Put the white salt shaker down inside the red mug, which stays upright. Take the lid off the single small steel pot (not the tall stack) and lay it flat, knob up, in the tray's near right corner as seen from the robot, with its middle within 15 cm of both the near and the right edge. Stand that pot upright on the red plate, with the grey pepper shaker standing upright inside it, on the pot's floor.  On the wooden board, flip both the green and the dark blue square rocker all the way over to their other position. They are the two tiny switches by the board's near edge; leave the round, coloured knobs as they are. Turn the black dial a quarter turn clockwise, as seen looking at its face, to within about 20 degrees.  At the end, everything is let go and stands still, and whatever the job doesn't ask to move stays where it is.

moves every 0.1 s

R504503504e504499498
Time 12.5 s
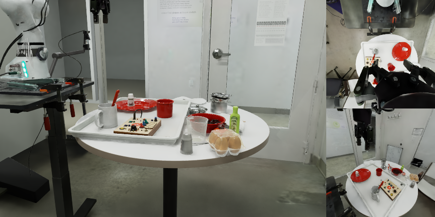C515 R435484548494599509521492597084e329380570

R513510515502499500500e514498495
R528521532504498499500e530496490
R544536552507498499500e551495487
R554551571508498500500e572496488
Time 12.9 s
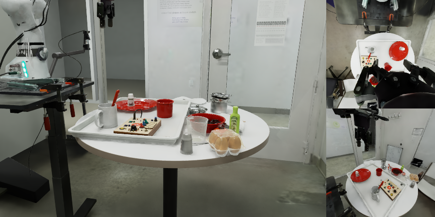C515 R441489558495599513518488598084e336379569

R559567585508499501500e591500495
R557581594506500502500e605507509
R542563566503502503500e582509512
R536571568501502503500e584517524
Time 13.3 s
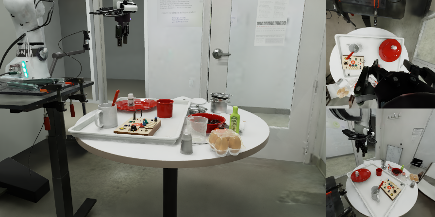C515 R453510583493598518516484597084e359380571

R530578572499503502500e582526538
R524591581496503500500e581535557
R514602580492503499500e576545574
R507604569488503497500e565553585
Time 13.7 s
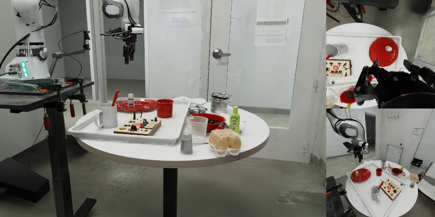C515 R457530604493598517516485597084e377386581

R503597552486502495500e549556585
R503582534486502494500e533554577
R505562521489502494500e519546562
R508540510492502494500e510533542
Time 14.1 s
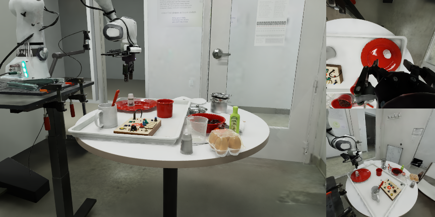C515 R453559619496600502515498599084e389401605

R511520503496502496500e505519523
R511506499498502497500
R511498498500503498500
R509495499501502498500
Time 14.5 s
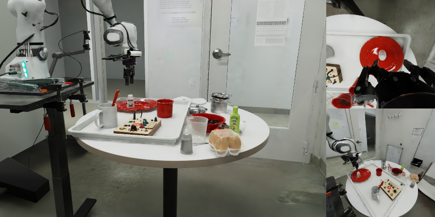C515 R455563619498600499516501599084e390406610

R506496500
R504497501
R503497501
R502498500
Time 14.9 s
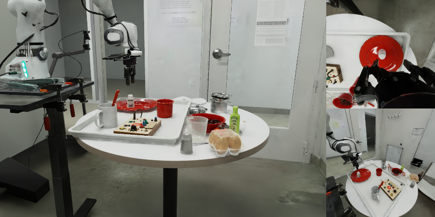C515 R456563620499600500517500598084e391406610

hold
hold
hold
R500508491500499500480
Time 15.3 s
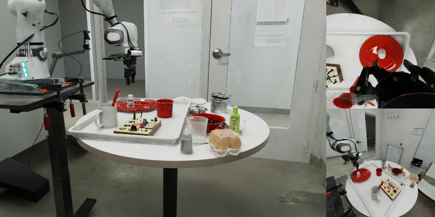C515 R456562620500600500517500598083e391406610

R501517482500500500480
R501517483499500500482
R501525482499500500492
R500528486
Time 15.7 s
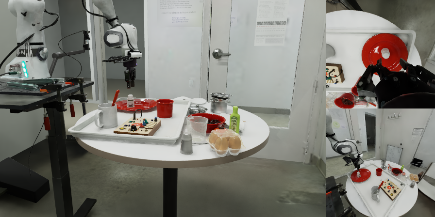C515 R457565615500600499517501598064e392407609

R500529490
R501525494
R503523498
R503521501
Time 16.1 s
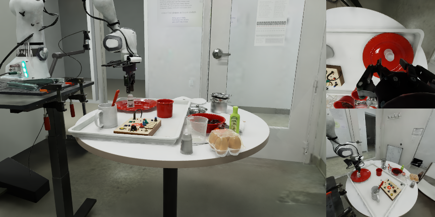C515 R456571612500600498517502598064e396411609

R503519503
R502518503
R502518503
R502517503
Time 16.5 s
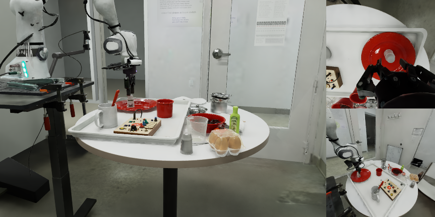C515 R456575612501600498517502599064e399414610

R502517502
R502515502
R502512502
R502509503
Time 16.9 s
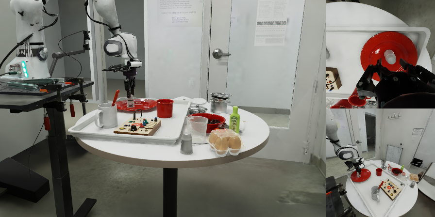C515 R457577611501600498517502599064e400416610

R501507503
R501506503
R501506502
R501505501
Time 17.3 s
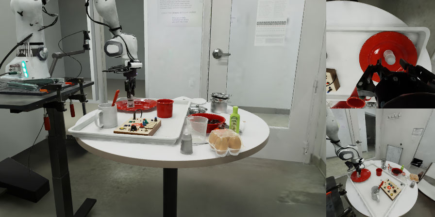C515 R457578612500600499517501599064e401417609

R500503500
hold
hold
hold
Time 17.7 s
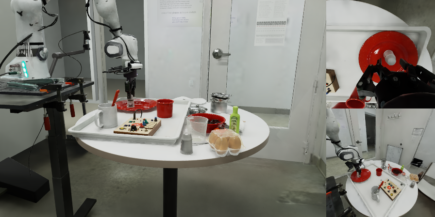C515 R457579612500600500517500599064e402418609

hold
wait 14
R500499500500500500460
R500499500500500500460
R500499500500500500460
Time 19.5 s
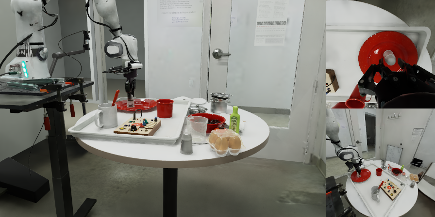C515 R457579612500600500517500599048e402418609

R500499500500500500460
R500499500500500500460
R500499499500500501462
R500499499500500501462
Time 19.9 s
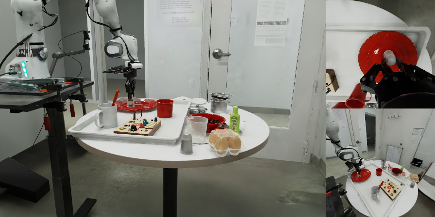C515 R457579612500600500517500599038e402418609

R499499499500500501462
hold
hold
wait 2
R499485500
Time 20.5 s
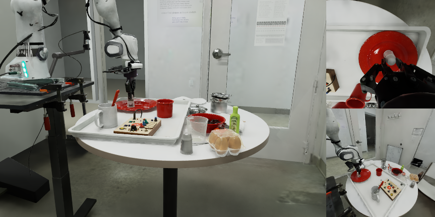C515 R457579612500600499517501599038e401417609

R499470500
R504460496
R507454492
R515460482
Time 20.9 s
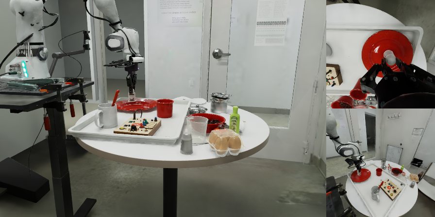C515 R459571612500600500517500599038e398412608

R521469474
R519481475
R522488472
R527492471
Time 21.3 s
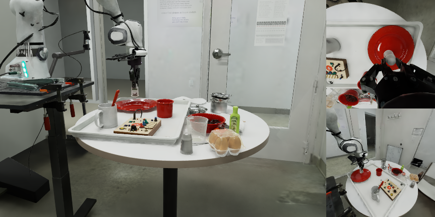C515 R464562605500600500518500598038e395406604

R534492468
R531494473
R534494472
R535495471
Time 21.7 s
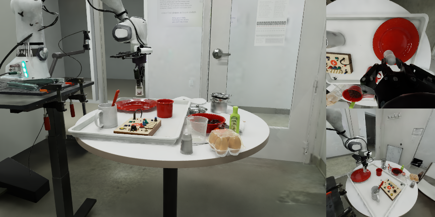C515 R472558596500600500519500598038e398406600

R539494468
R534497472
R536499470
R537502468
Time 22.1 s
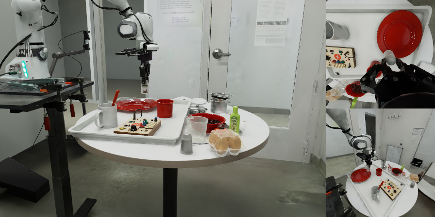C515 R480554588500600502519499598038e400406596

R540503465
R535505470
R537507468
R537508468
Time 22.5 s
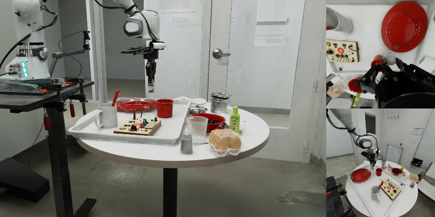C515 R489552580500600502519498598038e403409593

R537509468
R535510470
R528511477
R524511480498498500490
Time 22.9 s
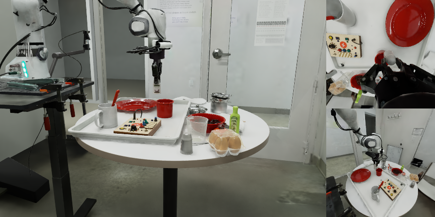C515 R496551573500600502519498598038e407412590

R521511483498498500490
R520511484498498501490
R518511485498498501490
R517511485498498501490
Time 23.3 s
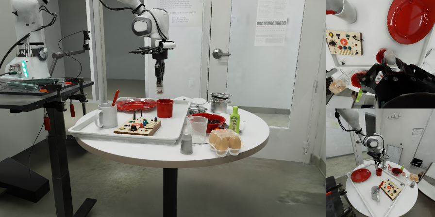C515 R499551570500600502519498598038e409414589

R516511485498498501490
R515511485498498501490
R515511486498498501490
R513510487498498501490
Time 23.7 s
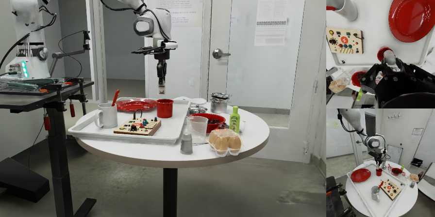C515 R502552568500600502519498598038e410415588

R511510489497498500490
R509511491497498500490
R508511493497498501490
R508511493498498501490
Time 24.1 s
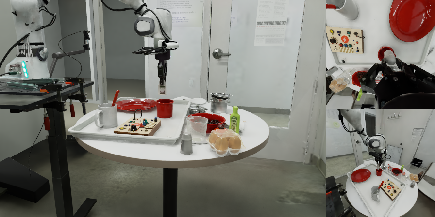C515 R503552567500600502519498598038e411416588

R507510493498498501490
R506510494
R504507496
R503504499
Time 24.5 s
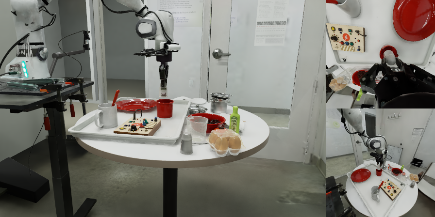C515 R504554565499600499517501599038e412419587

R502501502
R501498503
R499497503
R498498502
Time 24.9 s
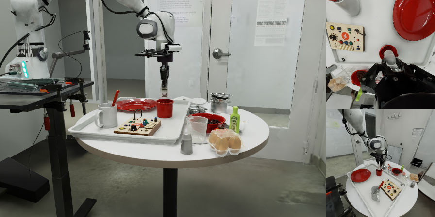C515 R505555565499600500517500599038e413420587

R498498501
R498498501
R498498501
R498498501
R498498501
R498498500
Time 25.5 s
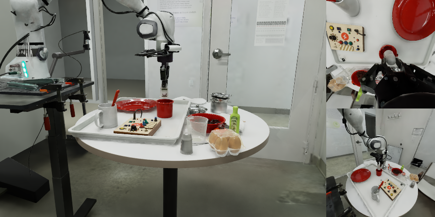C515 R505555565499600500517500599038e413419587

R498498500
R497498500
R497499500
R497499500
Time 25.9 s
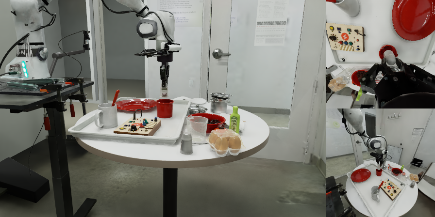C515 R505554565499600500517500598038e413419587

R498500500
hold
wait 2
R501512500
R502524500
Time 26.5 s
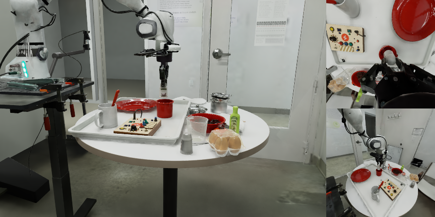C515 R504555566499600501517500598038e413419587

R503537499
R506546497
R509540496
R513539496499500497490
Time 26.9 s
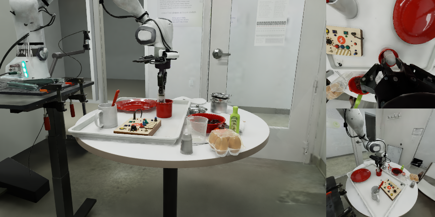C515 R501563566497600501517500598038e415423586

R515536497499500497490
R516534498499500496490
R516529499500500496490
R515527499500500497490
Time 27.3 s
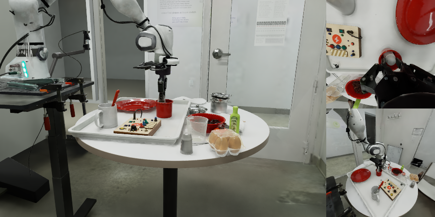C515 R502570566497600500517501599038e417428586

R514524499500501497490
R514522499500501497490
R514522499501501496490
R514521499501501496490
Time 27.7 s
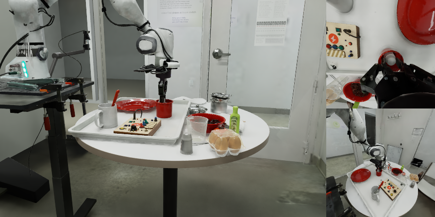C515 R502574566497600499517501599038e419431586

R513521499501501496490
R513521498500501497490
R512518499500500497490
R512516499500500497490
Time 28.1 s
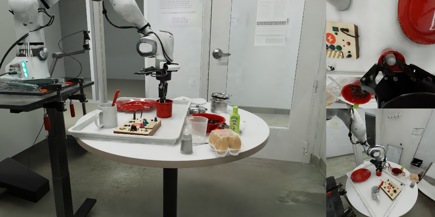C515 R502576566497600500517501599038e420433585

R512513499500500497490
R512511499501501497490
R511511499501501497490
R511511499501501497490
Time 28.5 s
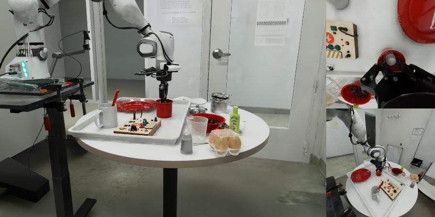C515 R503577566497600500517501598038e420434585

R509510498
R506508498
R504505499
R501502499
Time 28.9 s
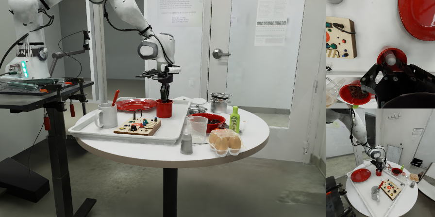C515 R505579566499600501518500598038e421436585

R500502499
R499502499
R499502499499499500514
R499502499499499500506
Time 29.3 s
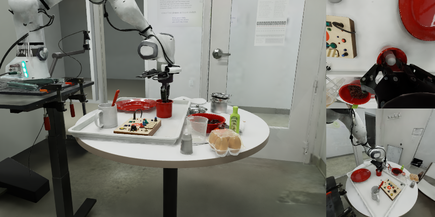C515 R506579566500600501518499598040e421437585

R499502499499500500506
hold
R500498500
R501495501
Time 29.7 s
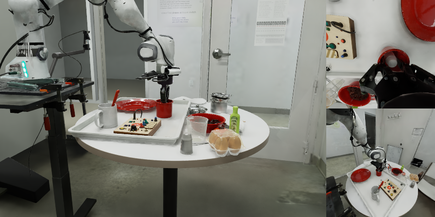C515 R505581565500600500517500599043e421438585

R501494501
R499494501
R498495500
R497496500
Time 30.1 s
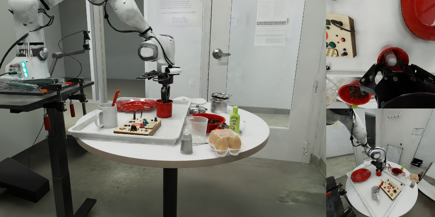C515 R506580565500600500517500599043e421438586

R496482501500499499500
R494469501500498497500
R494455501500497495500
R494447501500496494500
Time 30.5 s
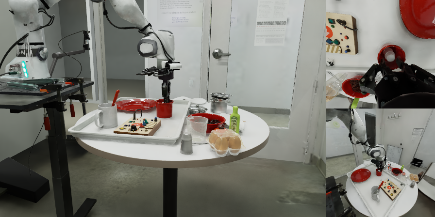C515 R508573565504600499516500599043e419433586

R497453501500495494500
R501462501500495495500
R512479501500495495500
R524492499499495495500
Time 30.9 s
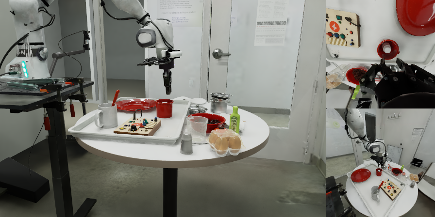C515 R511562566510600500513499599043e416425586

R535503499499495494500
R545508498499495493500
R552513497499494493500
R555517496499494493500
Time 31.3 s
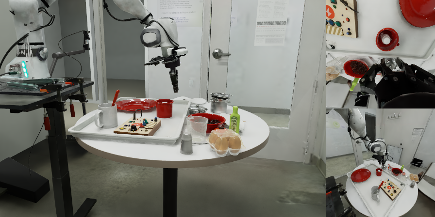C515 R521560566516599500509499600043e418429586

R554518497499495494500
R549518498499495494500
R542517499500495496500
R531515499500496497500
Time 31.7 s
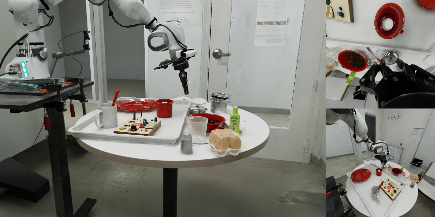C515 R533563566522598499506500600043e421438584

R526513498500496498500
R522511498500497499500
R519510498500497499500
R517509498
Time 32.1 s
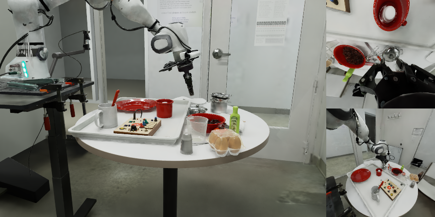C515 R539564566525597499504500600043e423444583

R514510498
R513510497500497501500
R513509497
R512509496500498500500
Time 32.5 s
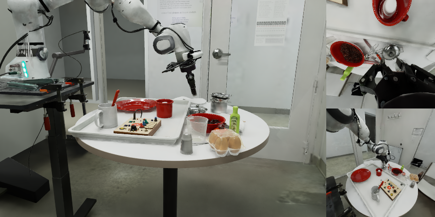C515 R542564567526597499503500600043e423447583

R509509496
R505509496
R503508496
R502507497
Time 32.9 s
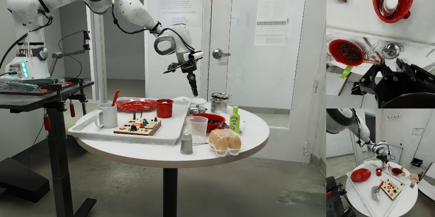C515 R544565567527596499503500600043e424449582

R502507497
R502507497
R501507497
R501505497
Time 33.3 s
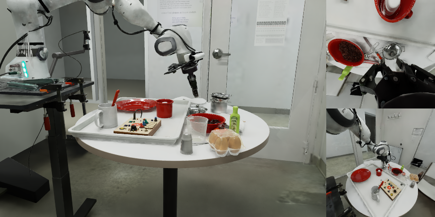C515 R544566566526596500501500600043e424450581

R501502499
hold
R500499503
R499499503
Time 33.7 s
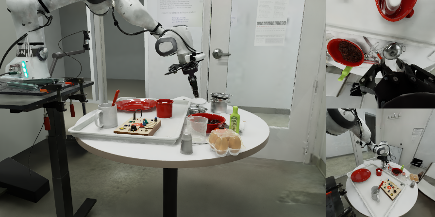C515 R545566566526597500502500600043e424451580

hold
hold
hold
hold
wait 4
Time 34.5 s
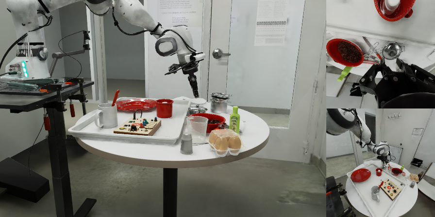C515 R545566566526597500502499600043e424451580

R498500498
R498500498
R499499498
R499499498
R500498498
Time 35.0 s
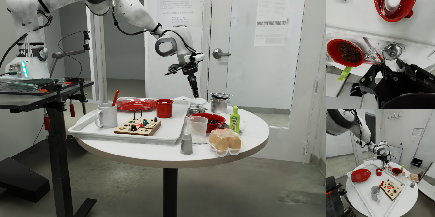C515 R544567566526597500502500600043e424451580

hold
hold
hold
hold
hold
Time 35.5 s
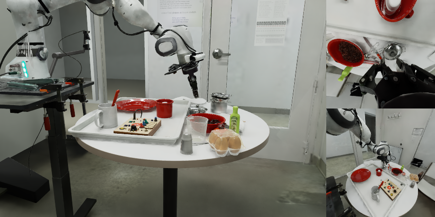C515 R544566566526597499502500600043e424451580

R502509506500499501489
R505518511500498501489
R505518510500498501491
R509523511
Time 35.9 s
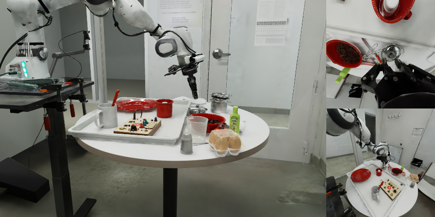C515 R544569568525597500501500600032e425453581

R511525510500498501500
R513524509
R514523506
R514521503
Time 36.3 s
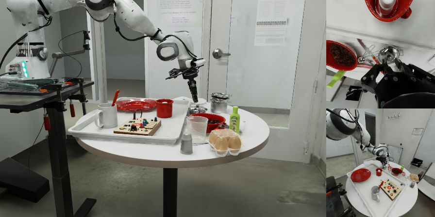C515 R544573571523597500500500600032e425458581

R513519500
R511514499
R510513498
R510512497
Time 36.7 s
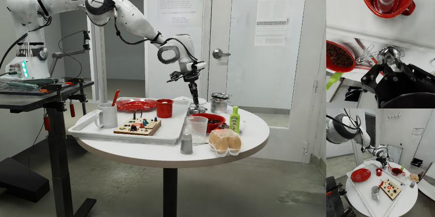C515 R546577572523597499500501600032e425463580

R510513498
R509513497
R508512498
R507509498
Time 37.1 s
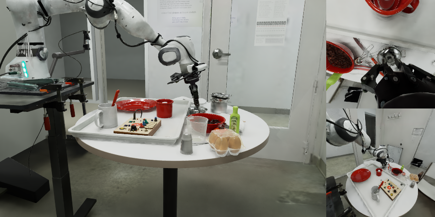C515 R546579571523597500500501600032e425466579

R507507498
R506505498
R506505497
R507503498
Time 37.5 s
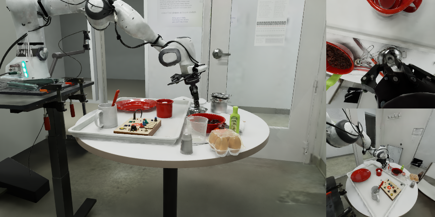C515 R547580571523597500500501600032e425469579

R506502500
R505502501
R503502503
R501502503
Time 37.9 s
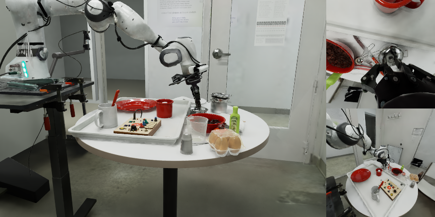C515 R548580570524597500499501600032e425471577

R500502504
R499502504
R498502504
R498502503
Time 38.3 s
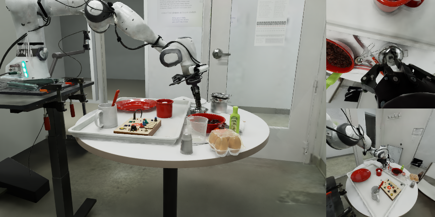C515 R549580570524597500499501600032e424471577

R498502503
R498502503501500500468
R498502503501500500468
R498502504501500500470
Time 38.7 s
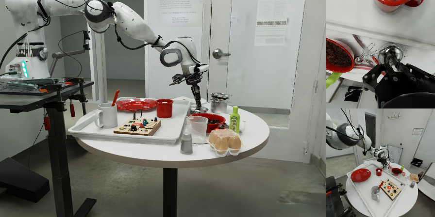C515 R549580570524597500499500600019e424471577

R497503504501500500479
R497503504501500500484
R497503504501500500484
R497503504501500500484
R497503504
R497503504
R497503504
R497503504
R494489501499495501490
R490475498498491501490
R485462493497486501490
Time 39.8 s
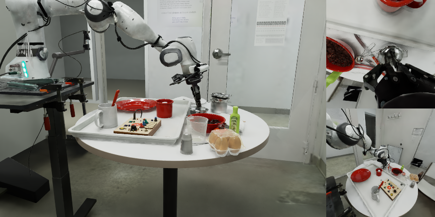C515 R549580570524597499497501600016e425471577

R480450489496483501490
R473448484496481500490
R465452481497480501490
R466464488498484501490
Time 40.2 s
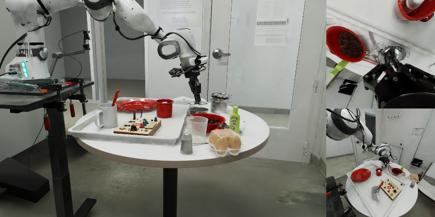C515 R545570561524597498481507598016e425456577

R462473485499485501490
R460479481498484500490
R457481476498483500490
R465481483499486500490
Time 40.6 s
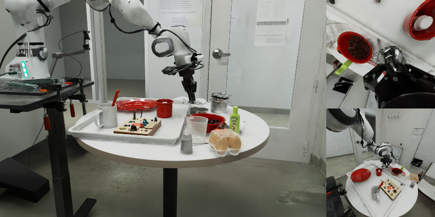C515 R537568553522598498468509594016e424446574

R465479482499486499490
R465476481498485499490
R461476477497483499490
R466477484498486499490
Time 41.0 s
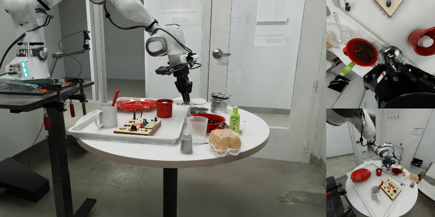C515 R530567544521598498457511590016e423439570

R464477483498485499490
R463478482498484498490
R459478478498482498490
R465479484498486498490
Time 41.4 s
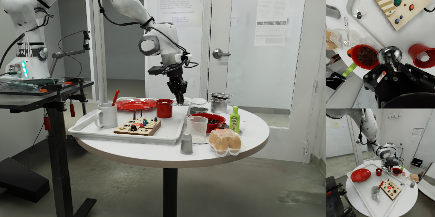C515 R521566536521598498446513583016e421433564

R463478483498485499490
R461478484497484498490
R457479482497482498490
R463480487498485498490
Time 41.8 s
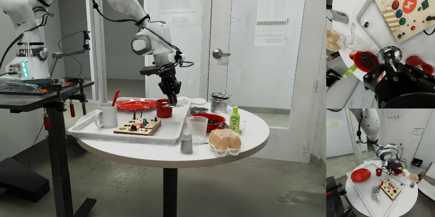C515 R513566528521598499436515575016e418428558

R461480487498485498490
R459480486497484498490
R454480484496482498490
R461481490497485498490
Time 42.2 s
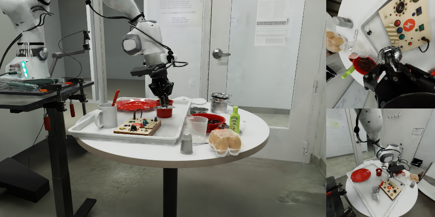C515 R503566520520598499427516566016e415424552

R459481490497485498490
R457482490496483498490
R452483488496482498490
R460483493496485498490
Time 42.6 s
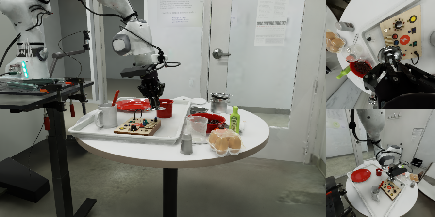C515 R493566514520598499419517556016e411420545

R458483493496485498490
R456483493496484498490
R451484492496482498490
R458484495496485498490
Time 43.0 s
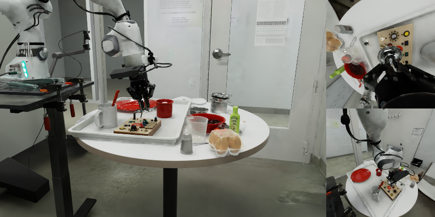C515 R483567510520598500412518545016e407417539

R456484494496485498490
R455484494495484498490
R451485493495482498490
R459484496496485498490
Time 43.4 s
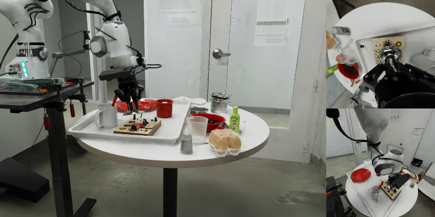C515 R472568505519598500407519533016e402415533

R457485495496485498490
R456485494495484498490
R453485493495483498490
R462485497496486498490
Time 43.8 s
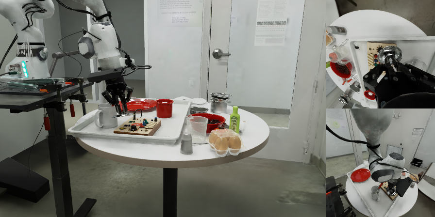C515 R461569501519598500404519521016e396414527

R465486499496487498490
R469487501496488498490
R471489503496488498490
R477488504496490498490
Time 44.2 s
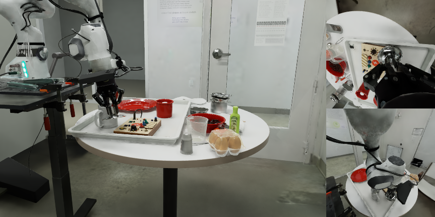C515 R453571499519598500403519512016e392413523

R481490506496492498490
R485491507497494498490
R486493508497495498490
R487494507497496498490
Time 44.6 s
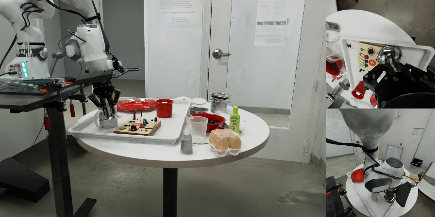C515 R450572499519598500402519509016e391413522

R487496506497496498490
R487497505497496498490
R487498505498496498490
R489497504497497498490
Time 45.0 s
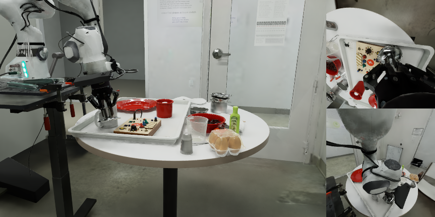C515 R448573500519598500402519509016e392414521

R491494503497497498490
R493492503497497498490
R493490503497496498490
R494490502497496498490
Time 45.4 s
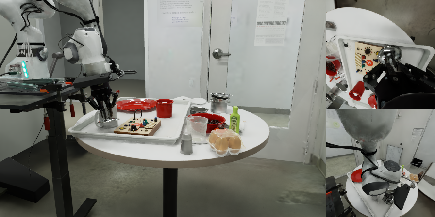C515 R448574500520598500402520509016e392415521

R494490502497496498490
R493490503498497499490
R494491503
R496491502
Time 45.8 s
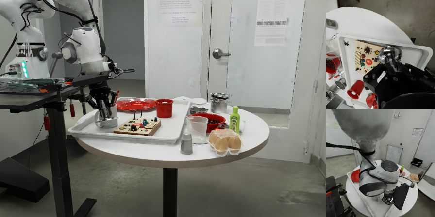C515 R446573501521598499402521506016e391414521

R498493500
R500495500
hold
hold
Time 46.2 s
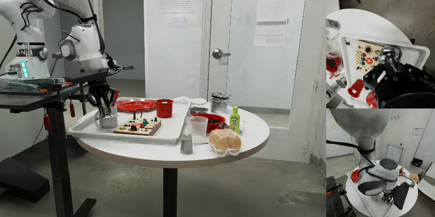C515 R446571501521598498402521505016e390412522

R500503501
R501503501
R501503501
R501503501
R501503501
R501503501
R501503500
R501502500
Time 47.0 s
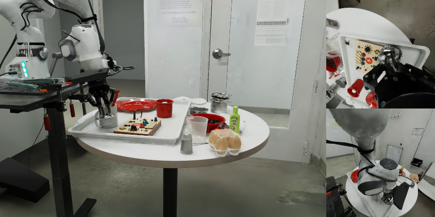C515 R446571501521598499402521505016e390412522

R502502499
R502502499
R502502499
R502501499
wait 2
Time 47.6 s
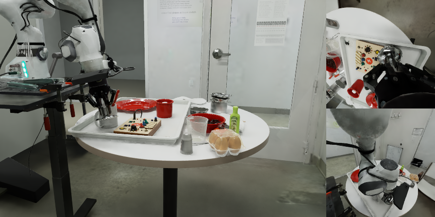C515 R446572501521598499402521505016e391413522

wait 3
R495508501
R490516502499501500490
R489521503
R490522501
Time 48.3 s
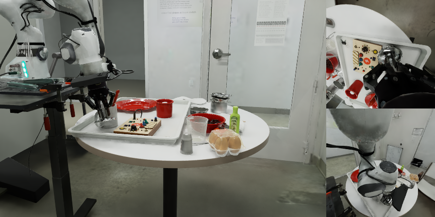C515 R444575503520598500402520506016e391415521

R492522500497500499490
R494520498497500499490
R497518498497499500490
R500517499
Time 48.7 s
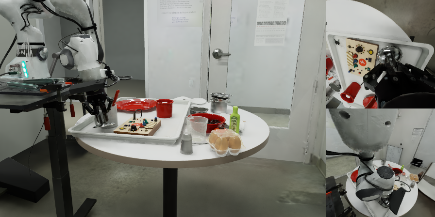C515 R442581504519598501402519508016e393420518

R502514499498499501490
R502513499499499502490
R501510498501499503490
R500508498503499505490
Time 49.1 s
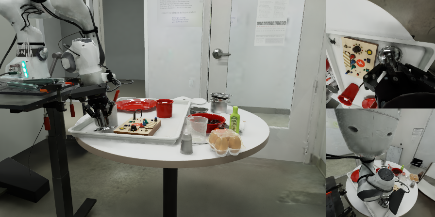C515 R442584505518598503402517507016e394422518

R499506497505499505490
R499505497506499505490
R499505497507500505490
R499505498507500505490
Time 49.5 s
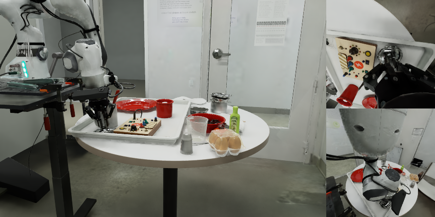C515 R442586505512599509401511508016e393423516

R499505499507500505490
R500506500507499505490
R500506501507499505490
R500507501507499504490
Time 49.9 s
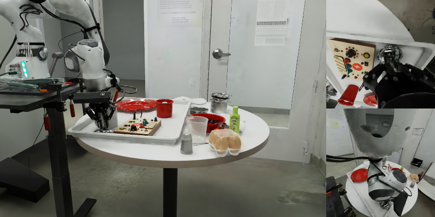C515 R442587505507598516401506510016e392423515

R500507501508499504490
R500507501508498504490
R500506500506498503490
R501505499503498501490
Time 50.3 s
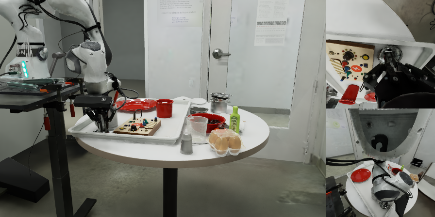C515 R442588505503597524401500511016e391425512

R501504500
R500503502
R499502502
R499502501
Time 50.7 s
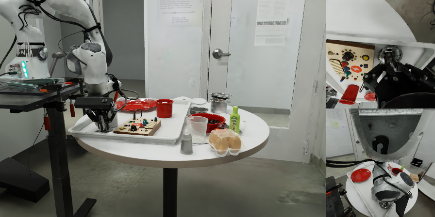C515 R442588505503597525401500510016e391426512

hold
hold
hold
hold
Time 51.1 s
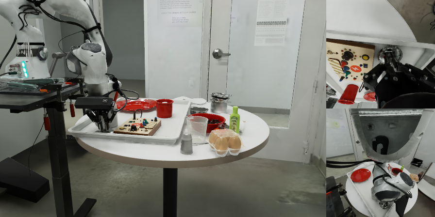C515 R442589505502597525400500509016e391426512

R499500499500500500514
R499500499500500500512
R499500499500500501512
R500500500500500501505
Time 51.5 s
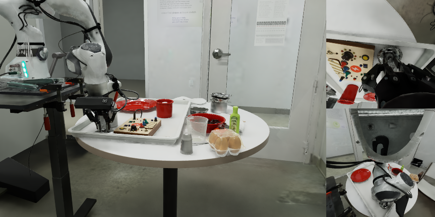C515 R442589505502597525400500509028e390426512

hold
hold
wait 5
R500492498498504503500
R499483495497508505500
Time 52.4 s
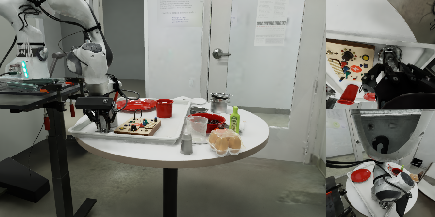C515 R442589505502597525400499510028e391426512

R498469492496513509500
R498456489494517511500
R504452490493520512500
R510452492493521512500
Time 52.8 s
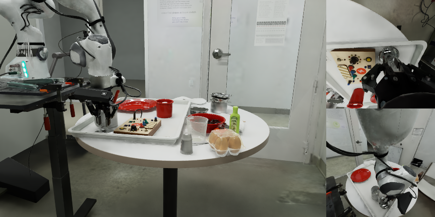C515 R443581501494598520403490523028e394420519

R520461497493522512500
R529469500492523512500
R538478501492523511500
R544483502492524511500
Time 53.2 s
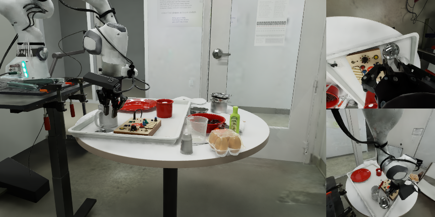C515 R451571501485598513412481543028e400416530

R533489501494518507500
R533494502494518507500
R532498503493520508500
R530501506493520508500
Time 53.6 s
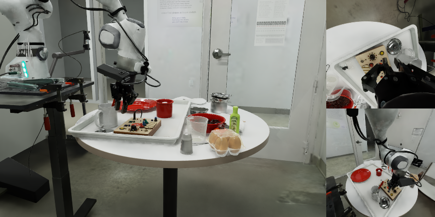C515 R461568502478597508422478558028e406417537

R529503510493519507500
R522508518495513504500
R516511525498509502500
R508515529500506500500
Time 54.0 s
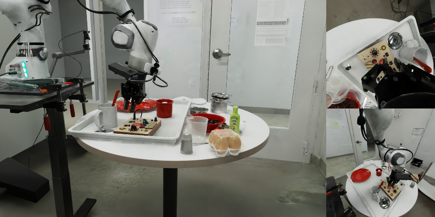C515 R467568506474597505429478567028e410421542

R502515529501505500500
R500514526501505499500
R499512522501504498500
R499512518501504498500
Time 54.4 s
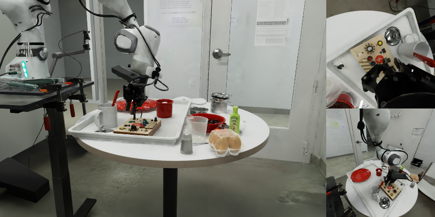C515 R467572514472596505430476567028e412423545

R498512514501504497500
R498512512501504497500
R498511511501504497500
R499511511501504497500
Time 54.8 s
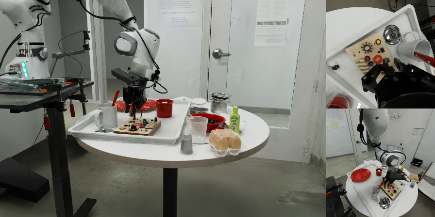C515 R466575516471596505430476567028e413424546

R500510511501504496500
R500510511501504496500
R500508510501504496500
R501505509501504497500
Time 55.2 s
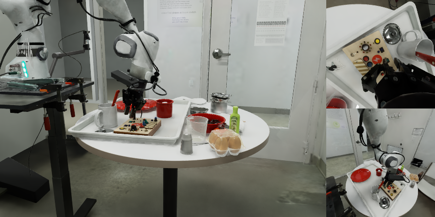C515 R466577517472596505430476567028e414425546

R501503508501504497500
R502502507501504497500
R502502506501504496500
R502502506501504496500
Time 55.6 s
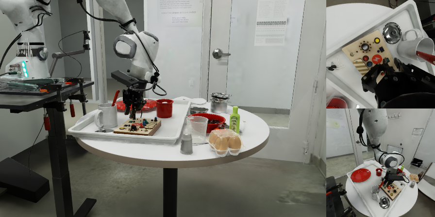C515 R466578518473596505431477568028e414425546

R501502505501503497500
R499500504
R499499503
R500498501
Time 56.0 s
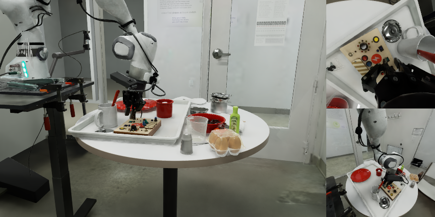C515 R466579519475597506432477569028e414425546

R500497501
R500497500
R500497500
R499497500
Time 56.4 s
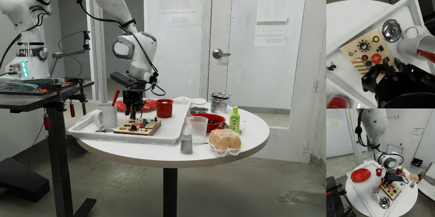C515 R466578519475597506432478570028e414425546

R499498500
hold
hold
hold
hold
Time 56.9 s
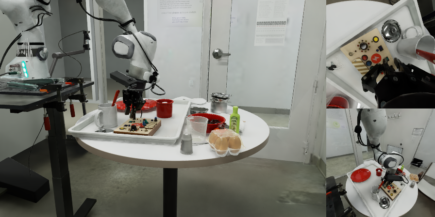C515 R466578519475597507432478570028e414424546

R500503500500500500472
R500506500500500500472
R500507500500500500475
R501509499500500500484
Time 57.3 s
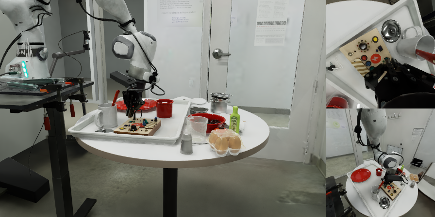C515 R466578520475597507432477569008e414424546

R501512499500500500492
R502512499
R502512499
R503511498
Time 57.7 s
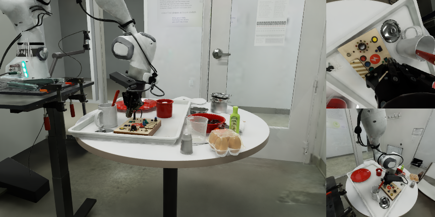C515 R465579520474596507432477569000e414425546

R504510498
R504509497
R504508497
R504508497
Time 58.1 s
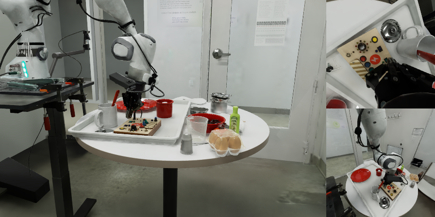C515 R465580520475596507432477569000e414425546

R504506498
R504504499
R503502499
R502500500
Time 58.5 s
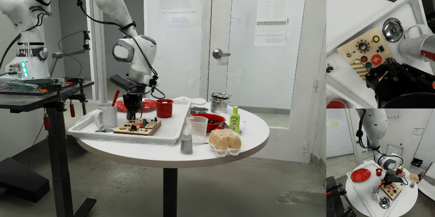C515 R466581519475597507432478570000e415427546

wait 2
R499498501
R499498501
R499498500
R498498500
R499498500
R498498500
R498498500
R498498500
R498498500
R499498500
R499499501
R499498501
R499499501
R498500500
R498502500
R498503500
R498504500
R498506499
R498507499
R498509499
R499510499
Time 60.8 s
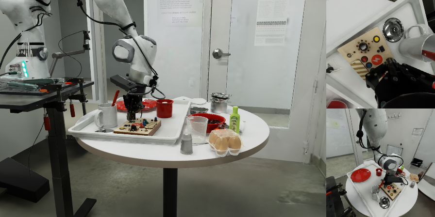C515 R466582519475597507432478570000e415427546

R499511499
R500512499
R501512498
R501513498
R501515497
R501516497
R501518497
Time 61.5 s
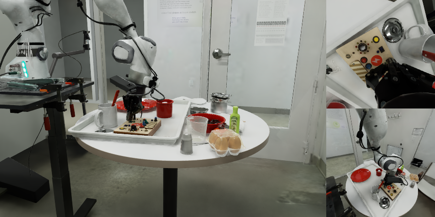C515 R466582519475596507432477570000e415428545

R501519497
R502520497
R502520497
R502521497
R502523497
R502524497
R500500500500500500500
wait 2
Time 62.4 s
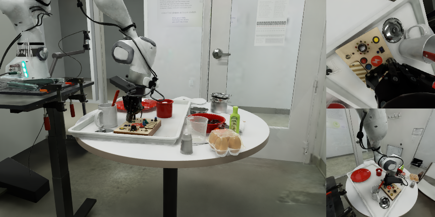C515 R465583519475596507433477570000e415428545

hold
R500493499
R499485498
R498483493
R495484488
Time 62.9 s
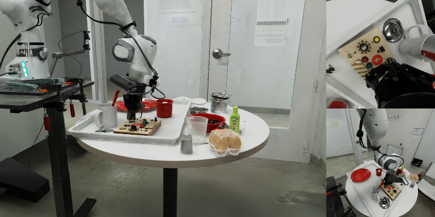C515 R466581518475597507433477570000e415427545

R492488480
R489494476
R489497475
R491499480
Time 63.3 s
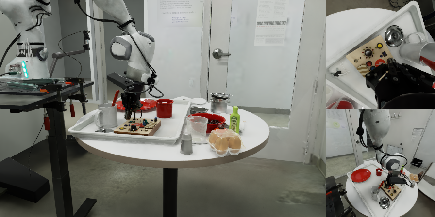C515 R464579512475597507433477571000e413426543

R493500484
R496501487500497501500
R497502488499497501500
R498502489
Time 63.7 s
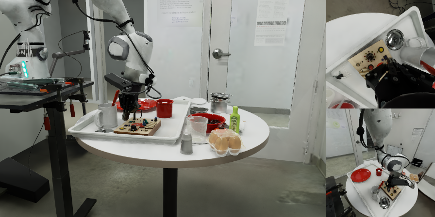C515 R463579509475597508433477571000e413426542

R499505490
R500508492
R500510492
R500510493
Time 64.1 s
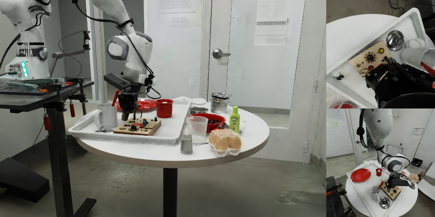C515 R462579508475597508433477571000e413426541

R501510493
R501508493
R502507493
R502506493
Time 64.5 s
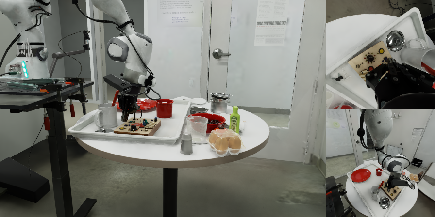C515 R462580508475596508433477570000e413426541

R502506493
R502506494
R501505496
R501503498
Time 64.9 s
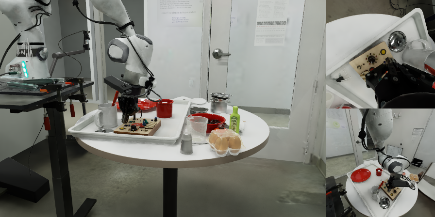C515 R463581507475596507432477570000e413428541

hold
hold
R499498500
R499498500
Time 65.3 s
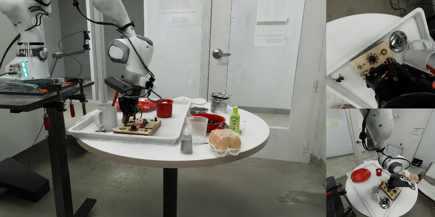C515 R463582506475596507432477569000e414429541

R499498500
R499498500
R499498501
R499498501
R499498501
R499498501
R499498501
R499498501
R499498501
R499498501
R499498501
R498499501
R498500501
R498502500
R498504500
R499505500
R499506500
R500508499
R500509499
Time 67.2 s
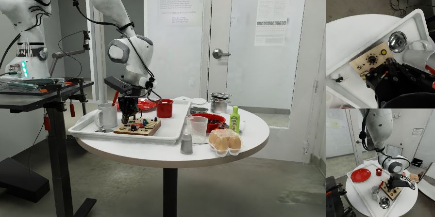C515 R462582506474596506432477569000e414429541

R500511499
R500512498
R500513498
R501514497
R502514497
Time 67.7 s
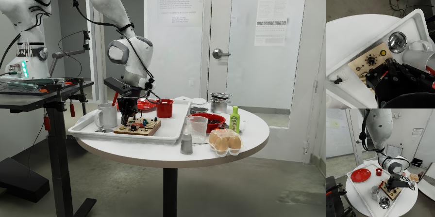C515 R462582506474596506432477569000e414429541

R503515497
R503516497
R503518496
R503519496
R503521496
R503522496
R503523496
R500500500500500500500
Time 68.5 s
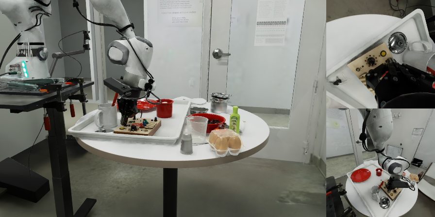C515 R461583506473596506432476569000e414429541

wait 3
R500491500
R500482500
R502479498500500499500
R504479496500499497500
R509485491499498493500
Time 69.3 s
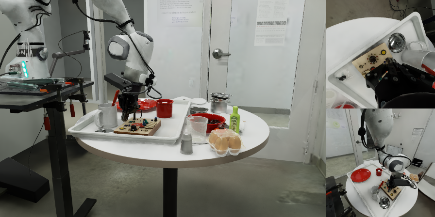C515 R463578505474597506432478570000e413426541

R514491486499496489500
R517497482498495486500
R517501481499495485500
R516503484499495486500
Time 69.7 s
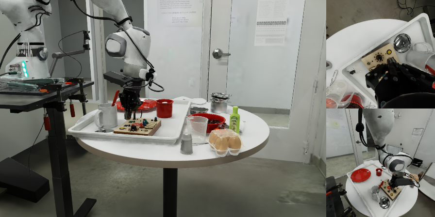C515 R467575501482598502428486568000e411424541

R515503488500496488500
R513502493501496490500
R512502495501497491500
R512503496501497491500
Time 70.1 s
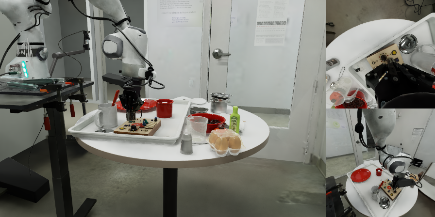C515 R470575497490600499426493567000e410424539

R512503495501497491500
R512503495502497491500
R512503494502497491500
R510503496502498493500
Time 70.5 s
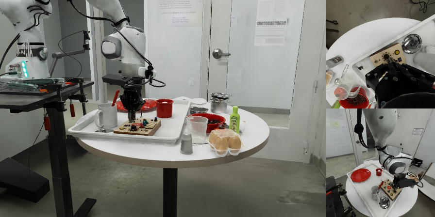C515 R472575495495600499424497565000e410424537

R507504498502499494500
R506504500502499495500
R506504501502499495500
R506504501502499495500
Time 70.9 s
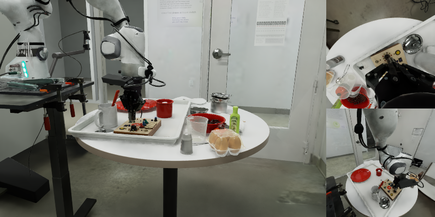C515 R472575495496600499424498565000e409424536

R506504500502499496500
R504504500501499497500
R503504499
R502504500
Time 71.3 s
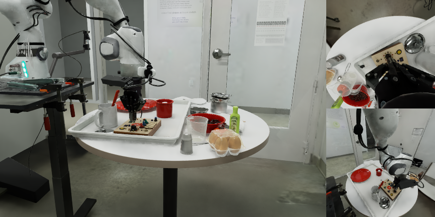C515 R473575495499600500423500564000e409424535

R502504501
R501503501
hold
hold
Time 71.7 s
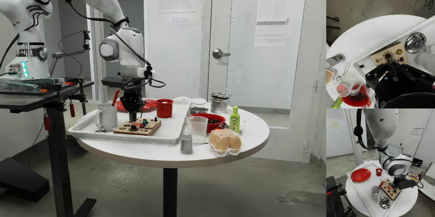C515 R473576495500600500423500564000e409425535

R501499499
R501499499
R501499499
R501499499
R501499499
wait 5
R500504499500500500535
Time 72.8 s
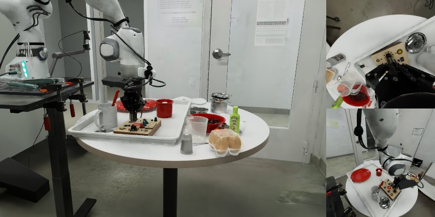C515 R474576495500600500423500564001e409425535

R500507498500500500535
R500510498500500500532
R500512498500500500524
R500512497500500500516
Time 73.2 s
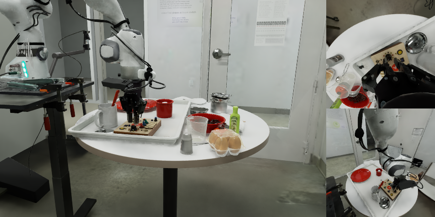C515 R473578495499600500423499564031e410426535

R501512497500500500507
R502512497
R502510497
R502508497
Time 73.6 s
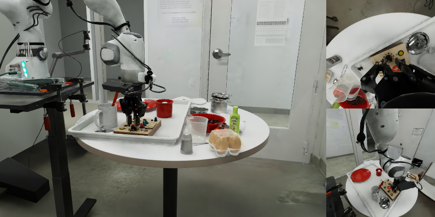C515 R473581495499600500423499564035e411428534

R501505497
R501503497
R501502497
R501502497
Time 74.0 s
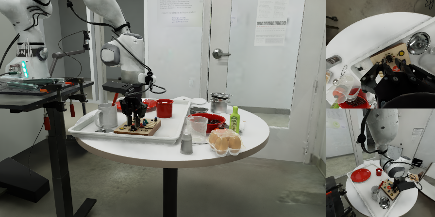C515 R473581495499600500423499564035e411429534

R501502498
R500502498
hold
hold
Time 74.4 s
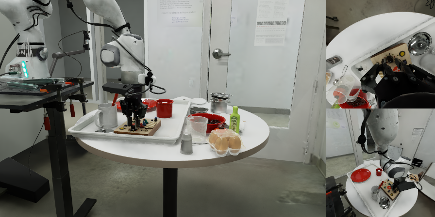C515 R474582494499600500423499564035e411430534

hold
R500499500500500499465
R500499500500500499465
R500499501500500500468
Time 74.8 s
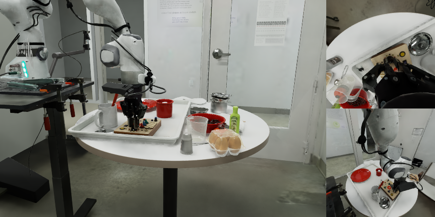C515 R474582494500600500423500564023e411430534

R499499502501500500477
R499500502501500500478
R499500502501500500478
R499500502501500500478
R499500502
R499500502
R499500502
R499500502
R499502502500508500490
R499504502500516500490
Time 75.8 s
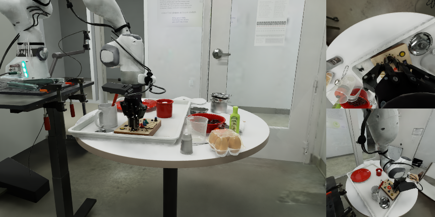C515 R474582494500600500425500566022e411430534

R499504502500538500490
R499503502500556501490
R499503502499569502490
R499503502499574503490
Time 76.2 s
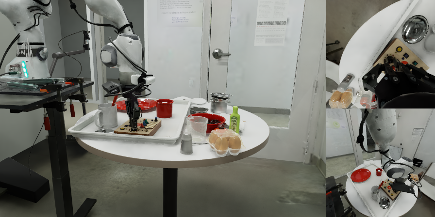C515 R474582494502600502460499592022e412430536

R499503502499577503490
R499503502499578503490
R499503502500571503490
R499503502500564503490
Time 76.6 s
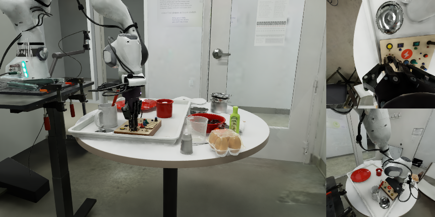C515 R474582494503600500535499594022e416431544

R499503502500543503490
R499503501500525503490
R499503501500512503490
R499503501500507503490
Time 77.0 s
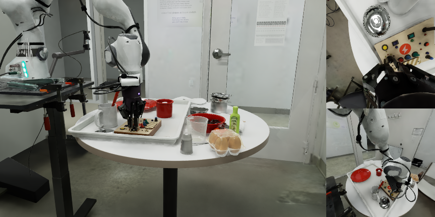C515 R474582494503600500564499577022e417432548

R499503501500504503490
R499503501500503503490
R499503501500502503490
R499503501
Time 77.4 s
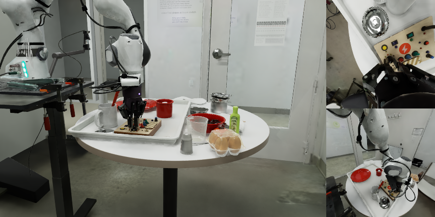C515 R474582494501600500567500575022e418432549

R499503501
R499504501
R499504501
R499504501
R499504501
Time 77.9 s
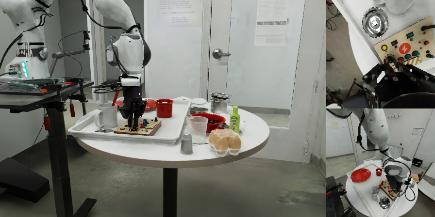C515 R474582494500600500567500574022e418432549

R499504501500499500514
R499504501500499500512
R499504501500499500512
R500502501500499500506
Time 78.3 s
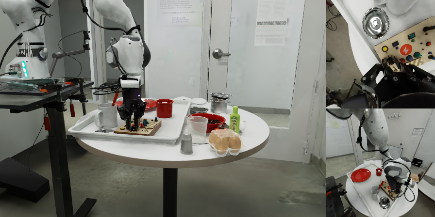C515 R473584494499600500567501574034e419433549

R502498501
R504494501
R503493501
R502494501
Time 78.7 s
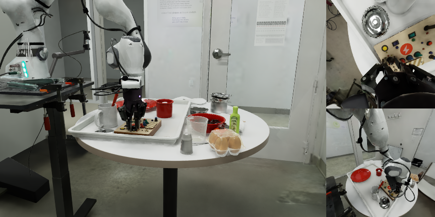C515 R474584494499600500567501574034e419434549

R500495501
R499495502
R498496502
R497483502
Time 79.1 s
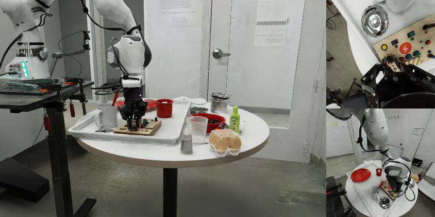C515 R474583494500600500567500574034e419434549

R496470502500499499500
R499461504499498498500
R500456506499497498500
R505463513498496499500
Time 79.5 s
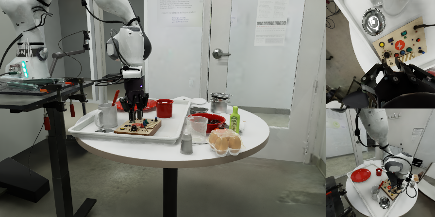C515 R477573495503600500567498575034e416427551

R509473519498495499500
R515486527498495500500
R520495531497496500500
R523500530497497500500
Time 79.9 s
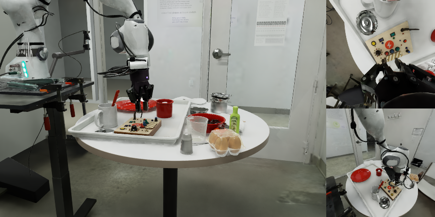C515 R483568504506600500563497578034e415422556

R527502529496498500500
R531502527496498499500
R534503525495498498500
R527505515496499499500
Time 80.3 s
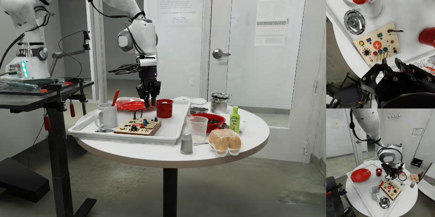C515 R491566515508600499560496580034e416423562

R528507515495499499500
R530509515495499499500
R535509519495498499500
R529509514495499499500
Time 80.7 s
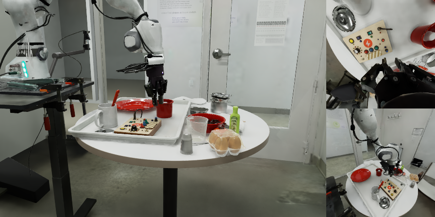C515 R499566523510600498559496581034e417424566

R530509516495499499500
R531510517495499499500
R536509520495498499500
R529509514495499499500
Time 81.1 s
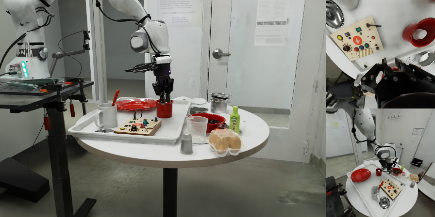C515 R507566531512599496557496582034e419427571

R530510517496498499500
R531510518496498500500
R536509522495498500500
R529509516496499500500
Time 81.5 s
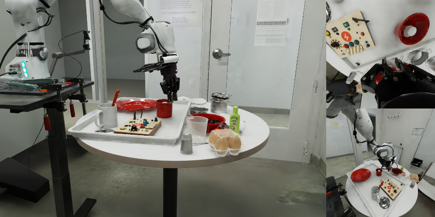C515 R516566539515599495555496583034e420431575

R530510519496499500500
R531511521496498500500
R535510524496498500500
R528510518496499501500
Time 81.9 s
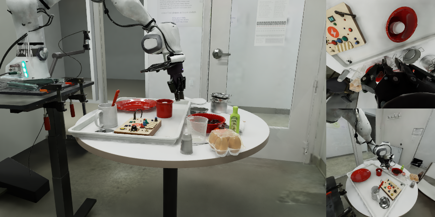C515 R524566547517598494553496585034e422436579

R530510520496499501500
R529510519495498501500
R530510519496498500500
R528511518496498500500
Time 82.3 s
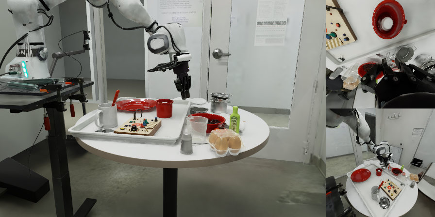C515 R531566555519598493552497586034e423441582

R521511512496499501500
R517511508496499501500
R515511506496499501500
R513510506496499501500
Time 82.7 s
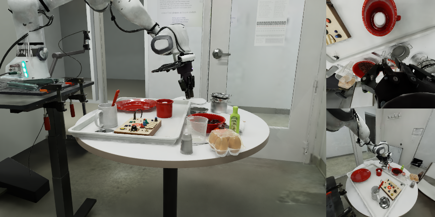C515 R536566558520598492551497586034e423445583

R512510506497500502500
R510509506497500502500
R510509505497500502500
R509509505496499501500
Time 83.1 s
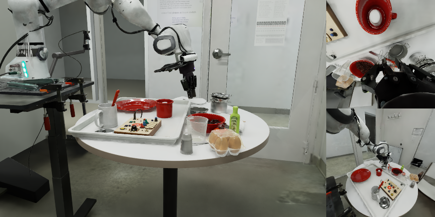C515 R539566560520598492550497586034e424448583

R509509505496499501500
R506510503497500502500
R504510501497500502500
R502509499497500502500
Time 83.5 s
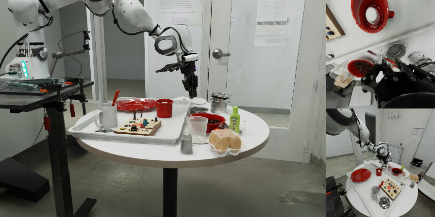C515 R541566562521597491550497587034e424450584

R501509498497500502500
R500509498497500502500
R500509499497500502500
R500508499
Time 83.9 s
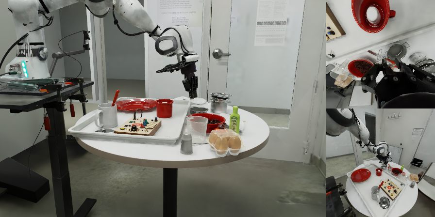C515 R541567562520598490550499587034e424451584

R501506500
R501503500
hold
hold
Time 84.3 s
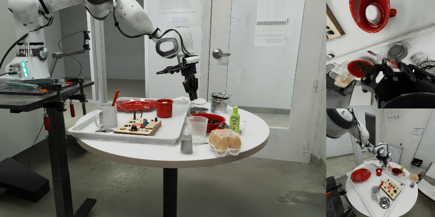C515 R541569562519597488550501587034e424453584

R500498500
R499498500
hold
hold
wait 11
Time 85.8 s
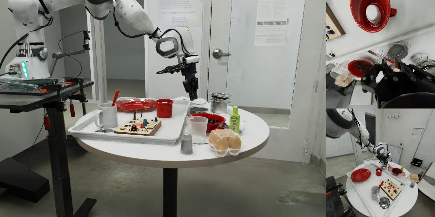C515 R541569561519597488550501587034e424453584

hold
hold
hold
hold
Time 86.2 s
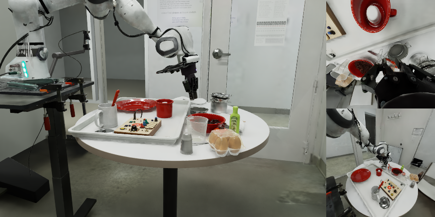C515 R541568561519597488550501586034e424453584

hold
hold
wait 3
R503511498
R505521496
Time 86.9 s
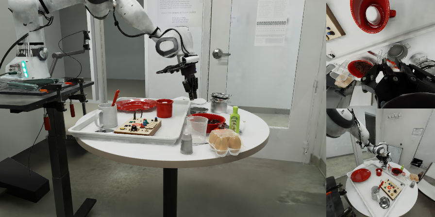C515 R540569562519598489550500586034e424453584

R507533495499500499500
R511539493
R513535494498499497500
R514533496499500497500
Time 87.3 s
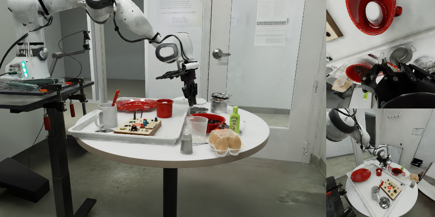C515 R540577560518598489550501587034e425459582

R514529498499500497500
R515525500499500496500
R513520500499500497500
R512518501
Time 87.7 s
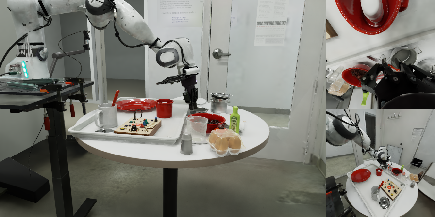C515 R541582560518598488550501587034e425466581

R511517501
R510517501
R508518501
R507518501
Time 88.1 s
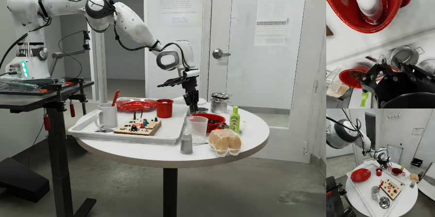C515 R542585560519597488550501587034e424469579

R507518501
R506514501
R506511501
R505509502
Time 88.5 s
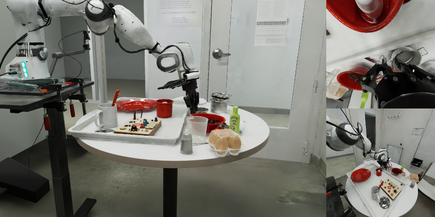C515 R543587559520597488550500587034e424472578

R504508502
R504508503
R503508503
R504506502
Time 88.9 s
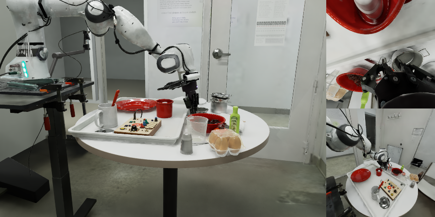C515 R542589559519597488550501586034e424474578

R506502502
R507498502
R506495502
R504495501
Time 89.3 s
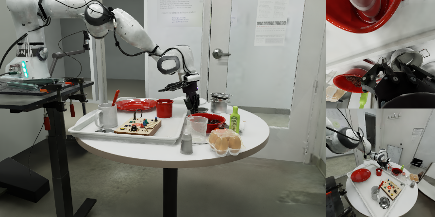C515 R543590560520597488550500587034e423477577

R501496499
R499498499
R498500499
R498501500
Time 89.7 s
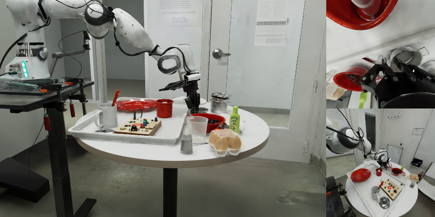C515 R544589560521597488550500587034e423477577

R498501500
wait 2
R499500500500500500466
R499500500500500500466
R499500500500500500469
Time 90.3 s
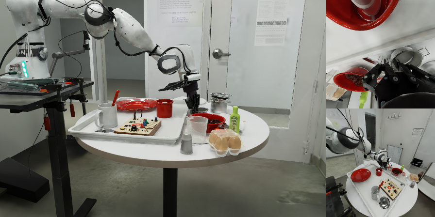C515 R544589560520597488550500587018e423477577

R499500500500500500478
R499499501500500500487
R499499501500500500491
R499499501500500500491
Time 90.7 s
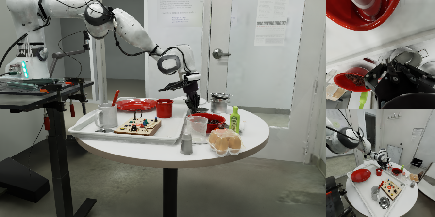C515 R544589560520597488550501587009e423477577

R499499501500500500491
hold
hold
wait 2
R499485500
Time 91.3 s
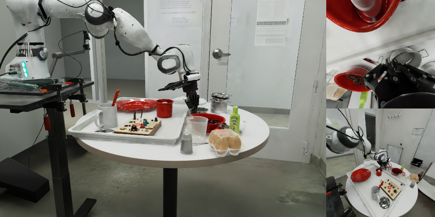C515 R543589560520597487550501587009e424475578

R499470500
R496457502
R493448505
R485454512
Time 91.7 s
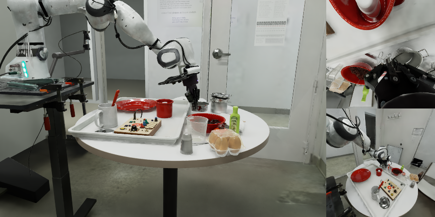C515 R543579560521597486551501586009e424465581

R477464517
R468479524
R462490530
R462495530
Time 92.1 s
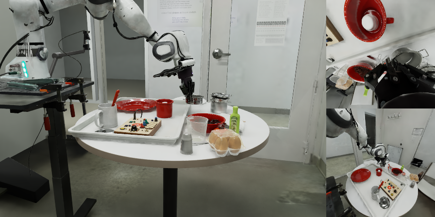C515 R536573567520597486551502586009e423452589

R462496531
R463495531
R463493532
R472492526
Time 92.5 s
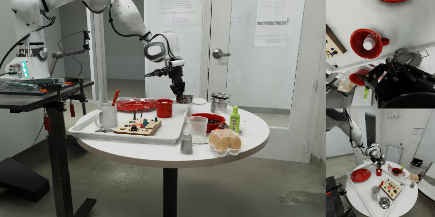C515 R524574576519597485550503586009e419444597

R472492525503499499491
R470493526503500499491
R467493528503500498491
R474494524503500498491
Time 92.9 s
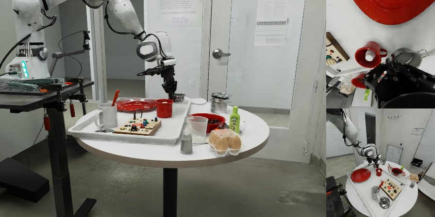C515 R514574582519597485550503587009e415438603

R472493524503500498491
R470493523503500498491
R466493523503500498491
R474493520503500499491
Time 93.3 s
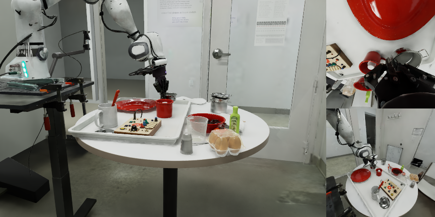C515 R505574587519597486550503587009e412433606

R472493519503500499491
R470493518503501498491
R465493518503501498491
R473493516503501498491
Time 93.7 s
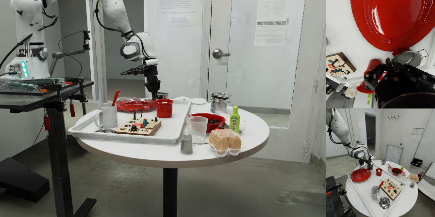C515 R493575591519597486549503587009e408428609

R472493515503501498491
R471492515503501498491
R467493514503501498491
R475492513502500498491
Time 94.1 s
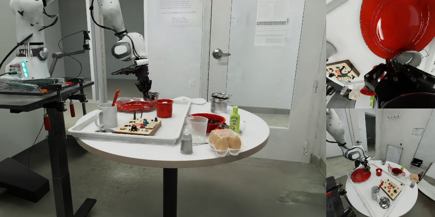C515 R479575594518597486550503587009e404423611

R474492512502500497491
R474492512503500497491
R474493512503501497491
R478494511503500498491
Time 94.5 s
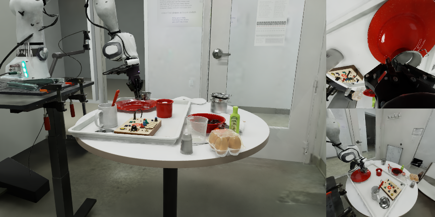C515 R468575596519597485550503587009e401419611

R489493509503500498491
R495493509503500498491
R499493509503501498491
R500494509503501498491
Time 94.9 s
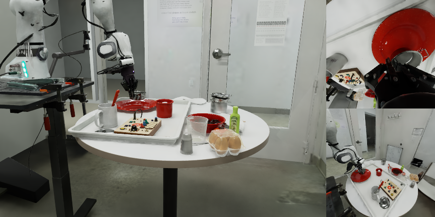C515 R461574596518597485549504587009e400417611

R502495509503501497491
R503495509503501497491
R504496509503501497491
R505496509503501498491
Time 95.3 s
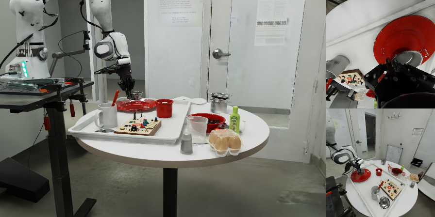C515 R457574597519597485549504587009e399416611

R506496509503501498491
R509495509503501498491
R512495509503501498491
R514496509503501497491
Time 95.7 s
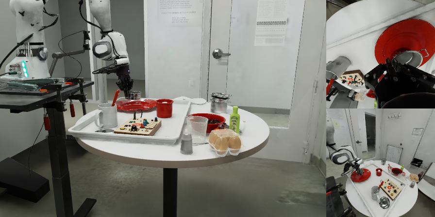C515 R455574597519597485549504587009e399415611

R515496509503501497491
R515497509503501497491
R515497508503501498491
R515497507503501498491
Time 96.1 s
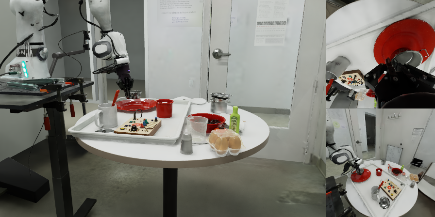C515 R456573598520597486550502587009e399415611

R513499505
R509500502
R504501500
R500502500
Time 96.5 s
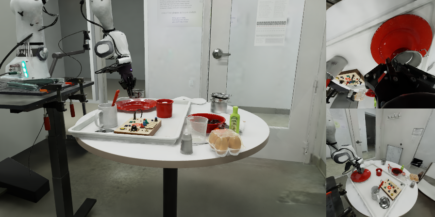C515 R459572599521597488550500586009e400415609

R498502500
R498502501
R498502500
R499502499
R499502499
R499502499
R499502499
R499502499
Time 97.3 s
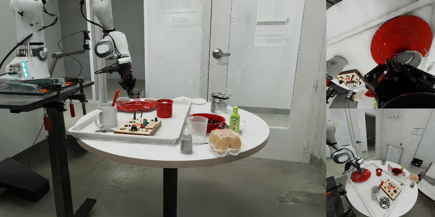C515 R459573599521597488550500587009e400415609

hold
hold
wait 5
R502510500
R502519501
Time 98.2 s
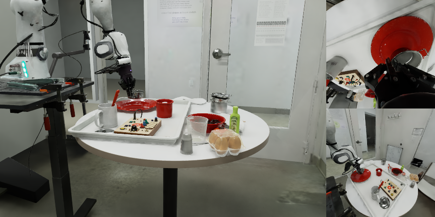C515 R459574599521597488549501587009e400416609

R502521501
R502524502
R502524502
R503522502
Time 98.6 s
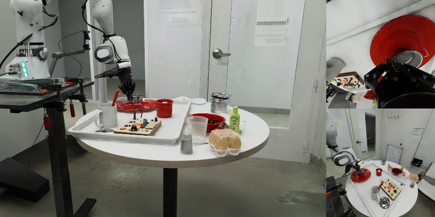C515 R458579599521597486549502587009e403421611

R503517502
R503514502
R503512502
R503512503
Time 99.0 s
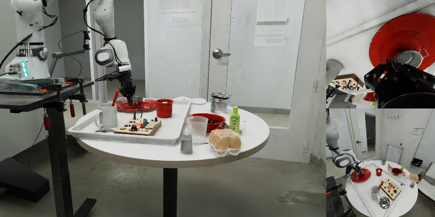C515 R459583599521597486549502587009e405425611

R502512503
R502513503
R501511502
R501508502
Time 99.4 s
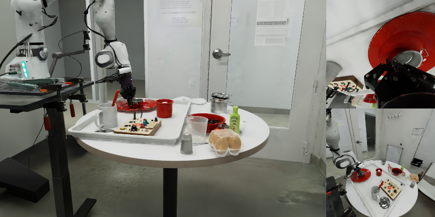C515 R459586599521597486549502587009e406427611

R502505502
R502503503
R502502503
R501501503
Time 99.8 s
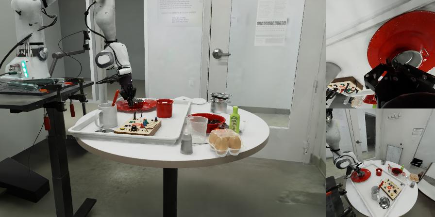C515 R459587599521597487550501587009e407428610

hold
hold
hold
hold
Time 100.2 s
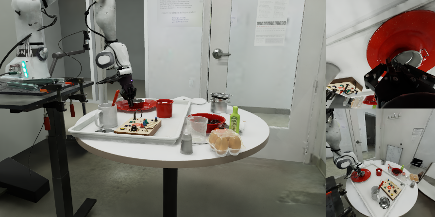C515 R460587600521597488550500587009e408428609

hold
R499500500500500500540
R499500499500500500540
R499500499500500500540
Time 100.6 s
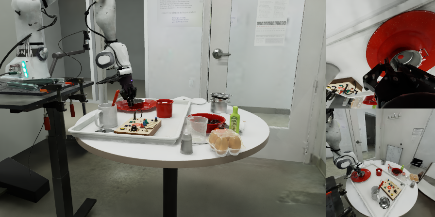C515 R460587600521597488550500587023e408428609

R498500499500500500531
R498500499500500500523
R498500499500500501515
R499500498500500501507
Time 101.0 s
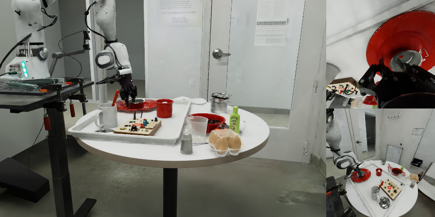C515 R459587600521597488550500587051e408428609

hold
hold
hold
hold
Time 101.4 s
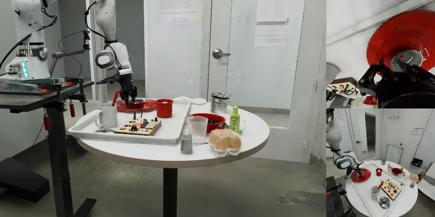C515 R459587599521597488550500587050e408427609

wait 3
R499485501
R499470501500499500500
R500458498499499499500
R501449496
R503453488499498499500
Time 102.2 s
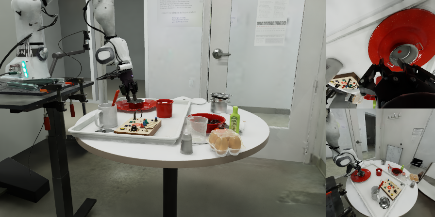C515 R461579598522597487550500587050e405422608

R505460481
R510473469499497500500
R515482460499497500500
R518489458499497500500
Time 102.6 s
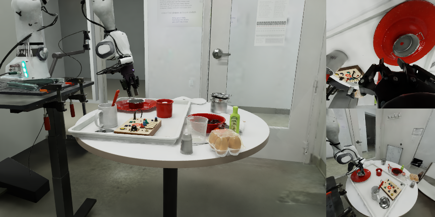C515 R464572590524596487549500587050e404415603

R521492456500497500500
R523492458500496499500
R525492461500496498500
R522493474500496498500
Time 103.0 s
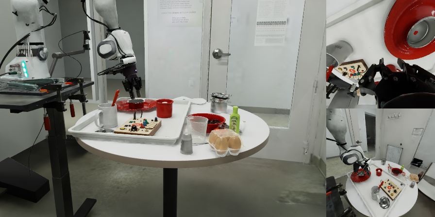C515 R469571576523596486548501588050e408415593

R523493475500496497500
R525494474500496497500
R527494468500496497500
R524495473500497497500
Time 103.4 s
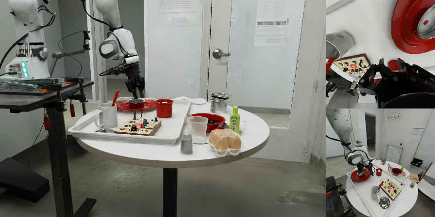C515 R474570567525596486547500588050e410415586

R525495470500497498500
R526496469500496498500
R528497466500496498500
R523499473500497499500
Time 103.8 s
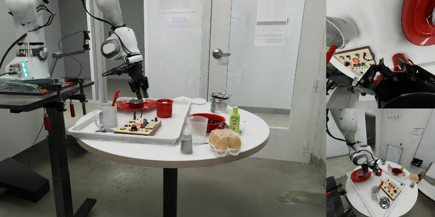C515 R480568558527595486546500589050e412415579

R523501470500497499500
R525502469500496499500
R527502466500496499500
R524503472500497499500
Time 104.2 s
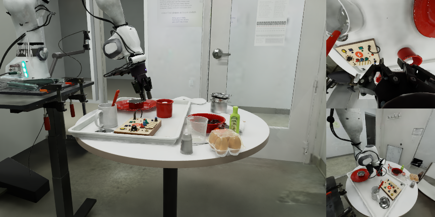C515 R485567547528595486545500589050e413416571

R524503470500497499500
R526503469500496499500
R528503465499496498500
R524503472499496499500
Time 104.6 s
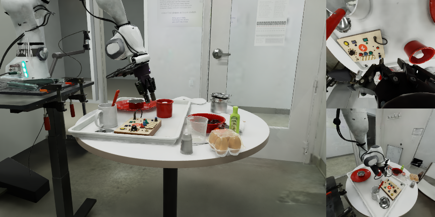C515 R490566535529595486544500590050e414418564

R524503469500497499500
R525503468500496499500
R528502464500496498500
R524503470500496498500
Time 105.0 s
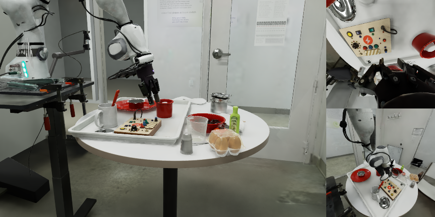C515 R495566524530594486543500591050e414420557

R524503469500497499500
R525504467500497499500
R528503464499496499500
R525503472500496498500
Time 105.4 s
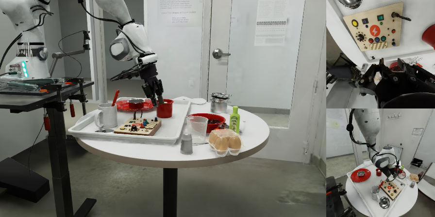C515 R500565514531594486542500591050e414422550

R525503469500496498500
R525504467500496498500
R527503462500496498500
R524503470500497499500
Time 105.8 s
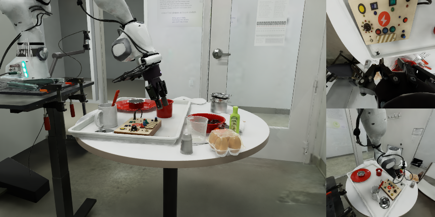C515 R504564503532594486540500591050e414426544

R525504469500497498500
R527504468499496498500
R529504464499496498500
R525504471500496498500
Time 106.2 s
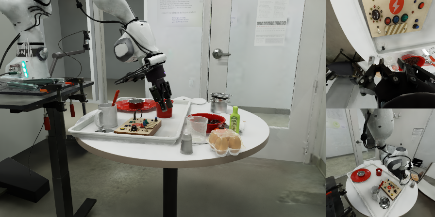C515 R508564493533593485540500592050e413429539

R526504468500496498500
R527504466500496498500
R529503462500496498500
R526504470500496498500
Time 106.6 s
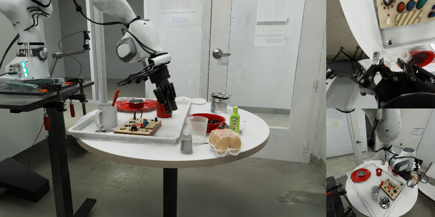C515 R512563482534593486539500592050e413434534

R527504469500496498500
R527505470499496498500
R527504470499496498500
R526504473499496497500
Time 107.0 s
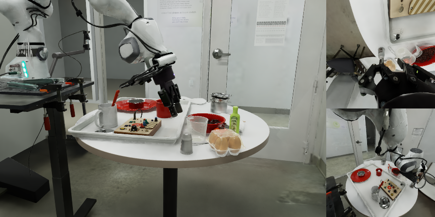C515 R517563471535593485537501593050e413441530

R522505481500497498500
R521505485500497498500
R520505489500497498500
R519504491500497498500
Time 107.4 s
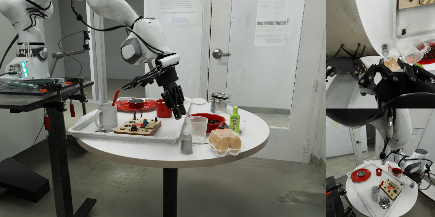C515 R519563465536592485537501593050e412446527

R517504492500496498500
R516504493500496498500
R515503494500497498500
R515503495500497499500
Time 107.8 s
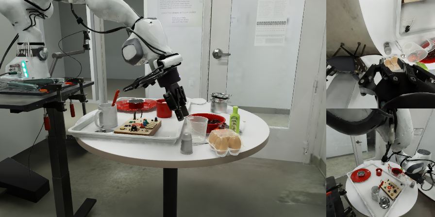C515 R521563461536592485537501593050e412450526

R514503496500497499500
R513503499500497499500
R512504501500497499500
R510504503500497499500
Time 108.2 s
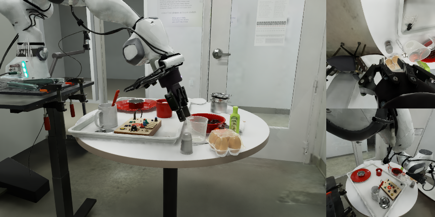C515 R522563459536592485537500593050e412452526

R510504504500497499500
R509503504500497499500
R509503505500497499500
R508502505500497499500
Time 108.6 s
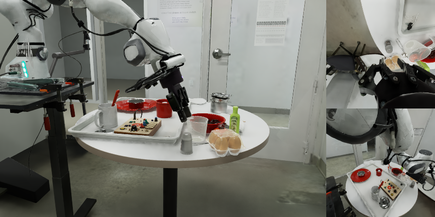C515 R523563460537592486535500594050e412454526

R506502504
R503501502
hold
hold
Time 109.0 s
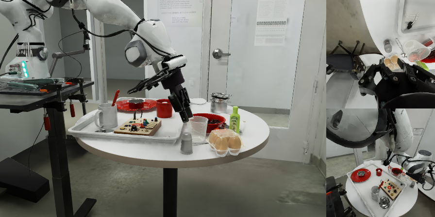C515 R525564460538591486534501594050e413455526

hold
hold
R499511500501500500514
R499523499501500500514
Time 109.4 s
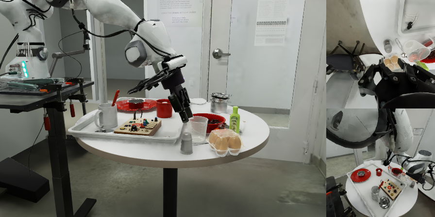C515 R524565460537592486534500594057e413456526

R500531499500501500511
R501533498
R502529497
R504520497
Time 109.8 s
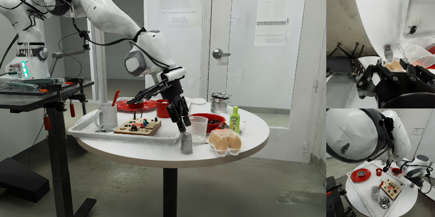C515 R523574461536592487534500594064e413463526

R505515497
R505511497
R504510498
R503510499
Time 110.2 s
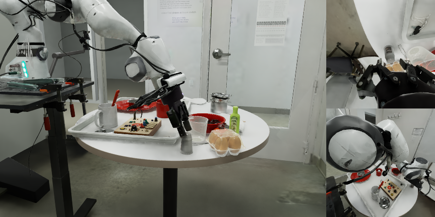C515 R524578460537592486534500594064e412469526

R503510499
R503510499
R503509500
R503506500
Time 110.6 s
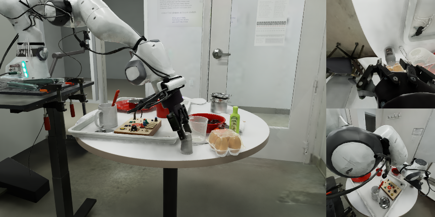C515 R524580460537592486534500594064e412472526

R502504500
R502501500
R502500500
R502500501
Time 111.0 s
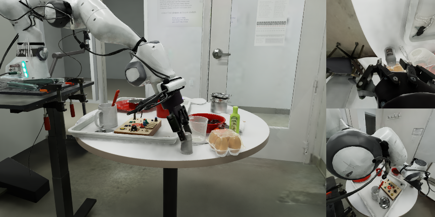C515 R524581460538592486534500594064e412473526

R502500501
hold
hold
hold
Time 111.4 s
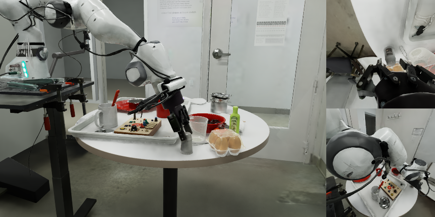C515 R524581460538592486534500594064e412474526

hold
hold
hold
hold
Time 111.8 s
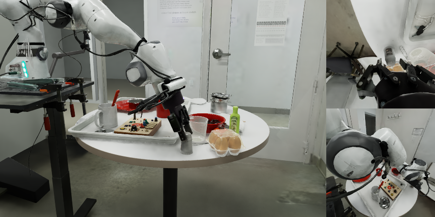C515 R525581460538592486534501594064e412474527

R499500500501500500460
R499500500501500500460
R500500500501500500460
R500500500500500500460
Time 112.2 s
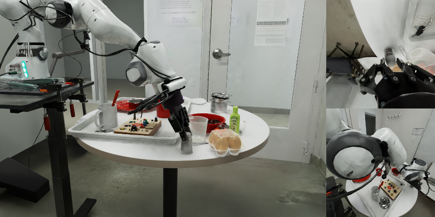C515 R524581460537592486534500594040e412474527

R500500500500500499460
R500500500500500499463
R500500500500500499463
R500500500500500499463
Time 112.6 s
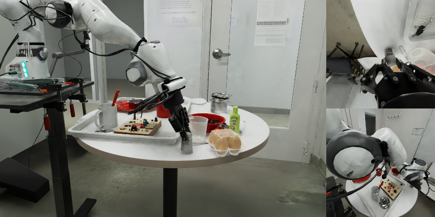C515 R524581460537592486534500594037e412474527

hold
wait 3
R500485500
R500471500
R498454503501498501490
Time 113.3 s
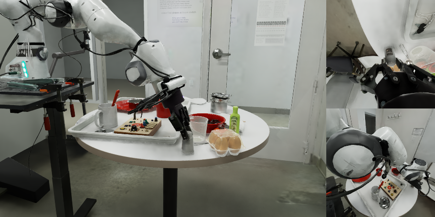C515 R525580459539591485535500594037e412473527

R496440507501497502490
R490441517502497502490
R484447526502497503490
R477464539502497503490
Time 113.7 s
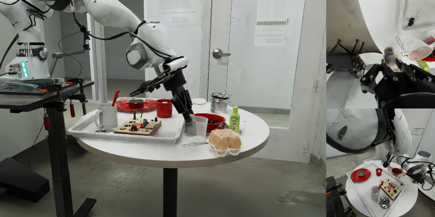C515 R527563461540590486534500594037e413456526

R471477548501496503490
R472487544501497503490
R470492546500497503490
R470492547500498503490
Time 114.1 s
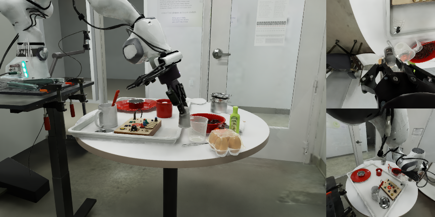C515 R522561473540591487532499595037e413443529

R469492549500498503490
R474491539500498503490
R475490539
R474489540
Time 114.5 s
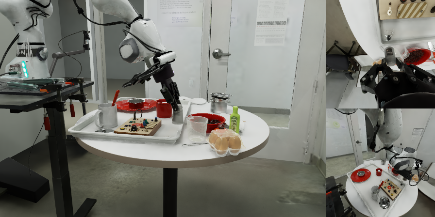C515 R518562483539591488530500595037e413436532

R473490544500499501490
R477490536
R477490538
R476490539500500501490
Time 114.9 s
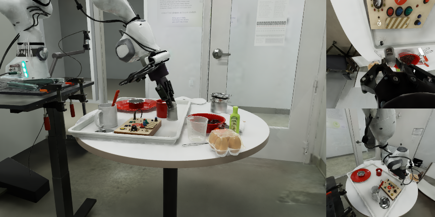C515 R512562495540591489528500596037e412430537

R475490544
R480490536
R480490537501500501490
R479490538
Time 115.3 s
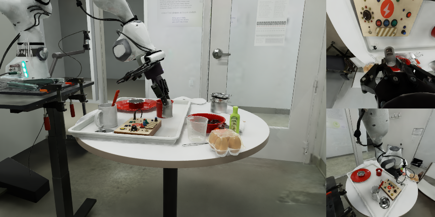C515 R508562506540591489526500596037e412426540

R477490542
R480490533
R480490536500501501490
R480490538
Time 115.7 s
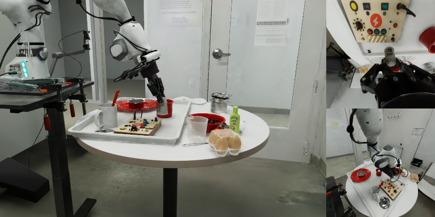C515 R503562518540591490525500597037e412422545

R478490542500500501490
R482490533
R481490534
R481490535
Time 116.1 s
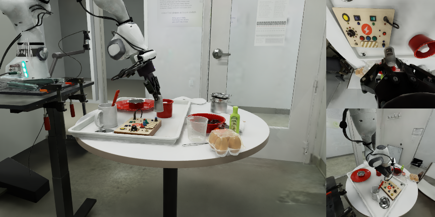C515 R498562529539592491523500597037e412419551

R479491539
R483491532
R483491533500501500490
R482490534
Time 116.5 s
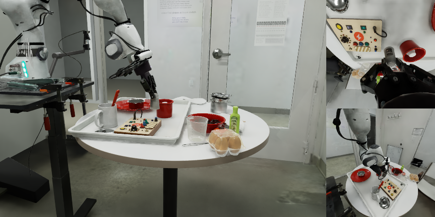C515 R494562540539592491523500597037e412417557

R480490538500500500490
R484490531
R484490534
R484491536
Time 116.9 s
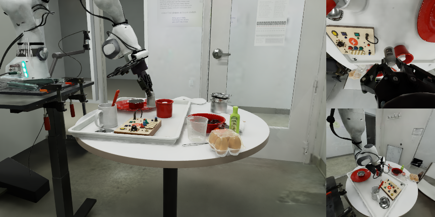C515 R489563549539592491521500598037e412415562

R482491540
R485491533
R485491534500501500490
R484491535
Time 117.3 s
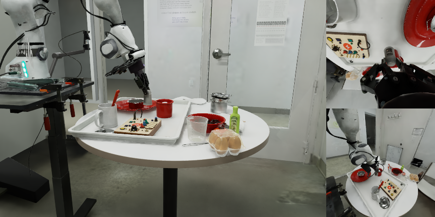C515 R484563562539592491521500598037e411414570

R483491539500500499490
R487491531
R486491533
R485492535
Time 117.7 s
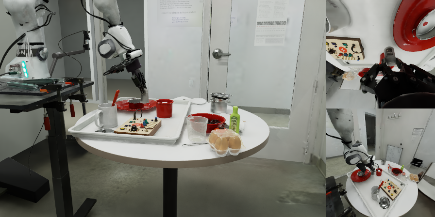C515 R480563572539592491519501598037e411413577

R484492540
R487491533501501500490
R487491536
R486491536
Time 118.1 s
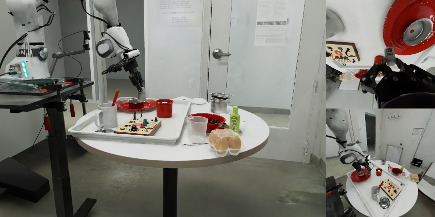C515 R475563583539592492518501598037e409413585

R485491540501501499490
R488491532
R487492534e483493532
R488492533501501499490e482493532
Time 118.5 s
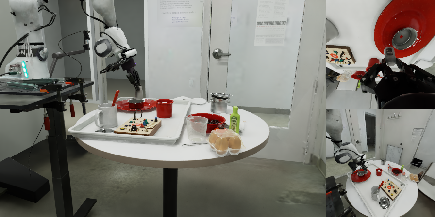C515 R471563594539592492518501598037e406413593

R488492532
R489492531
R493492521
R495492517500501500490
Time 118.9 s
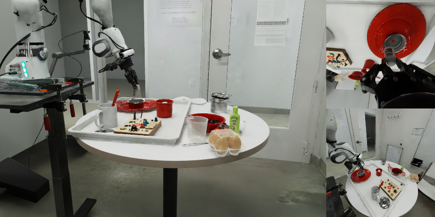C515 R467563602540591493517501599037e403413600

R497493513
R497493512
R498494513
R498494512
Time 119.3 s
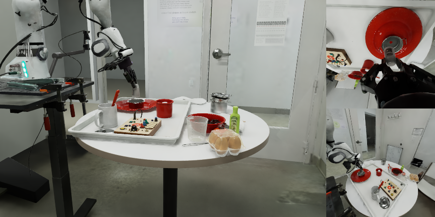C515 R466563605540591492516502599037e401413604

R499494512
R499495512
R500495513
R501495511
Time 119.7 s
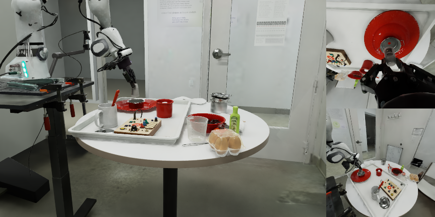C515 R464562608541591491516502599037e400413606

R502495509503501501490
R503495507503501501490
R504495505503502501490e494494502
R504495505503502501490e494494502
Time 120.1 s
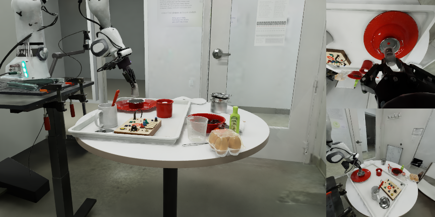C515 R464562609541591491517502599037e399412607

R504496505
R502496505
R501497504
R500498503
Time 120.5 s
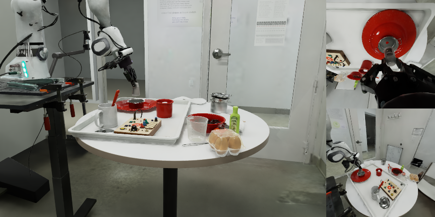C515 R465561610540591493518500598037e398412607

hold
R498500499
R498501499
R498501498
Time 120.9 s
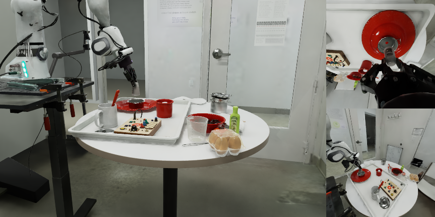C515 R465561610540591493518500598037e398411607

hold
hold
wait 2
R502511500
R503522500
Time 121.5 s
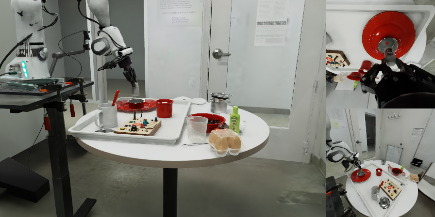C515 R465562610539592493517500599037e398412607

R503523499
R504529498
R507531500
R508532502
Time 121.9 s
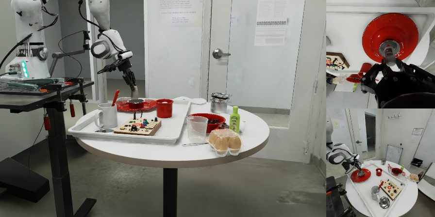C515 R464567609538592493517501599037e401415608

R508527502
R508524502e514525505
R508522503e512523505
R508519502
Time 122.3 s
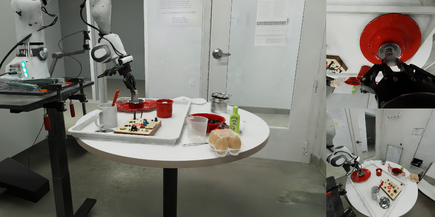C515 R464572610538592493517500599037e403419609

R508518500
R508518500
R508518500
R508517500
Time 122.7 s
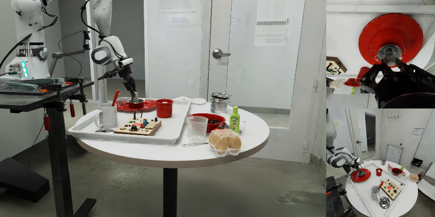C515 R464575610538592493517500599037e405422609

R507515500
R507512500
R507510500
R507508500
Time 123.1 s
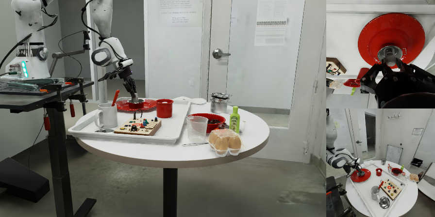C515 R464576610538592493517500599037e405424610

R507508500
R505507500
R504506500
R502504500
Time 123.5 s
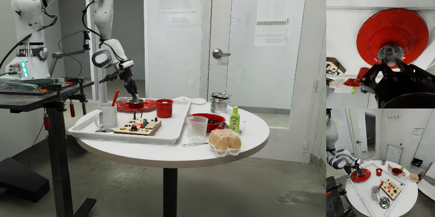C515 R466578609540591492518500598037e406426610

R500502501
R499500502
R498500501
R498500501
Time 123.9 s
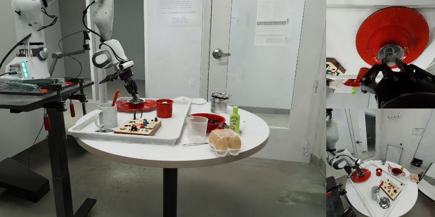C515 R466578609541591493518500598037e407427610

R498500501
R498500501
R498500501
R498500501
R498500501
R498500501
R498500501
R498500501500499501533
R498500500500499501533
R498500500500499501533
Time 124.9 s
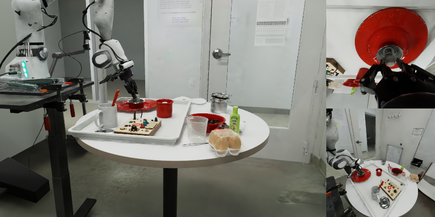C515 R466578610540591494517499598048e407427610

R499499498499500501526
R500499496499500500518
R500499496499500500509
R501498496
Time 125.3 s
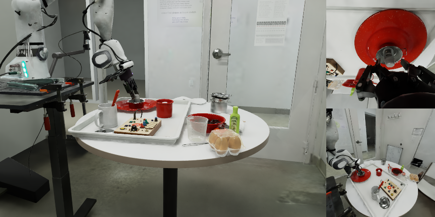C515 R465579611540591494517499599070e407427609

R501498496
R501498497
R500498497
R500499499
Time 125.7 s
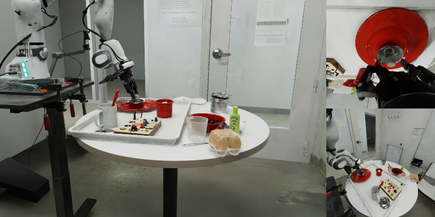C515 R466579610540591493517500599069e407426609

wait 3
R500485500
R500471501
R499449501
R497432502
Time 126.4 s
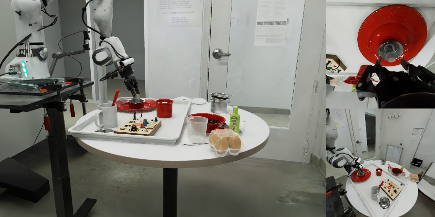C515 R467572609541591492517501599069e404421609

R495429503
R492432503
R490453502
R490473501
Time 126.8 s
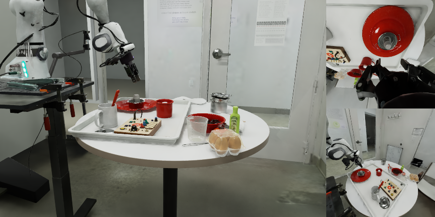C515 R467555610541591493517500599069e393407609

R492489499
R495498498
R498500498
hold
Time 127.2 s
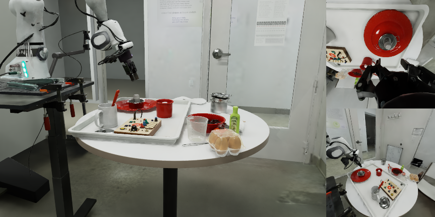C515 R465554610540591493517500599069e391405608

hold
hold
hold
hold
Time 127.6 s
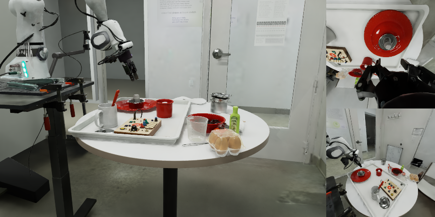C515 R465553610540591493517500599069e390405608

hold
hold
hold
hold
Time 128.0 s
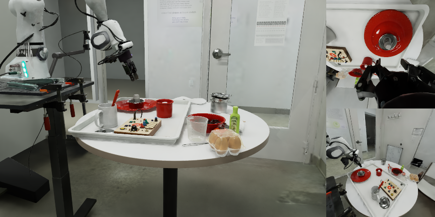C515 R465553610540591493517500599069e390405608

hold
hold
hold
hold
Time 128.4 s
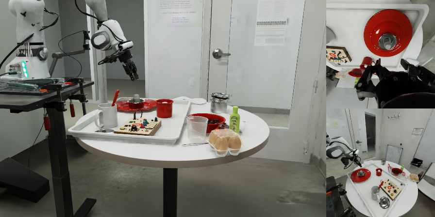C515 R466553610540591493517500599069e390405608

hold
hold
hold
hold
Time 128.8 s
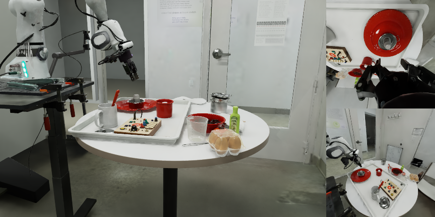C515 R466553610540591493517500599069e390405608

done
